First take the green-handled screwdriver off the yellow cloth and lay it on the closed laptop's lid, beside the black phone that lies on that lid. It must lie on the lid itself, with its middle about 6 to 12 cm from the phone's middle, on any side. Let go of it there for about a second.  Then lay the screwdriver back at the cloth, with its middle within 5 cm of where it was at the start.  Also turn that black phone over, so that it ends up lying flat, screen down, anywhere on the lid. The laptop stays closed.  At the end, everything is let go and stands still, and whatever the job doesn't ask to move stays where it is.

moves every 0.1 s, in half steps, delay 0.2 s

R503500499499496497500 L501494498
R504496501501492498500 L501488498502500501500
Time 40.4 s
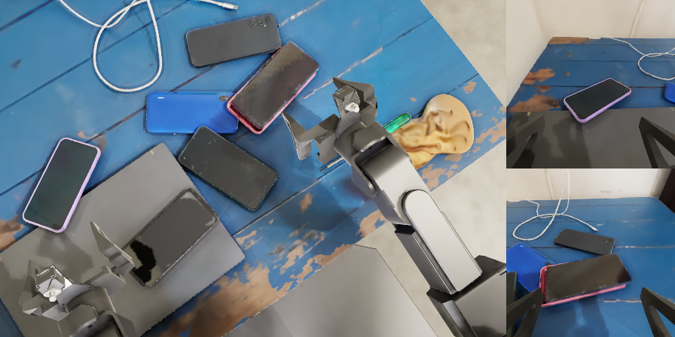C579 R522693318447537576583503556100e599689225 L428688260450534579584499554099e484689153

R515492503501484496500 L502470497507500504500
R525494502501478491500 L503458495508500505500
R536492504504472486500 L505446492512500508500
R539492502503468485500 L507440490513500509500
R544492502501466484500 L506436487513500509500
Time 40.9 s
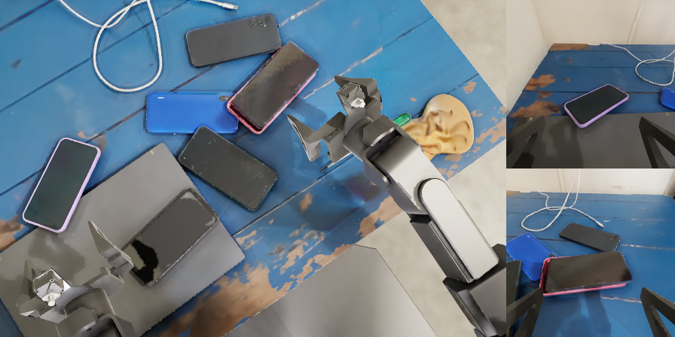C579 R525694318437542566572500569100e609686231 L429682260449528581585499553099e484689153

R544492502501466484500 L504434486512498508500
R542498501501466484500 L503432485514498507500
R541504503499468483500 L504432486513500509500
R543506507498468482500 L504436483513500509500
R541502507499466483500 L505436484513500509500
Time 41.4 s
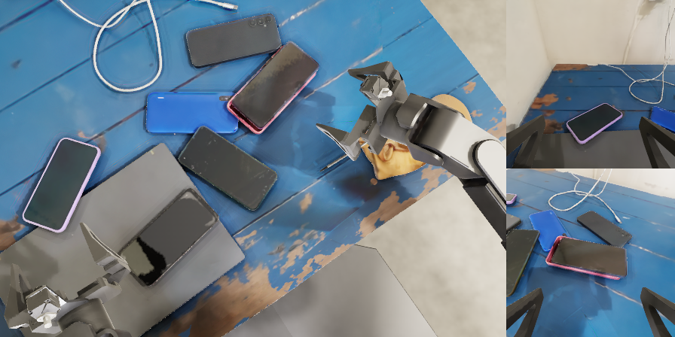C579 R533692317426550546549493587100e625676243 L431668258448517583585499553099e484689152

R542500513501466484500 L505436484513498509500
R537498512500466486500 L504434486513498509500
R537500512499468483500 L505440489513500506500
R537498512498468484500 L502444489513500506500
R536496511500468486500 L500456493508498505500
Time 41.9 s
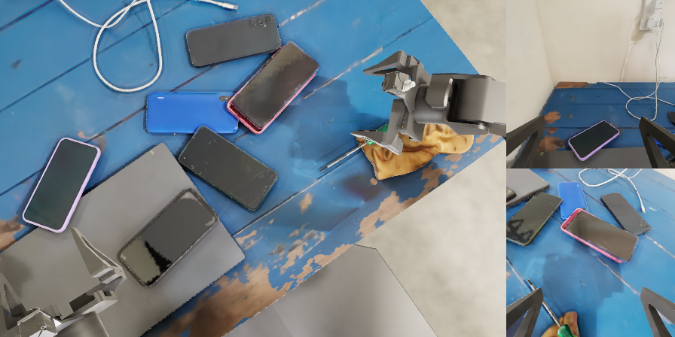C579 R544693315424563518516490598100e638660258 L433654255447505585585500553099e484689152

R537498512498468484500 L498466496507500504500
R536498511498468484500 L497476498
R538496515500468486500 L494484498
R539498514498468484500 L496488499
R539500514498470484500 L496488499
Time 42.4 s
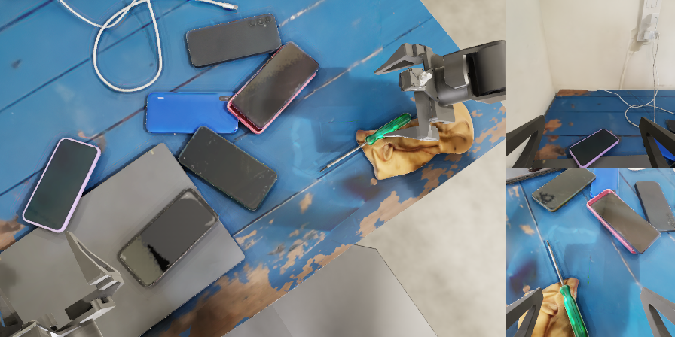C579 R553693314431572493482492598100e641648270 L433649254447501585585500553099e484689152

R523496515500484493500 L496488499
R518496512500486493500 L496488499
R523498505499480490500e494462534 L496490499
R519492515500482493500e494456539 L496492499
R520492513501488491500
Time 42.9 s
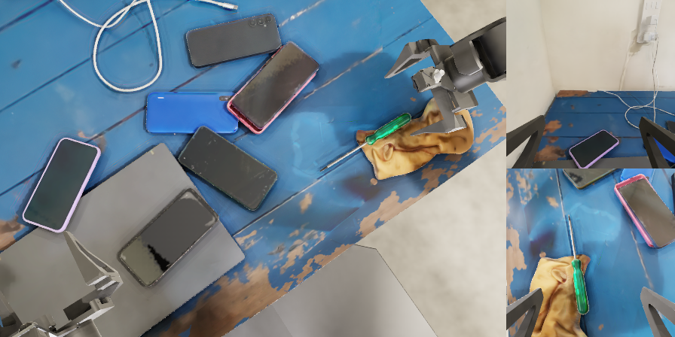C579 R559693314440577478461496592100e639642277 L433648254447500585585500553099e484689152

R512496508499490494500
R512498500498486496500
R509496508501488496500e493472522
R497494508500492500500e495466523
R511494502501490496500
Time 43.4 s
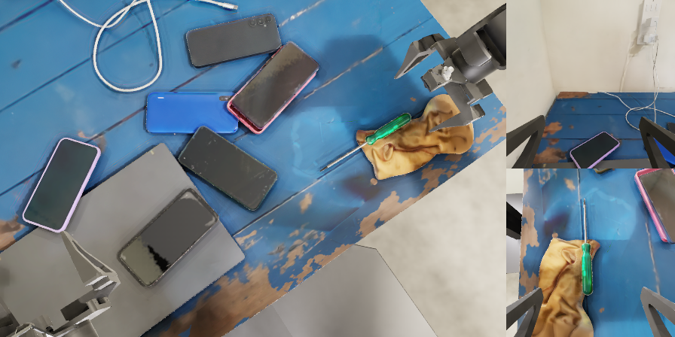C579 R563693315448580472451499587100e638636282 L433648254447499585585500553099e483689152

R512490503501490496500
R499490502500494500500
R491490506e498484511
R493494503e499484509
R503496502
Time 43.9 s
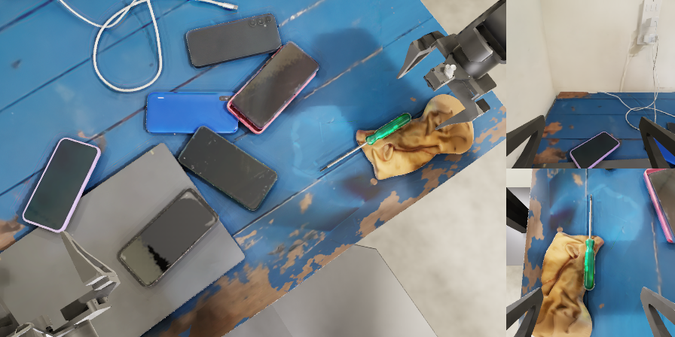C579 R564693315450581469447500584100e637633285 L433648254447499585585500553099e483689152

R499492504
R497490505
R498494503
R499496502
hold
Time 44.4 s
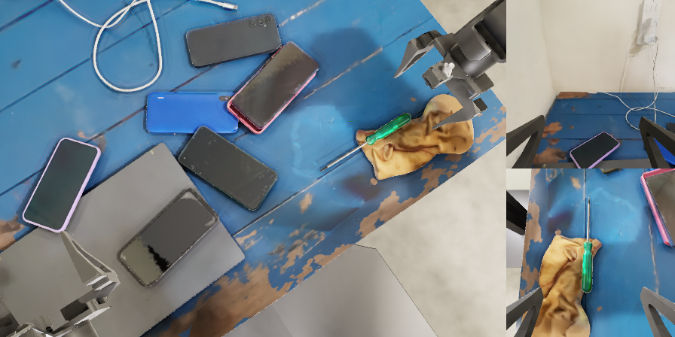C579 R565693316451582469446500584100e637632286 L433648254447499585585500553099e483689152

hold
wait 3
R493514493500500500460
R487528487501502498460
R478552471498502499460e494506501
R472564455494500501473e492510502
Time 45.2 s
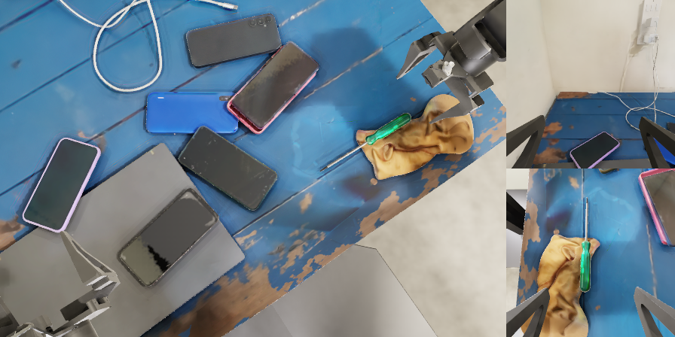C579 R565693318452583472448498585066e637632286 L433648254447499585585500553099e483689152

R482566450495496497489
R484542466
R482538469494498501500
R486538474e488510504
R490540475e490508505
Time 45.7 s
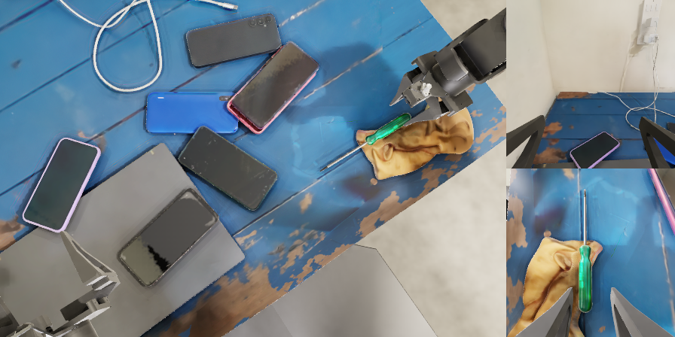C579 R560703313451583473449498586038e635633286 L433648254447499585585500553099e483689152

R499538480
R493522493
R491522492
R494520491
R496522492
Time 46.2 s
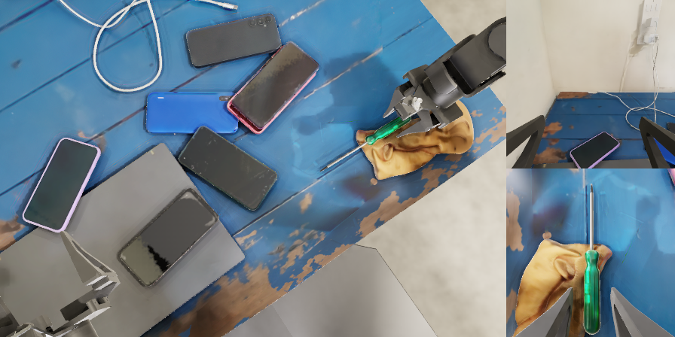C579 R559709310451583471448499585038e634635287 L433648254447499585585500553099e483689152

R497524493
R496528492e490504505
R497522491e491500506
R500514493
R498504503
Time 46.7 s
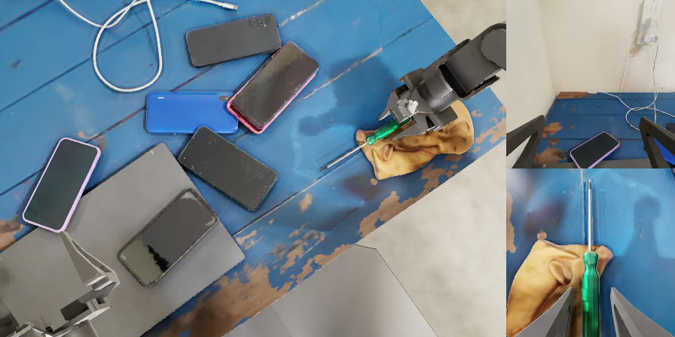C579 R559713308452582470447500585038e633636287 L433648254447499585585500553099e483689152

R496502502
R497504501
R497504501
hold
hold
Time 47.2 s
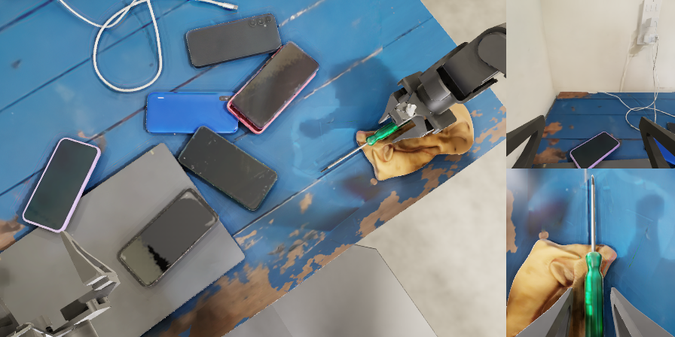C579 R559713309452582470447500585038e633635288 L433648254447499585585500553099e483689152

hold
R497502498
R497502498
hold
hold
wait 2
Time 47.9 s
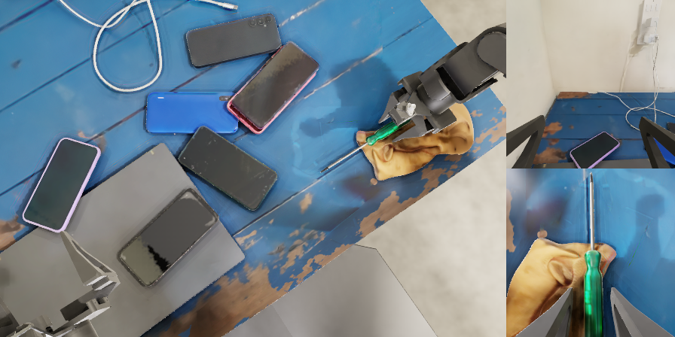C579 R559714309452582470448500585038e632636288 L433648254447499585585500553099e483689152

hold
R501500498500500500462
R500500500500500500462
R501500498500500500476
R501500498500500500484
R501500498500500500484
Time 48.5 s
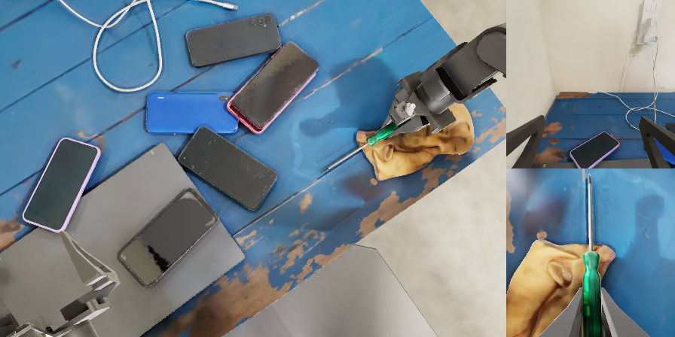C579 R559714309451582470448500585017e632636288 L433648254447499585585500553099e483689152

R500500500500500500484
R500490500
R498480499
R494458498
R487436498
R469428499504494501490
R451430501506494502490
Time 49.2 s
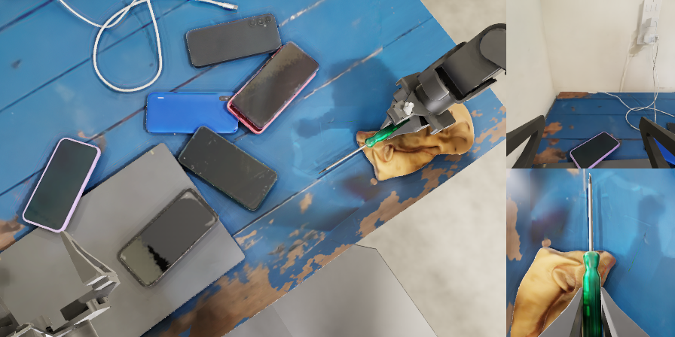C579 R557709307452582469449503586017e632635288 L433648254447499585585500553099e483689152

R431452493507492504490
R424478481503490502490
R418488472499490504490
R416488478501490506490
R423488483501492503490
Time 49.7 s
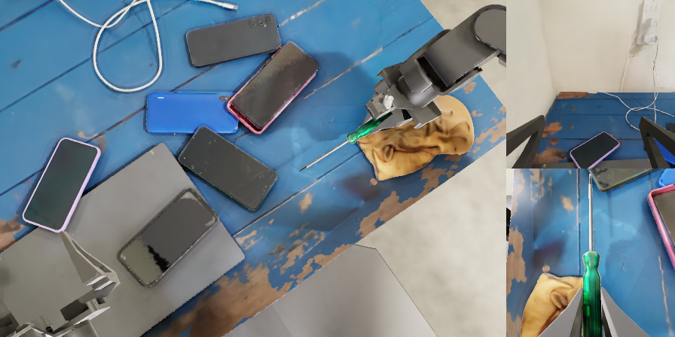C579 R543700306453583469446501584017e627635292 L433648254447499585585500553099e483689152

R420490483501492503490
R444494490501494503490
R449496493502496501490
R443498496501496498490
R420494491501494503490
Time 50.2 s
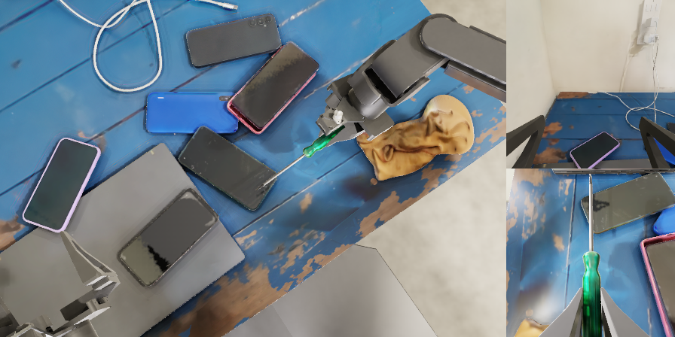C579 R528699301454582467442501581017e615640296 L433648254447499585585500553099e483689152

R439494491
R449498493500496500490
R447500497
R421494493502496501490
R441492488501494503490
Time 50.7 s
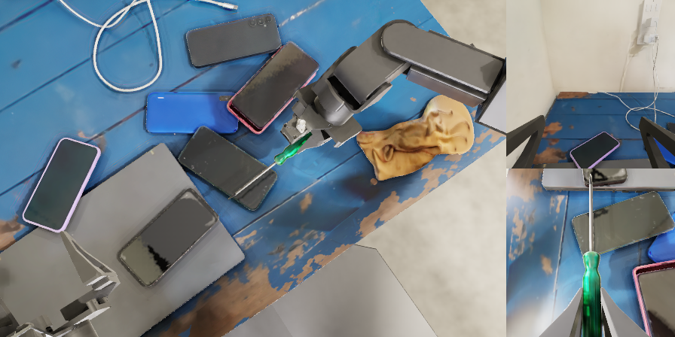C579 R514700299456583465440501580017e604643299 L433647254447499585585500553099e483689152

R448496495502496501490
R446500498501498498490
R423496493500496500490
R440492489
R447496497502496501490
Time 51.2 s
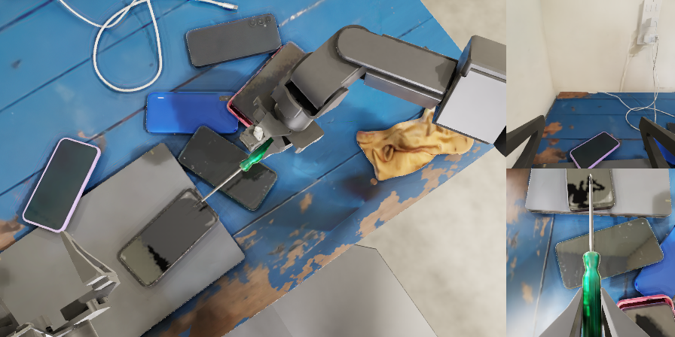C579 R498699295456582463436501577017e591645301 L433647254447499585585500553099e483689152

R447500501
R425498494503496499490
R442494490
R447498497501496498490
R447502501
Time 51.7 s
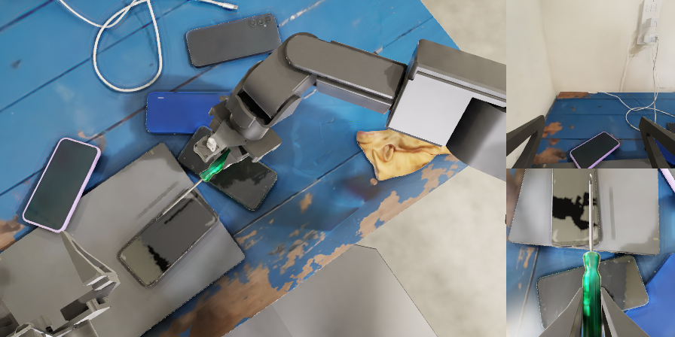C579 R485699292457581461433500574017e577646301 L433647254447499585585500553099e483689152

R426498497503498499490
R442492490
R447500497500496500490
R446510503
R433510499502500497490
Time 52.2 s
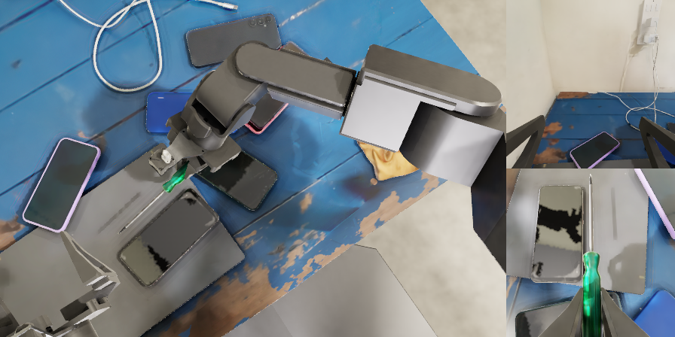C579 R471699288459581459429500571017e560644299 L433647254447499585585500553099e483689152

R436512489
R453522498503498499490
R470530506
R486516510
R492514509
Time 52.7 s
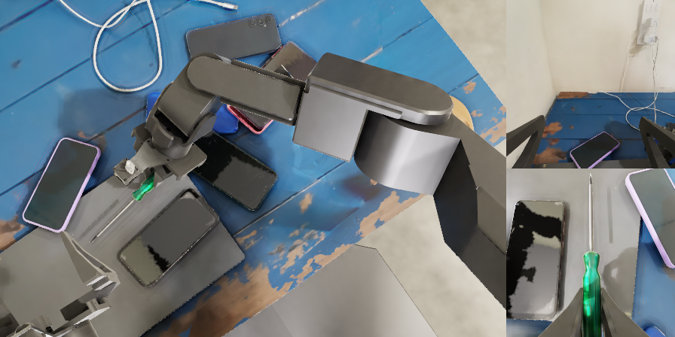C579 R457704286459581458429500570017e546642296 L433647254447499585585500553099e483689152

R493516510
R493520507
R492514504
R494506506
R496506509
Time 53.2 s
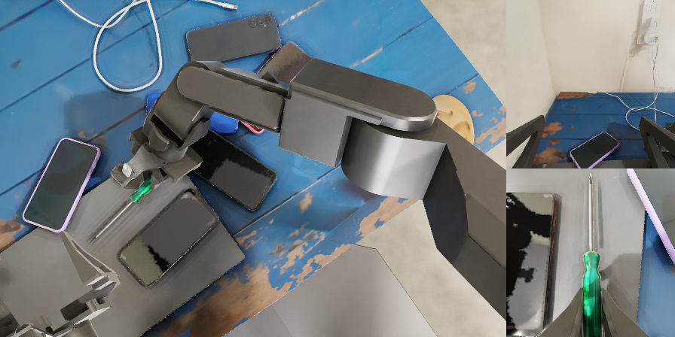C579 R456709286460581458429501570017e542641294 L433647254447499585585500553099e483689152

R497508508
R497504508501498498530
R500502507501498498530
R499502509503500499526
R500498507503502499507
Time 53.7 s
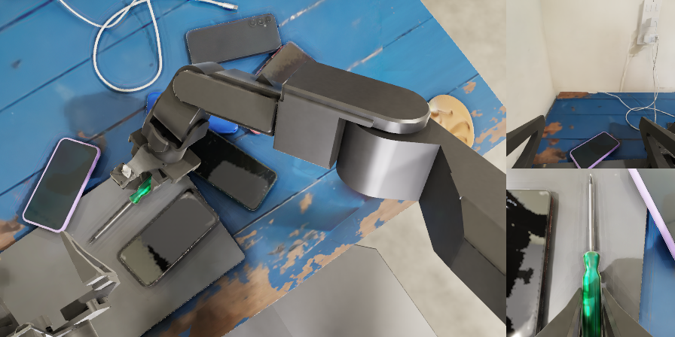C579 R455711286460581458428501570039e540641293 L433647254447499585585500553099e483689152

R502500508
R501496503
R501498503
R501500503
R499504502
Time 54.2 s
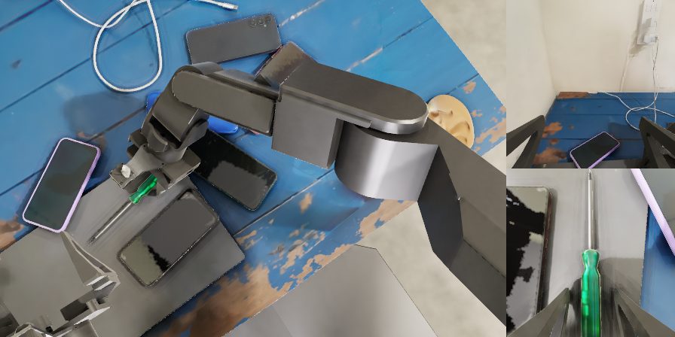C579 R456711286460582458428501570046e539640293 L433647254447499585585500553099e483689152

R499506502
R501508503
R502508504
R503506502
R502506504
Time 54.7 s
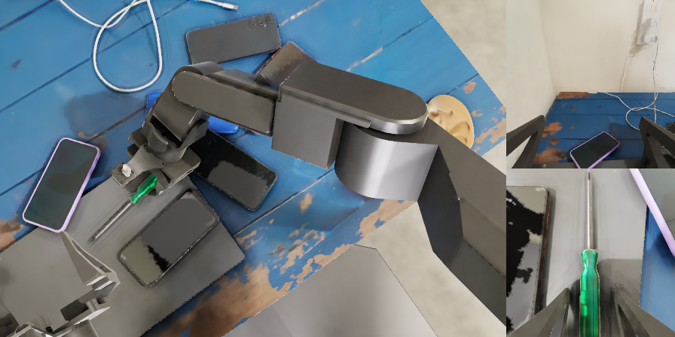C579 R455711286459581458428500570046e539640293 L433647254447499585585500553099e483689152

R502506501
R502506501
R502506501
R502504501
R502504501
R502504501
R502504501
R502504501
R502504501
R502504501
R503496499500500500487
R507490497500500500487
R508490496500498500460
R502490497498498503468
R502496497499500502482
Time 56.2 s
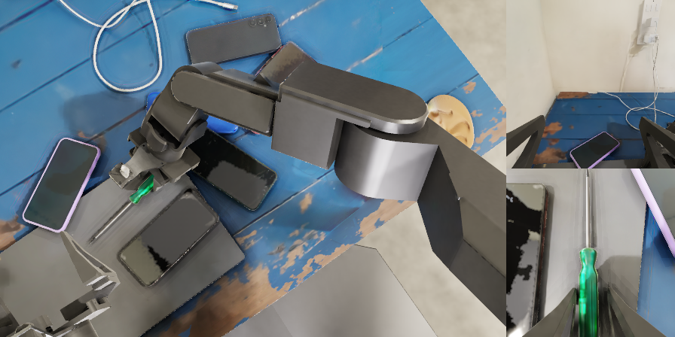C579 R455710286461583460428500570018e539640293 L433647254447499585585500553099e483689152

R501496498499500502484
R502496497496500502484
R502496497497500501484
R504488501
R506478499
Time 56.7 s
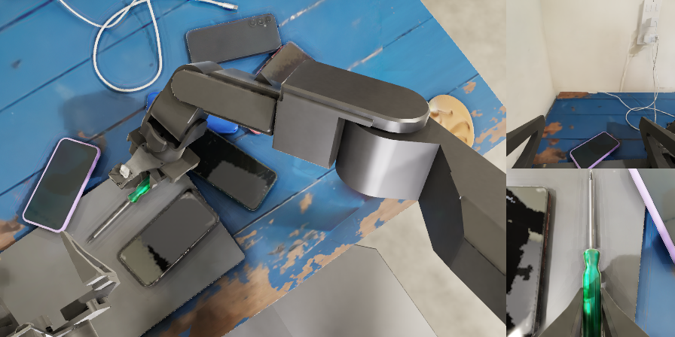C579 R456710287461583460428500570017e541640294 L433647254447499585585500553099e483689152

R514464500
R524454499
R546458504499502504490
R559466505499504504490
R554482502
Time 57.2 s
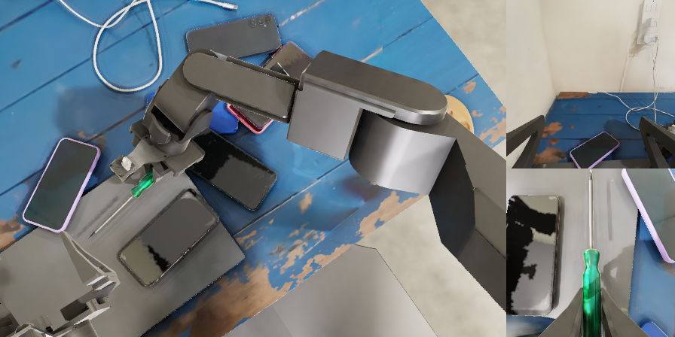C579 R460701288460583460430500571017e549642297 L433647254447499585585500553099e483689152

R554492502499500502490
R557492501499502502490
R572498507499504502490
R553504506
R550502504500504500490
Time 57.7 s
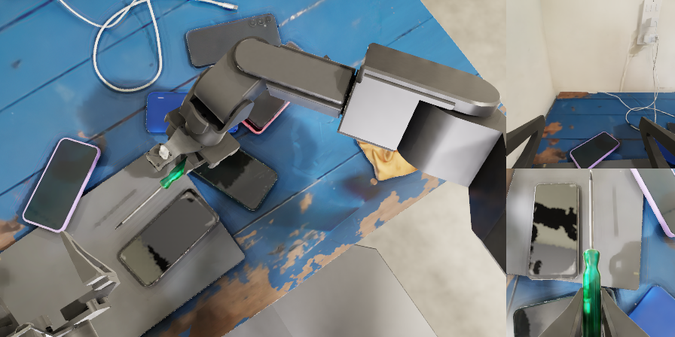C579 R475698291458582461432500574017e566645300 L433647254447499585585500553099e483689152

R552496498499504502490
R574498503
R560506511500504500490
R551500507500504500490
R553498499499504502490
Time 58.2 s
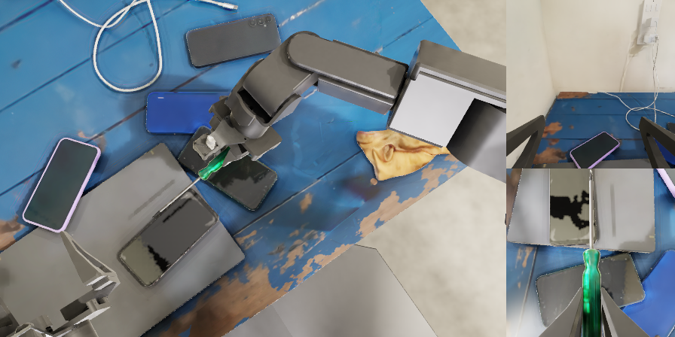C579 R489698294457583464436500576017e580646301 L433647254447499585585500553099e483689152

R573500505
R558506510498504499490
R551502507500504500490
R552496501499504502490
R575500506498506499490
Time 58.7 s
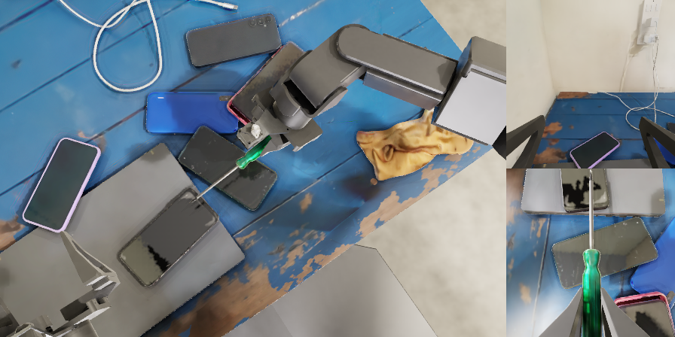C579 R502698297455582465439500579017e596645300 L433647254447499585585500553099e483689152

R559504512
R551500507499504502490e546502485
R552498501498502503490e551502481
R577504507500506500490
R559506512502506497490
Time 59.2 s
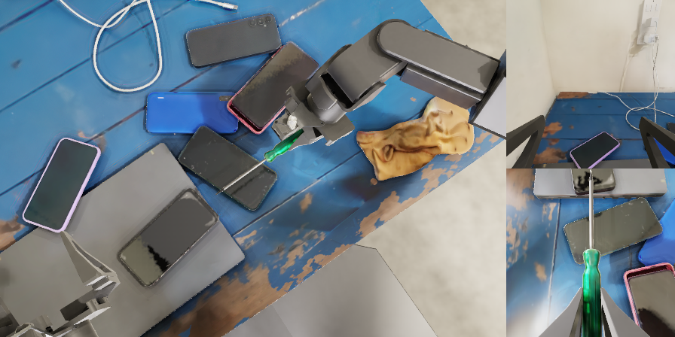C579 R516697299452581466442500581017e608643297 L433647254447499585585500553099e483689152

R552500508501504498490
R553500503499502502490
R577504510498506499490
R561506513501506496490
R553502511501504498490
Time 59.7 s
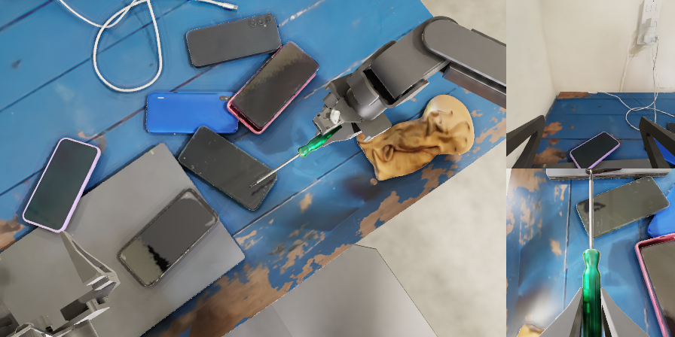C579 R530698302451581468445500584017e619641294 L433647254447499585585500553099e483689152

R554500505499504502490
R578506508499506497490
R560506511501504496490
R548510507500504500490
R552520508499504502490
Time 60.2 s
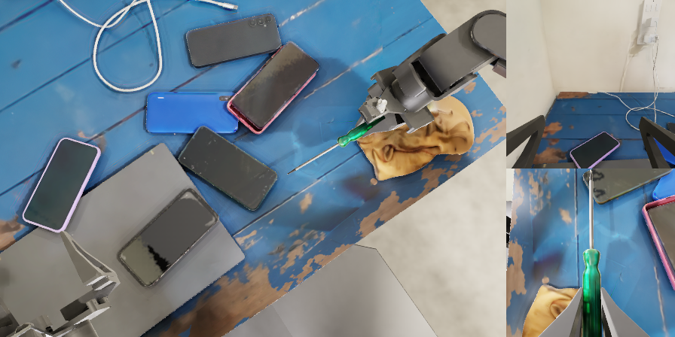C579 R547698306451583472450500587017e631635289 L433647254447499585585500553099e483689152

R562524505498506496490
R550532511501506496490
R534538513
R528542504496504499490
R519530503497504498490
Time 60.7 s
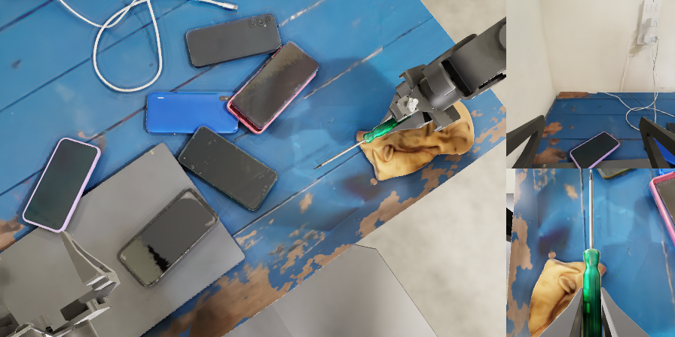C579 R557703308450582473451498587017e636634285 L433647254447499585585500553099e483689152

R509528501e496502502
R503528499e492504504
R508532498
R504524505
R499522502
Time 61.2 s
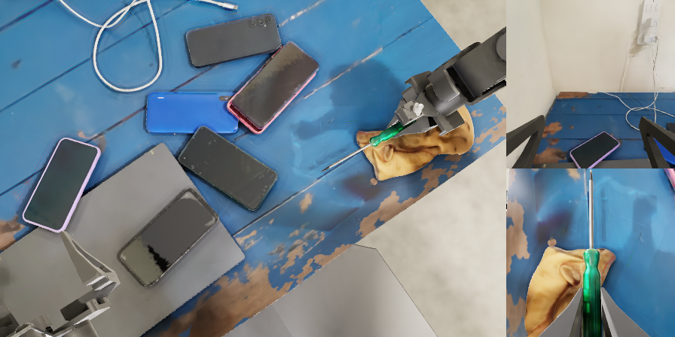C579 R560709307450582473451499587017e637634285 L433647254447499585585500553099e483689152

R497518501
R497518501
R499522502
R498518499497502501520
R497514498497502501520
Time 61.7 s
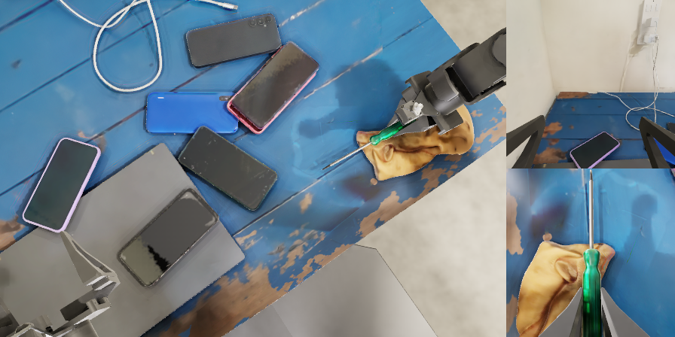C579 R560711309450582474452498587017e636635285 L433647254447499585585500553099e483689152

R499510497498502499518
R499512497
R501510496
R501510496
R501510496
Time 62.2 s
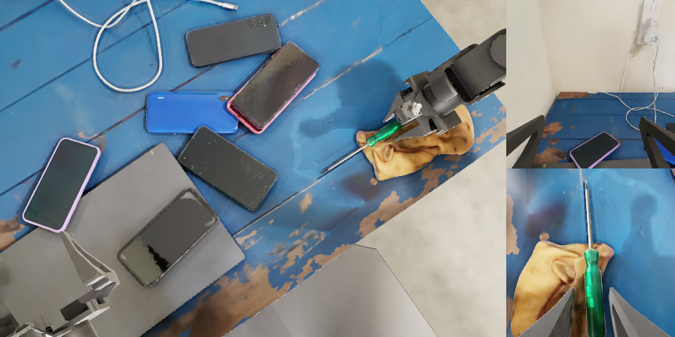C579 R560712309449582474452498588035e635636285 L433647254447499585585500553099e483689152

R501508496
R501504498
hold
hold
hold
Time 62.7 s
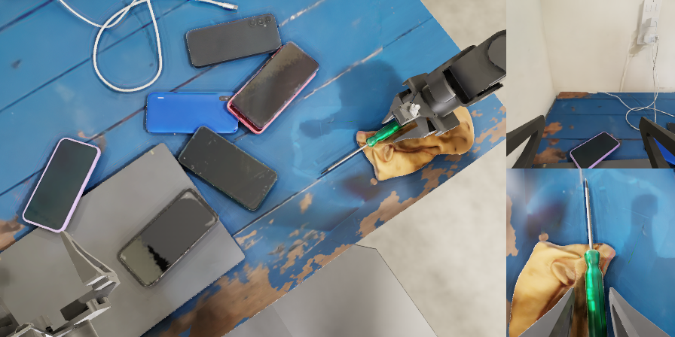C579 R560713308449582473452499588035e635636285 L433647254447499585585500553099e483689152

R500492500
R500482500
R491456496
R482434495
R462422489506494502511
R443422484506492502511
R422438480506490506515
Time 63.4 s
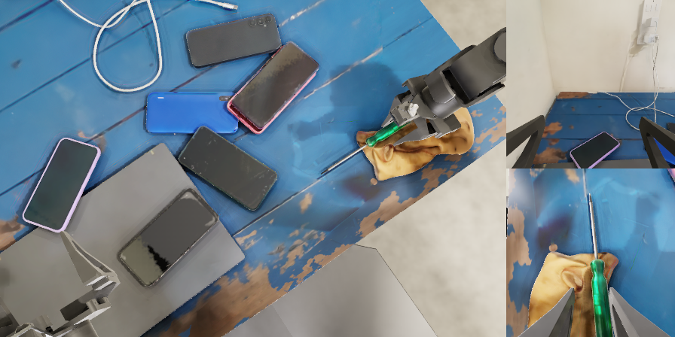C579 R558706305451582471454504589039e635635285 L433647254447499585585500553099e483689152

R421462475506490506510
R421478467502490504506
R418480465503488507509
R417480470503488507508
R418482468504490505505
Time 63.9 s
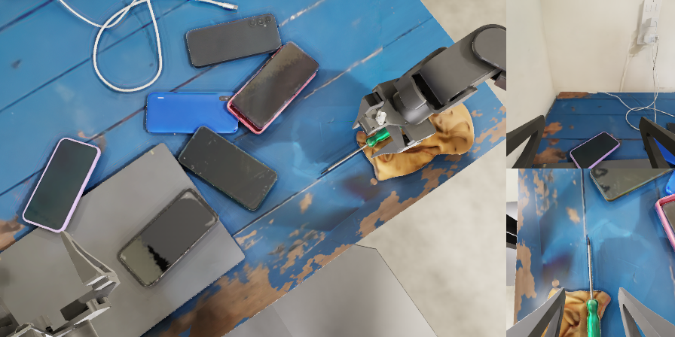C579 R542700300452583470450502587057e630637289 L433647254447499585585500553099e483689152

R441480480504492505500
R443478477501492506509
R435482479502492504509
R415482468503490507505
R437482476503492507500
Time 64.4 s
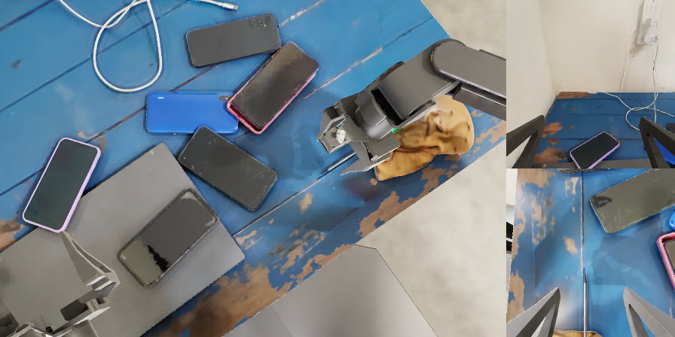C579 R528700294454583468447503585069e620643292 L433647254447499585585500553099e483689152

R447482479501492506508
R442482483503494502508
R418480475504492505505
R439482479501492506500
R448488488502494504509
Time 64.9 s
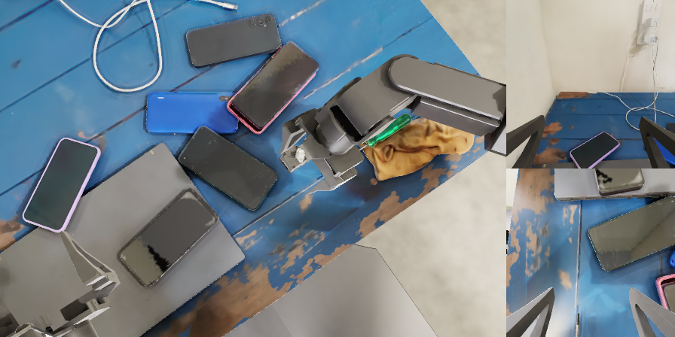C579 R513699286455582466442502581076e609648294 L433647254447499585585500553099e483689152

R443492492503498502509
R422488480502496504506
R443486484502494504500
R449488493503494502508
R446492495504496501508
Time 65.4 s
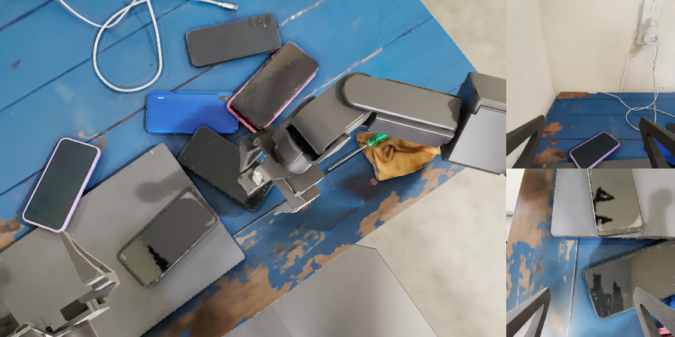C579 R499699278455581462438502578085e595653295 L433647254447499585585500553099e483689152

R423490483503494502505
R442486483
R449490493502498501508
R446494495503498499508
R429490487504496501505
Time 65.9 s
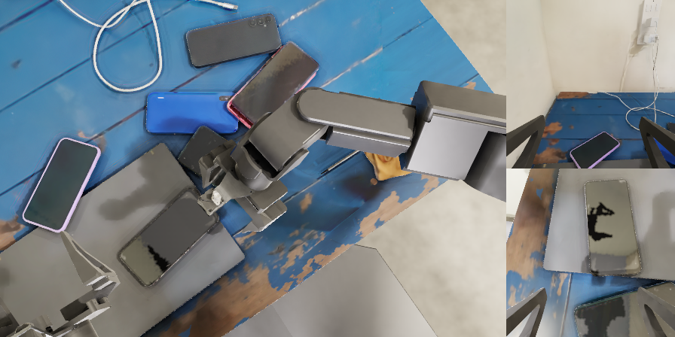C579 R488699274457581461435502576095e582655295 L433647254447499585585500553099e483689152

R441484485505494503500
R459488497e460502495
R466494504503500499500e467500495
R462492499501500503500
R464488496
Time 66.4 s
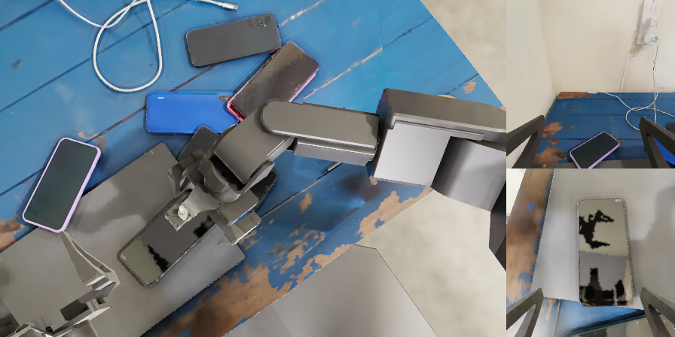C579 R477700270459582461433502574099e572656294 L433647254447499585585500553099e483689152

R472488506503498502500
R477488509
R477486509
R481488504
R480488506
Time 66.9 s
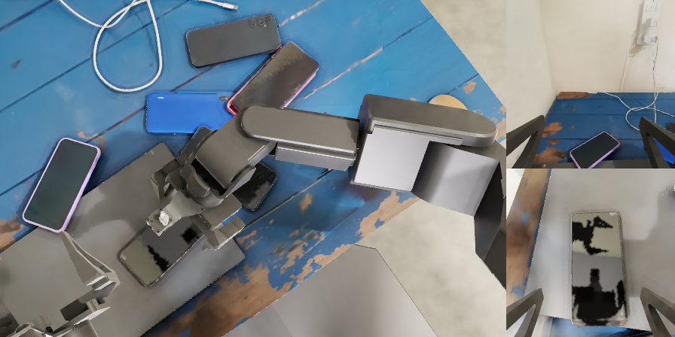C579 R471700267459582459432502573099e566657292 L433647254447499585585500553099e483689152

R480488506503498502500
R483488508
R488488511
R492488512
R494488513
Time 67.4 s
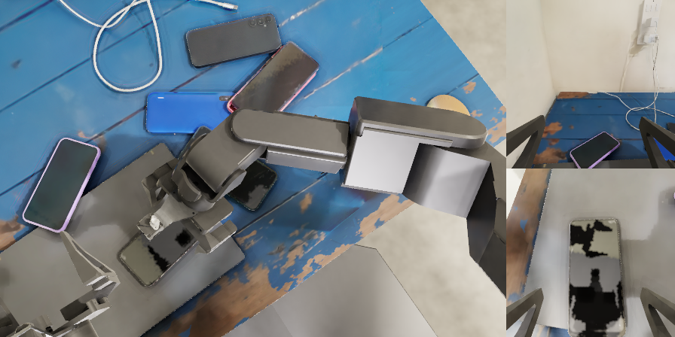C579 R469700266459581459432503573099e563656292 L433647254447499585585500553099e483689152

R494488513
R496490509
R498496506
hold
hold
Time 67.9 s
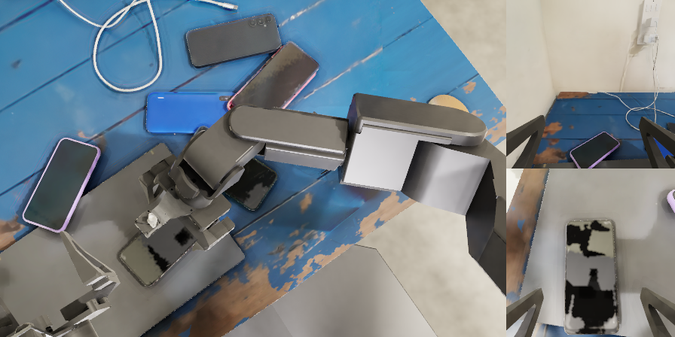C579 R468699267459582460431501573099e563656292 L433647254447499585585500553099e483689152

R501508503
R502518501
R503534499498498499500
R503544495
R503542492
R503536488
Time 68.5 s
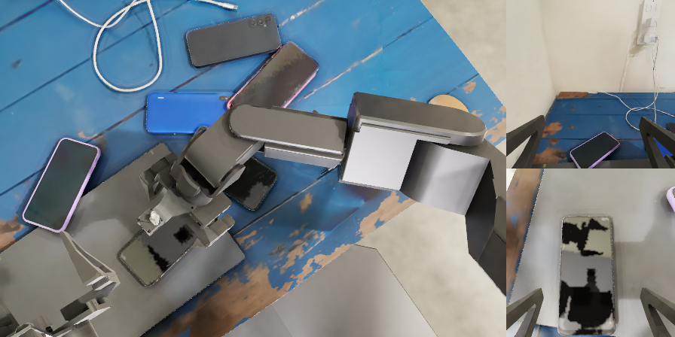C579 R468702269458582461431499572099e562656292 L433647254447499585585500553099e483689152

R505534484
R507534483
R507530483
R507528483
R507522483
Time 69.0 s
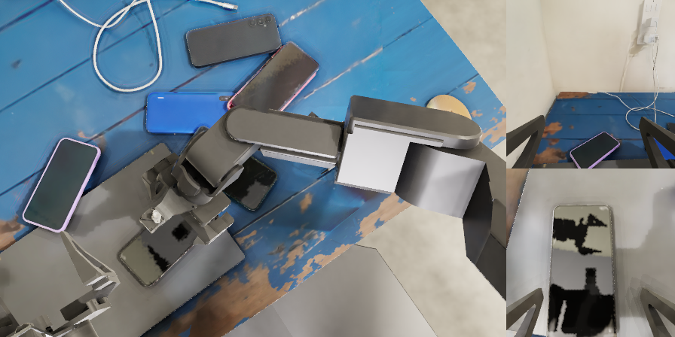C579 R467707270458582461431498572099e561656291 L433647254447499585585500553099e483689152

R507524483
R504524483
R507522483
R507518483
R507514483
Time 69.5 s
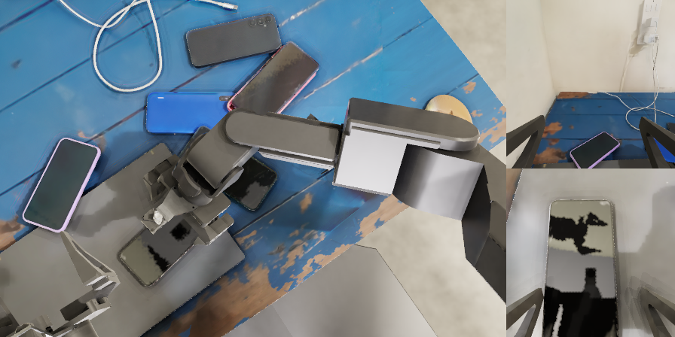C579 R467710270458582461431499572099e561657291 L433647254447499585585500553099e483689152

R507512483
R505512484
R507512483
R504510486
R503504492
hold
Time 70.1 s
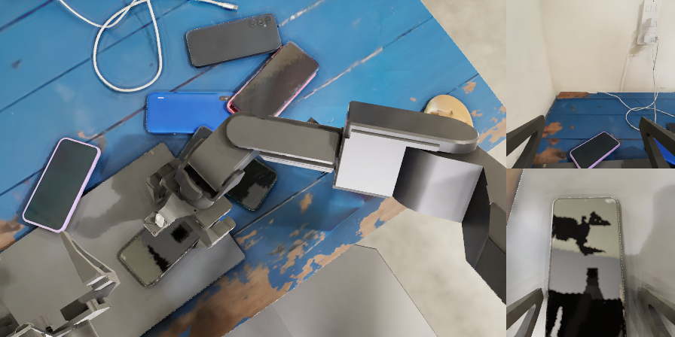C579 R468711268459582460431500572099e561658290 L433647254447499585585500553099e483689152

hold
R498500499500498500460
R498500499500498500460
R499500502502500501464
R501500506503502499475
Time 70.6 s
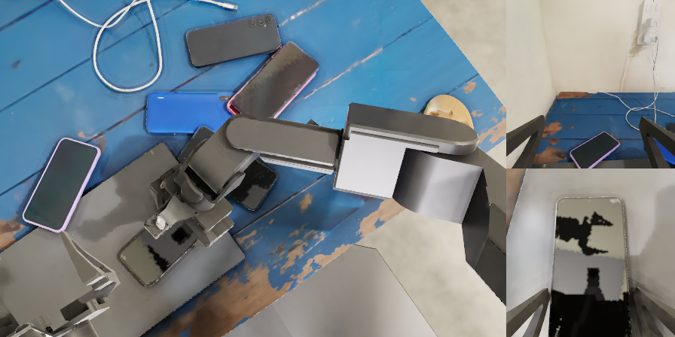C579 R468711267459582459430501571081e561658290 L433647254447499585585500553099e483689152

R502500504503500499475
R503500502500500500475
R502492501
R501482503
R499466502497502501490
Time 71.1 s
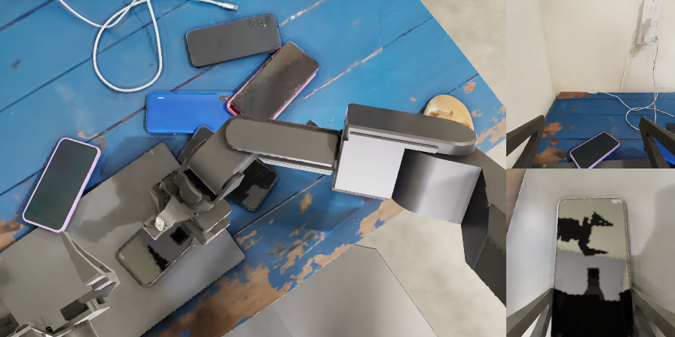C579 R468711267459582460430500572075e561658290 L433647254447499585585500553099e483689152

R498454503492504504490
R493448507483508508490
R492448512478514507490
R493460517474520507490 L503504502501502496500
R495466518468520508490 L505506503503504492500
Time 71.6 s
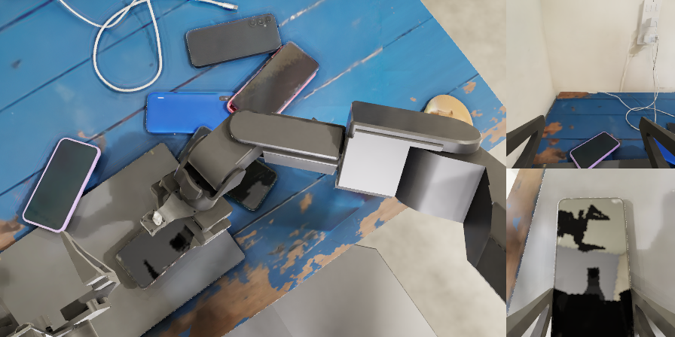C579 R468704266457577453434509575076e563659290 L433647254447499585585500553099e483689152

R496474517464522507490 L508512510505508484500
R498482518463524505490 L508518513507510478500
R500484519465524503490 L507526514506512473500
R498482521466524504490 L507532519506516468500
R497480519465522506490 L508532520509516468500
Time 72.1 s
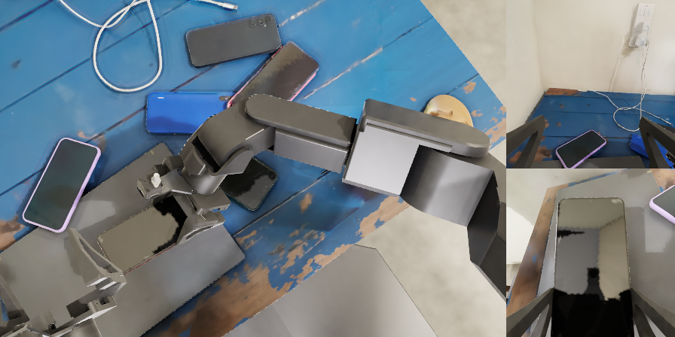C579 R466697268444558441447529580075e567661289 L435650256455502589588484545099e483689152

R498478518465522506490 L506532520509516468500
R497480522466524504490 L508532520508516467500
R498478521465524506490 L507532522508516467500
R500478519465522506490 L509530523509516468500
R501478517465522506490 L509534523508516467500
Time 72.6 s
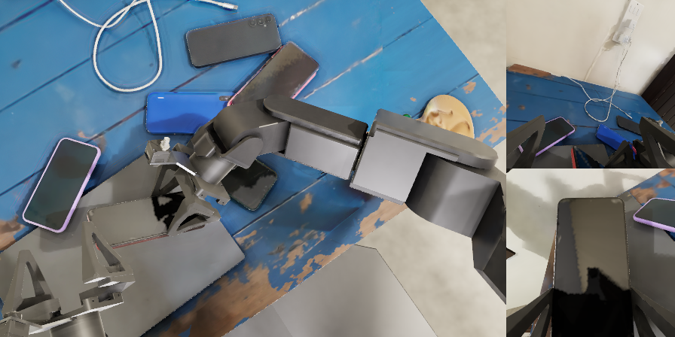C579 R464692271430536439460551576076e571665285 L439656261472505596586456527099e483689153

R498478518465522506490 L509534523509516465500
R499476516467522507490 L509532523509516465500
R496470514466522509490 L509534523509516465500
R495462508466520511490 L511534524509516465500
R495460508467520510490 L511536524509516465500
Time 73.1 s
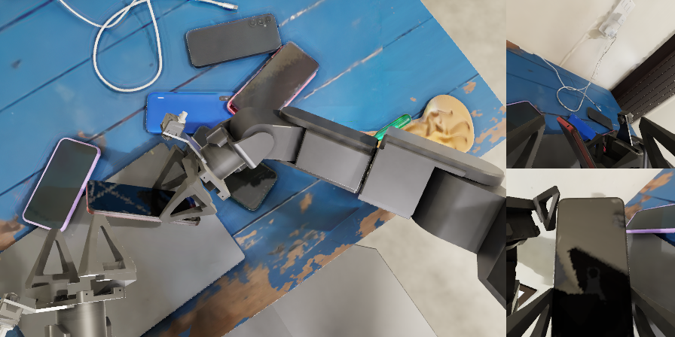C579 R463689275417516446473573563075e575671279 L443662266490501599573432508099e483689155

R492456504466520511490 L511534524509516465500
R490454501467518514490e505530456 L511536524509516465500
R488454500467518514490e502530453 L511534524509516465500
R491462496479512510490 L505526518503508478500
R495464497483508511490 L503524517503506481500
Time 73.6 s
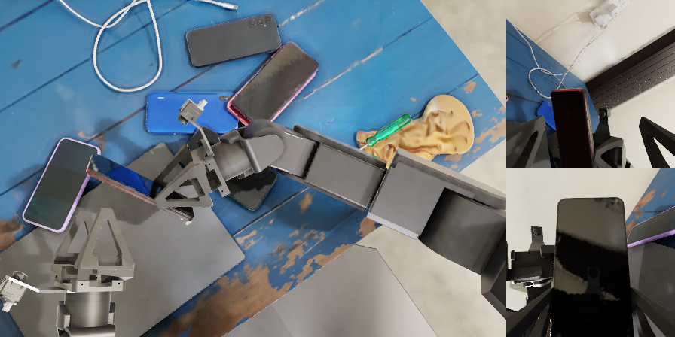C579 R462684278408499461480588543075e578676272 L447668271506493600550414491099e483690158

R494460506481512511490 L509518515507510478500
R494464506479512510490 L508522517505510477500
R496468495487506508490 L506516513503506485500
R494468498490506508490 L507512512503506488500
R494466501487508508490 L508510513505506484500
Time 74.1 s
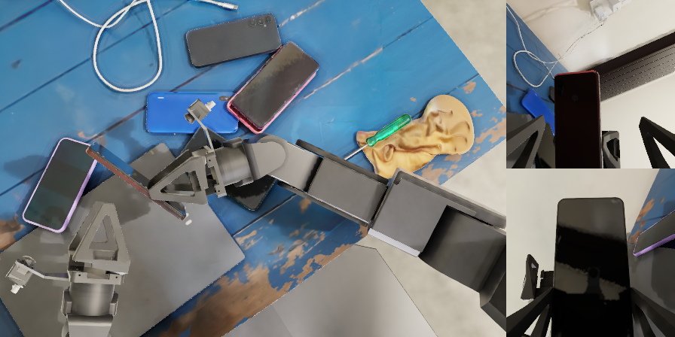C579 R462682279405491470482593531075e579680266 L448672273512489599537408486099e483690160

R494464501483510511490 L509514515505506482500
R495468497489506510490 L510512514504506486500e496500509
R497470498492504509490 L508510513502504489500e493500507
R497470501492504509490 L511510512501506491500
R498472499495504508490 L509508508502504494500
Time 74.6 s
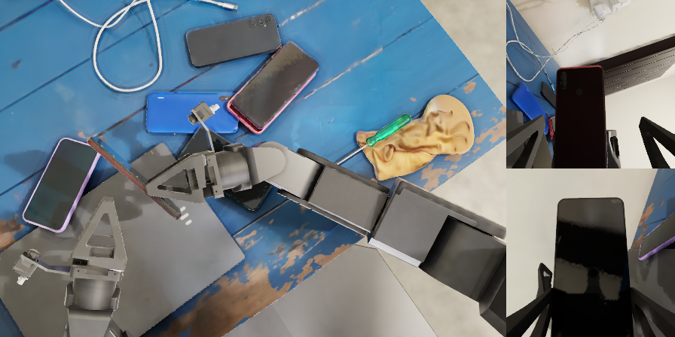C579 R461680280404487477482596523075e579681263 L449673275515484597526405480099e483690162

R498476496498502506490 L506506506
R498476496 L506504506
R497476498501500506490 L507502504
R498476499500500507490 L506502506
R498482499 L507502504
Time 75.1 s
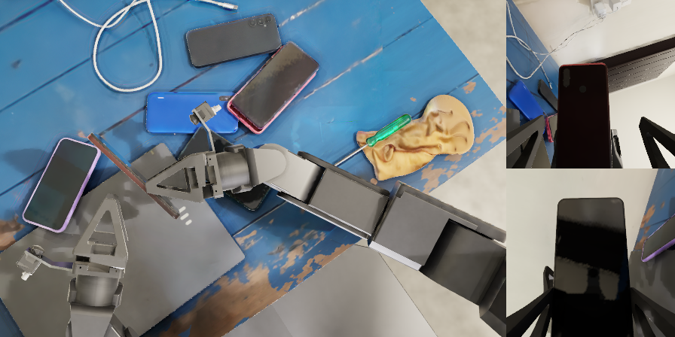C579 R461679280403485479481596521075e579682262 L449674275515483597524405480099e482690163

R498490499 L505502503
R500496500
R499496502
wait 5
L500498507
L500496514
L502494530
L505494537
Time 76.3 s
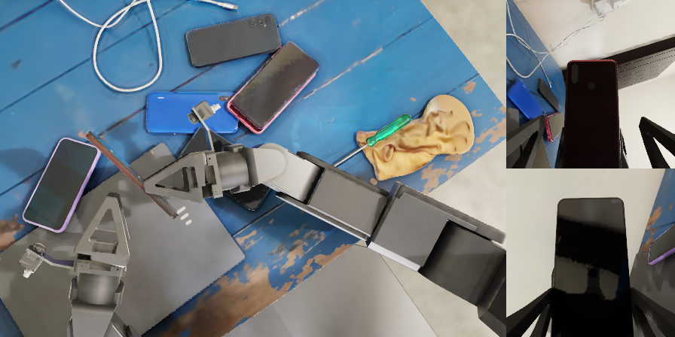C579 R461677279404483479478595521075e579682262 L450674277517483597523405479099e482690164

L508496532
L510498528
L506500523497500498500e488498514
L506498523e487498513
L507498519
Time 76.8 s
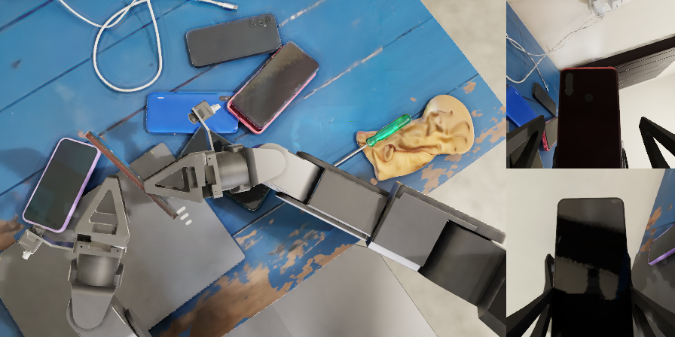C579 R461677279404483479478595521075e579682262 L450672283516483597523405479099e480690169

L501500517
L500502512
L501500510
L501500513
L501500513e488498504
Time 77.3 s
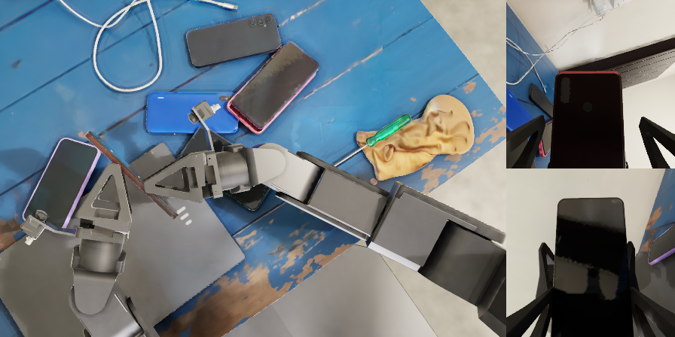C579 R461677279404483479478595521075e579682262 L451671287517482597523405479099e478689172

L502500508500500500460e489498502
L503504502499502502460
L497504498498500499464
L499498497500500500475
L499498497500500500475
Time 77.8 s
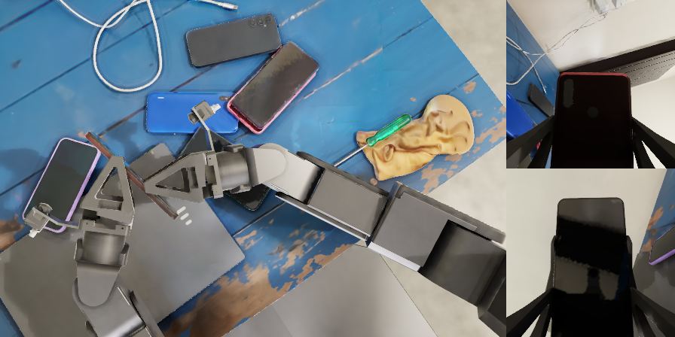C579 R461676279404482479478595521075e579682262 L452672289516483597522405479076e478689173

L499500497500500500475
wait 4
R500502500501500498526
R500502500501500498526
R501500498500500500522
R501500498500498500505 L496498499
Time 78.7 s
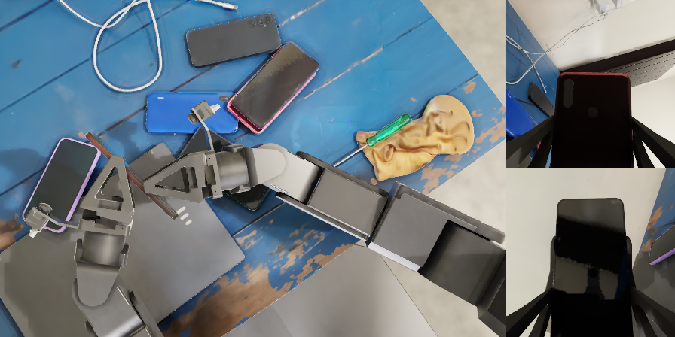C579 R461677279404483479478595521095e579682262 L452672289517483597521404480076e477689173

hold
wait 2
R513502502
R524502506
R549498513 L501502498498500503490
R573504519 L502506497494500506490
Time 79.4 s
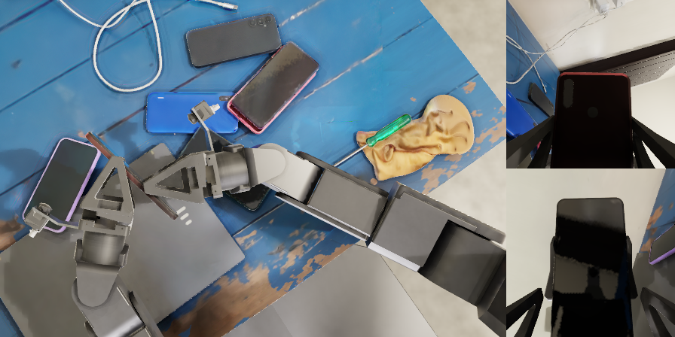C579 R461676279404482478478595520099e581682262 L452672289517483597522404480076e477689173

R562508512 L499504497494500506490
R560506511 L505504496492500509490
R564498511 L508512496487500513490
R571500513 L510510492488502514490
R576508519 L509516489484502518490
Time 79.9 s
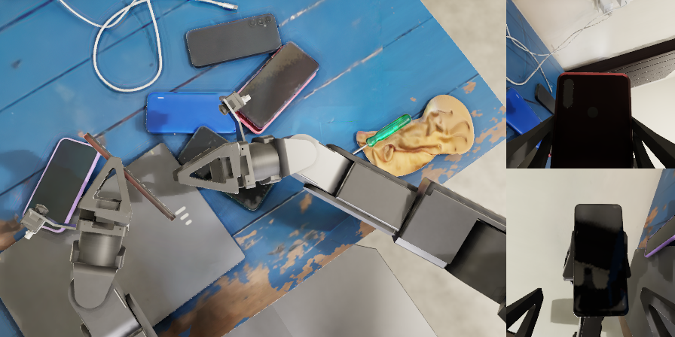C579 R475675283404481478477595520099e592681262 L451674288517490598527405486076e476689171

R575502513 L510520488477500523490
R556502510e546496485 L512512489485502516490
R539504506e531498485 L515510488484502518490
R528498504 L512520489475500524490
R520500499 L513520484474502526490
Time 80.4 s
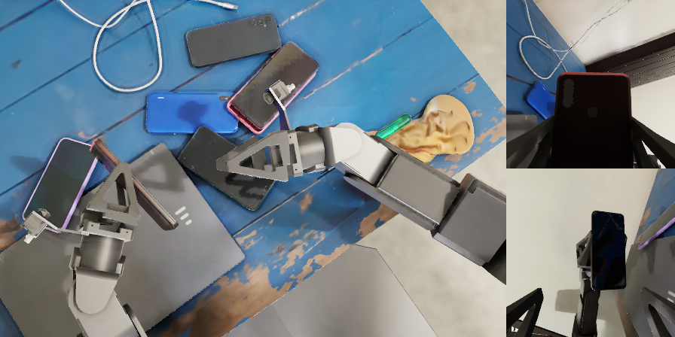C579 R489676287404483478478595521099e603679261 L451678286516507598540408500076e473688168

R514504500 L513518484475502527490
R508504498 L513518484475502527490
R507504497 L514518485474504526490
R506504499 L513520484472502527490
R506506499 L512518486475502527490
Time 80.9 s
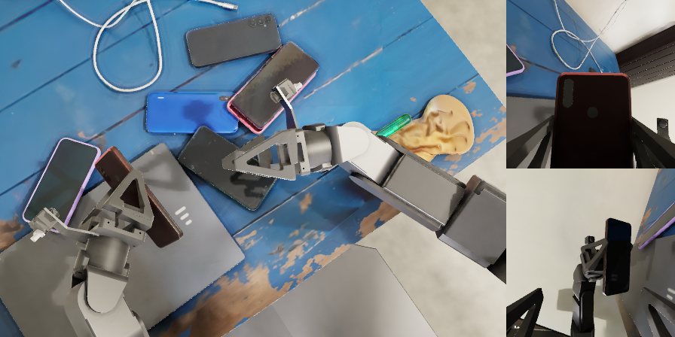C579 R491675287404482478478595521099e605679260 L452686282511537592561424524076e467686165

R506504499 L514514490476502525490
R504502501 L508514491475502527490
L509510494477502528490
L506508494476502530490
L509510494475502527490
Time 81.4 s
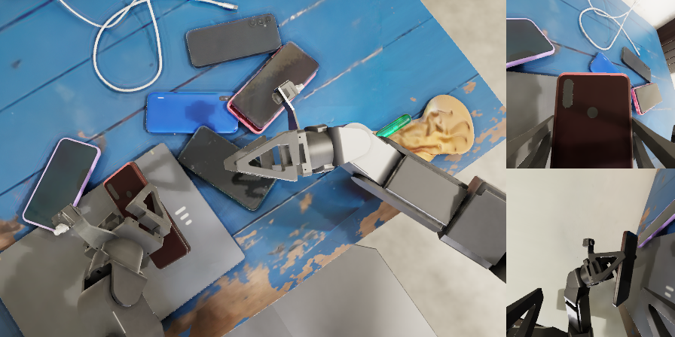C579 R492676287404483478478595521099e605679260 L453694277499561579575449541076e462685165

L508510496475502527490
L506512494475502527490
L506514494475502527490
L503522495476502525490
L502528494475502524490
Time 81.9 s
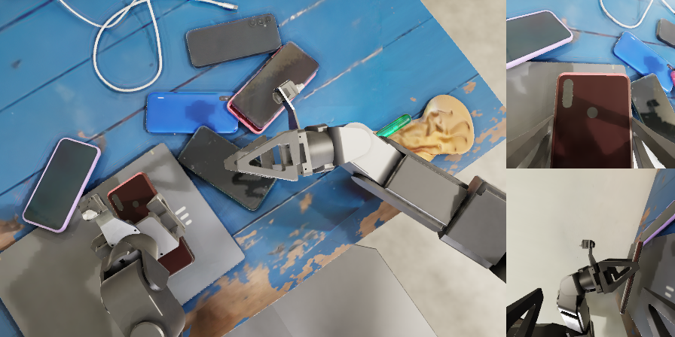C579 R492676286404483478478595521099e605679260 L455699273483576562584479549076e458683170

L499534494480500520490
L499532502487500513490
L496528499492498509490
L498522503497498505490
L498516506
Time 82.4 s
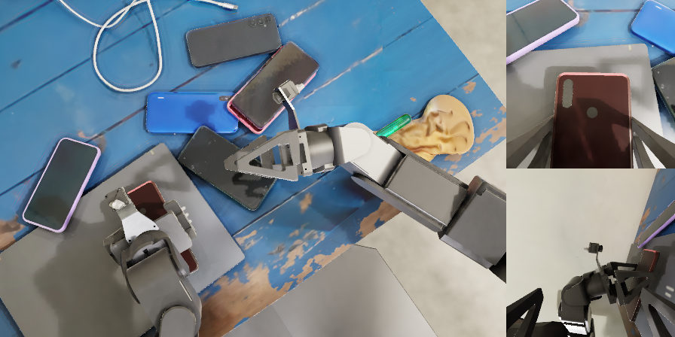C579 R492676286404483478478595521099e605679260 L455707271473582550586498550076e456682173

L502518504
L504522501
L504518501497498501490
L506520499
L507522500
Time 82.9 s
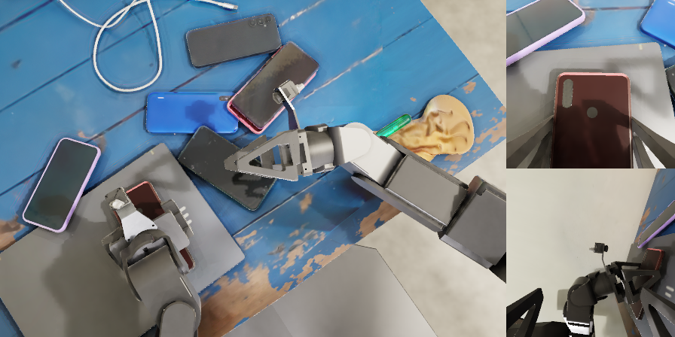C579 R492676286404483478478595521099e605679260 L453709271470581551586500551076e456682173

L510518499
L510512499
L512508500
L511506502
L511506502
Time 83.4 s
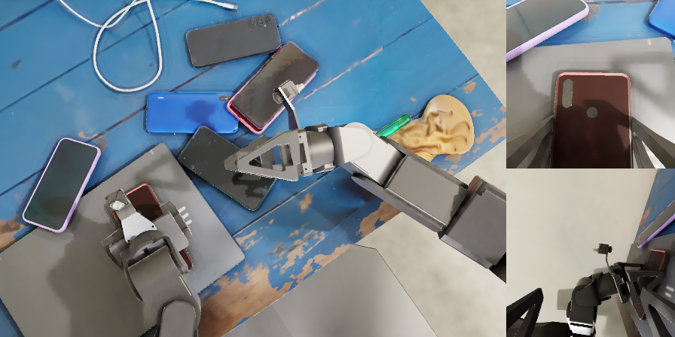C579 R492676286404483478478595521099e605679260 L453711271469581550585501552076e457682173

L511506502
L511506502
L511504502
L506502502
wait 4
L502500501500502500525
L502500501500502500525
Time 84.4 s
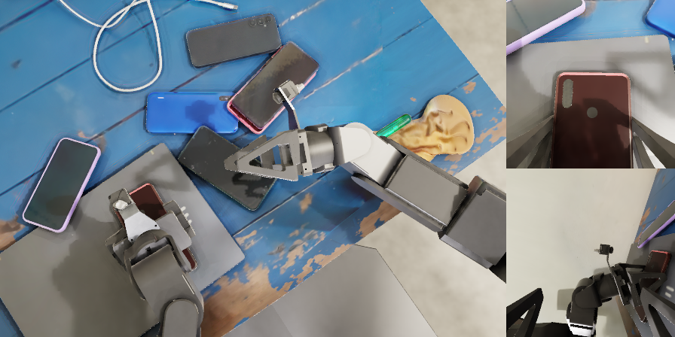C579 R492676286404483478478595521099e605679260 L454711271470581549585500552076e458682173

L500500500500500500522
L497502498500500500505
L497500498
L495502497
L495502497
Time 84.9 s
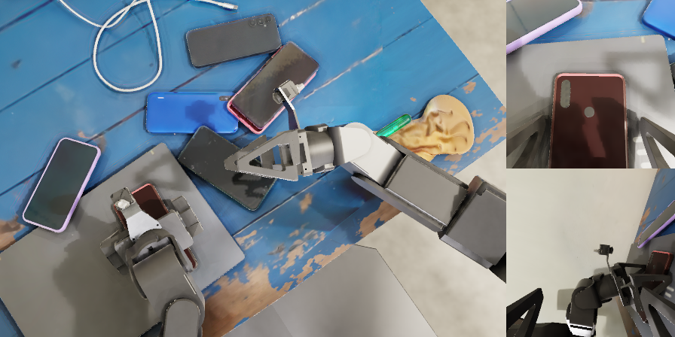C579 R492676286404483478478595521099e605679260 L455711272470581550586500551099e458683174

L495492497
L495482497
L498454496505500503500
L499428497512500508500
L502406497521500511500
L504404491525502514500
L503428485518502512500
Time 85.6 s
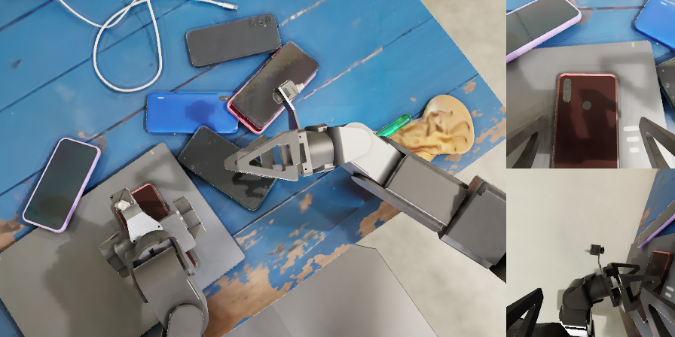C579 R492676286404483478478595521099e605679260 L456702271468578553586500551099e458683173

L505454484513502509500
L501476491508500505500
L497488493
L493494496
L493494496
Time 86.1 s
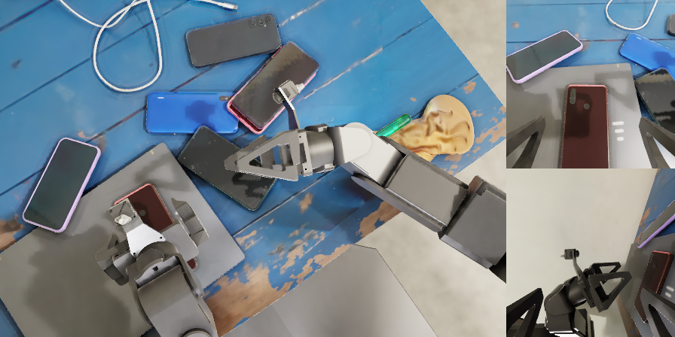C579 R492676286404483478478595521099e605679260 L458692269465571561586499551099e457683171

L494494494
L494494494
L496496495
hold
hold
hold
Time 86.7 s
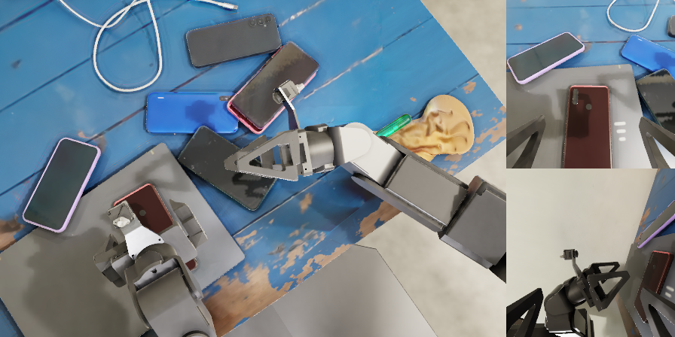C579 R492676286404483478478595521099e605679260 L457692269464571561586499551099e457682170

hold
hold
hold
hold
hold
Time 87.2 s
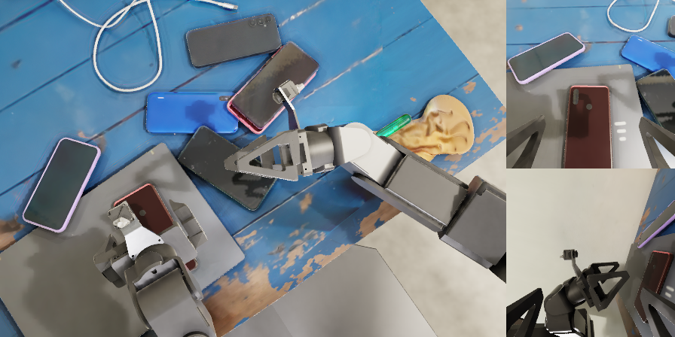C579 R492676286404483478478595521099e605679260 L457691269464570561586500551099e457682170

hold
hold
hold
hold
hold
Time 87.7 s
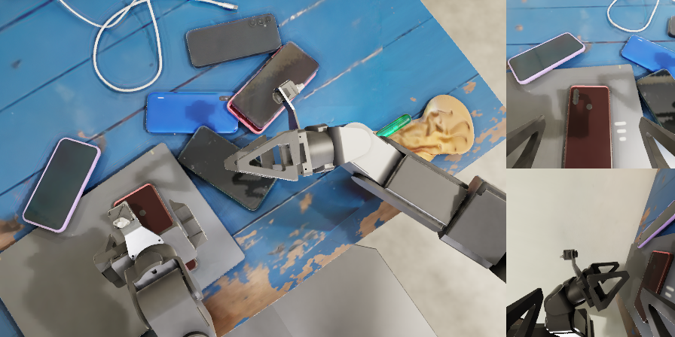C579 R492676286404483478478595521099e605679260 L457691269464570561586500551099e457682170

done
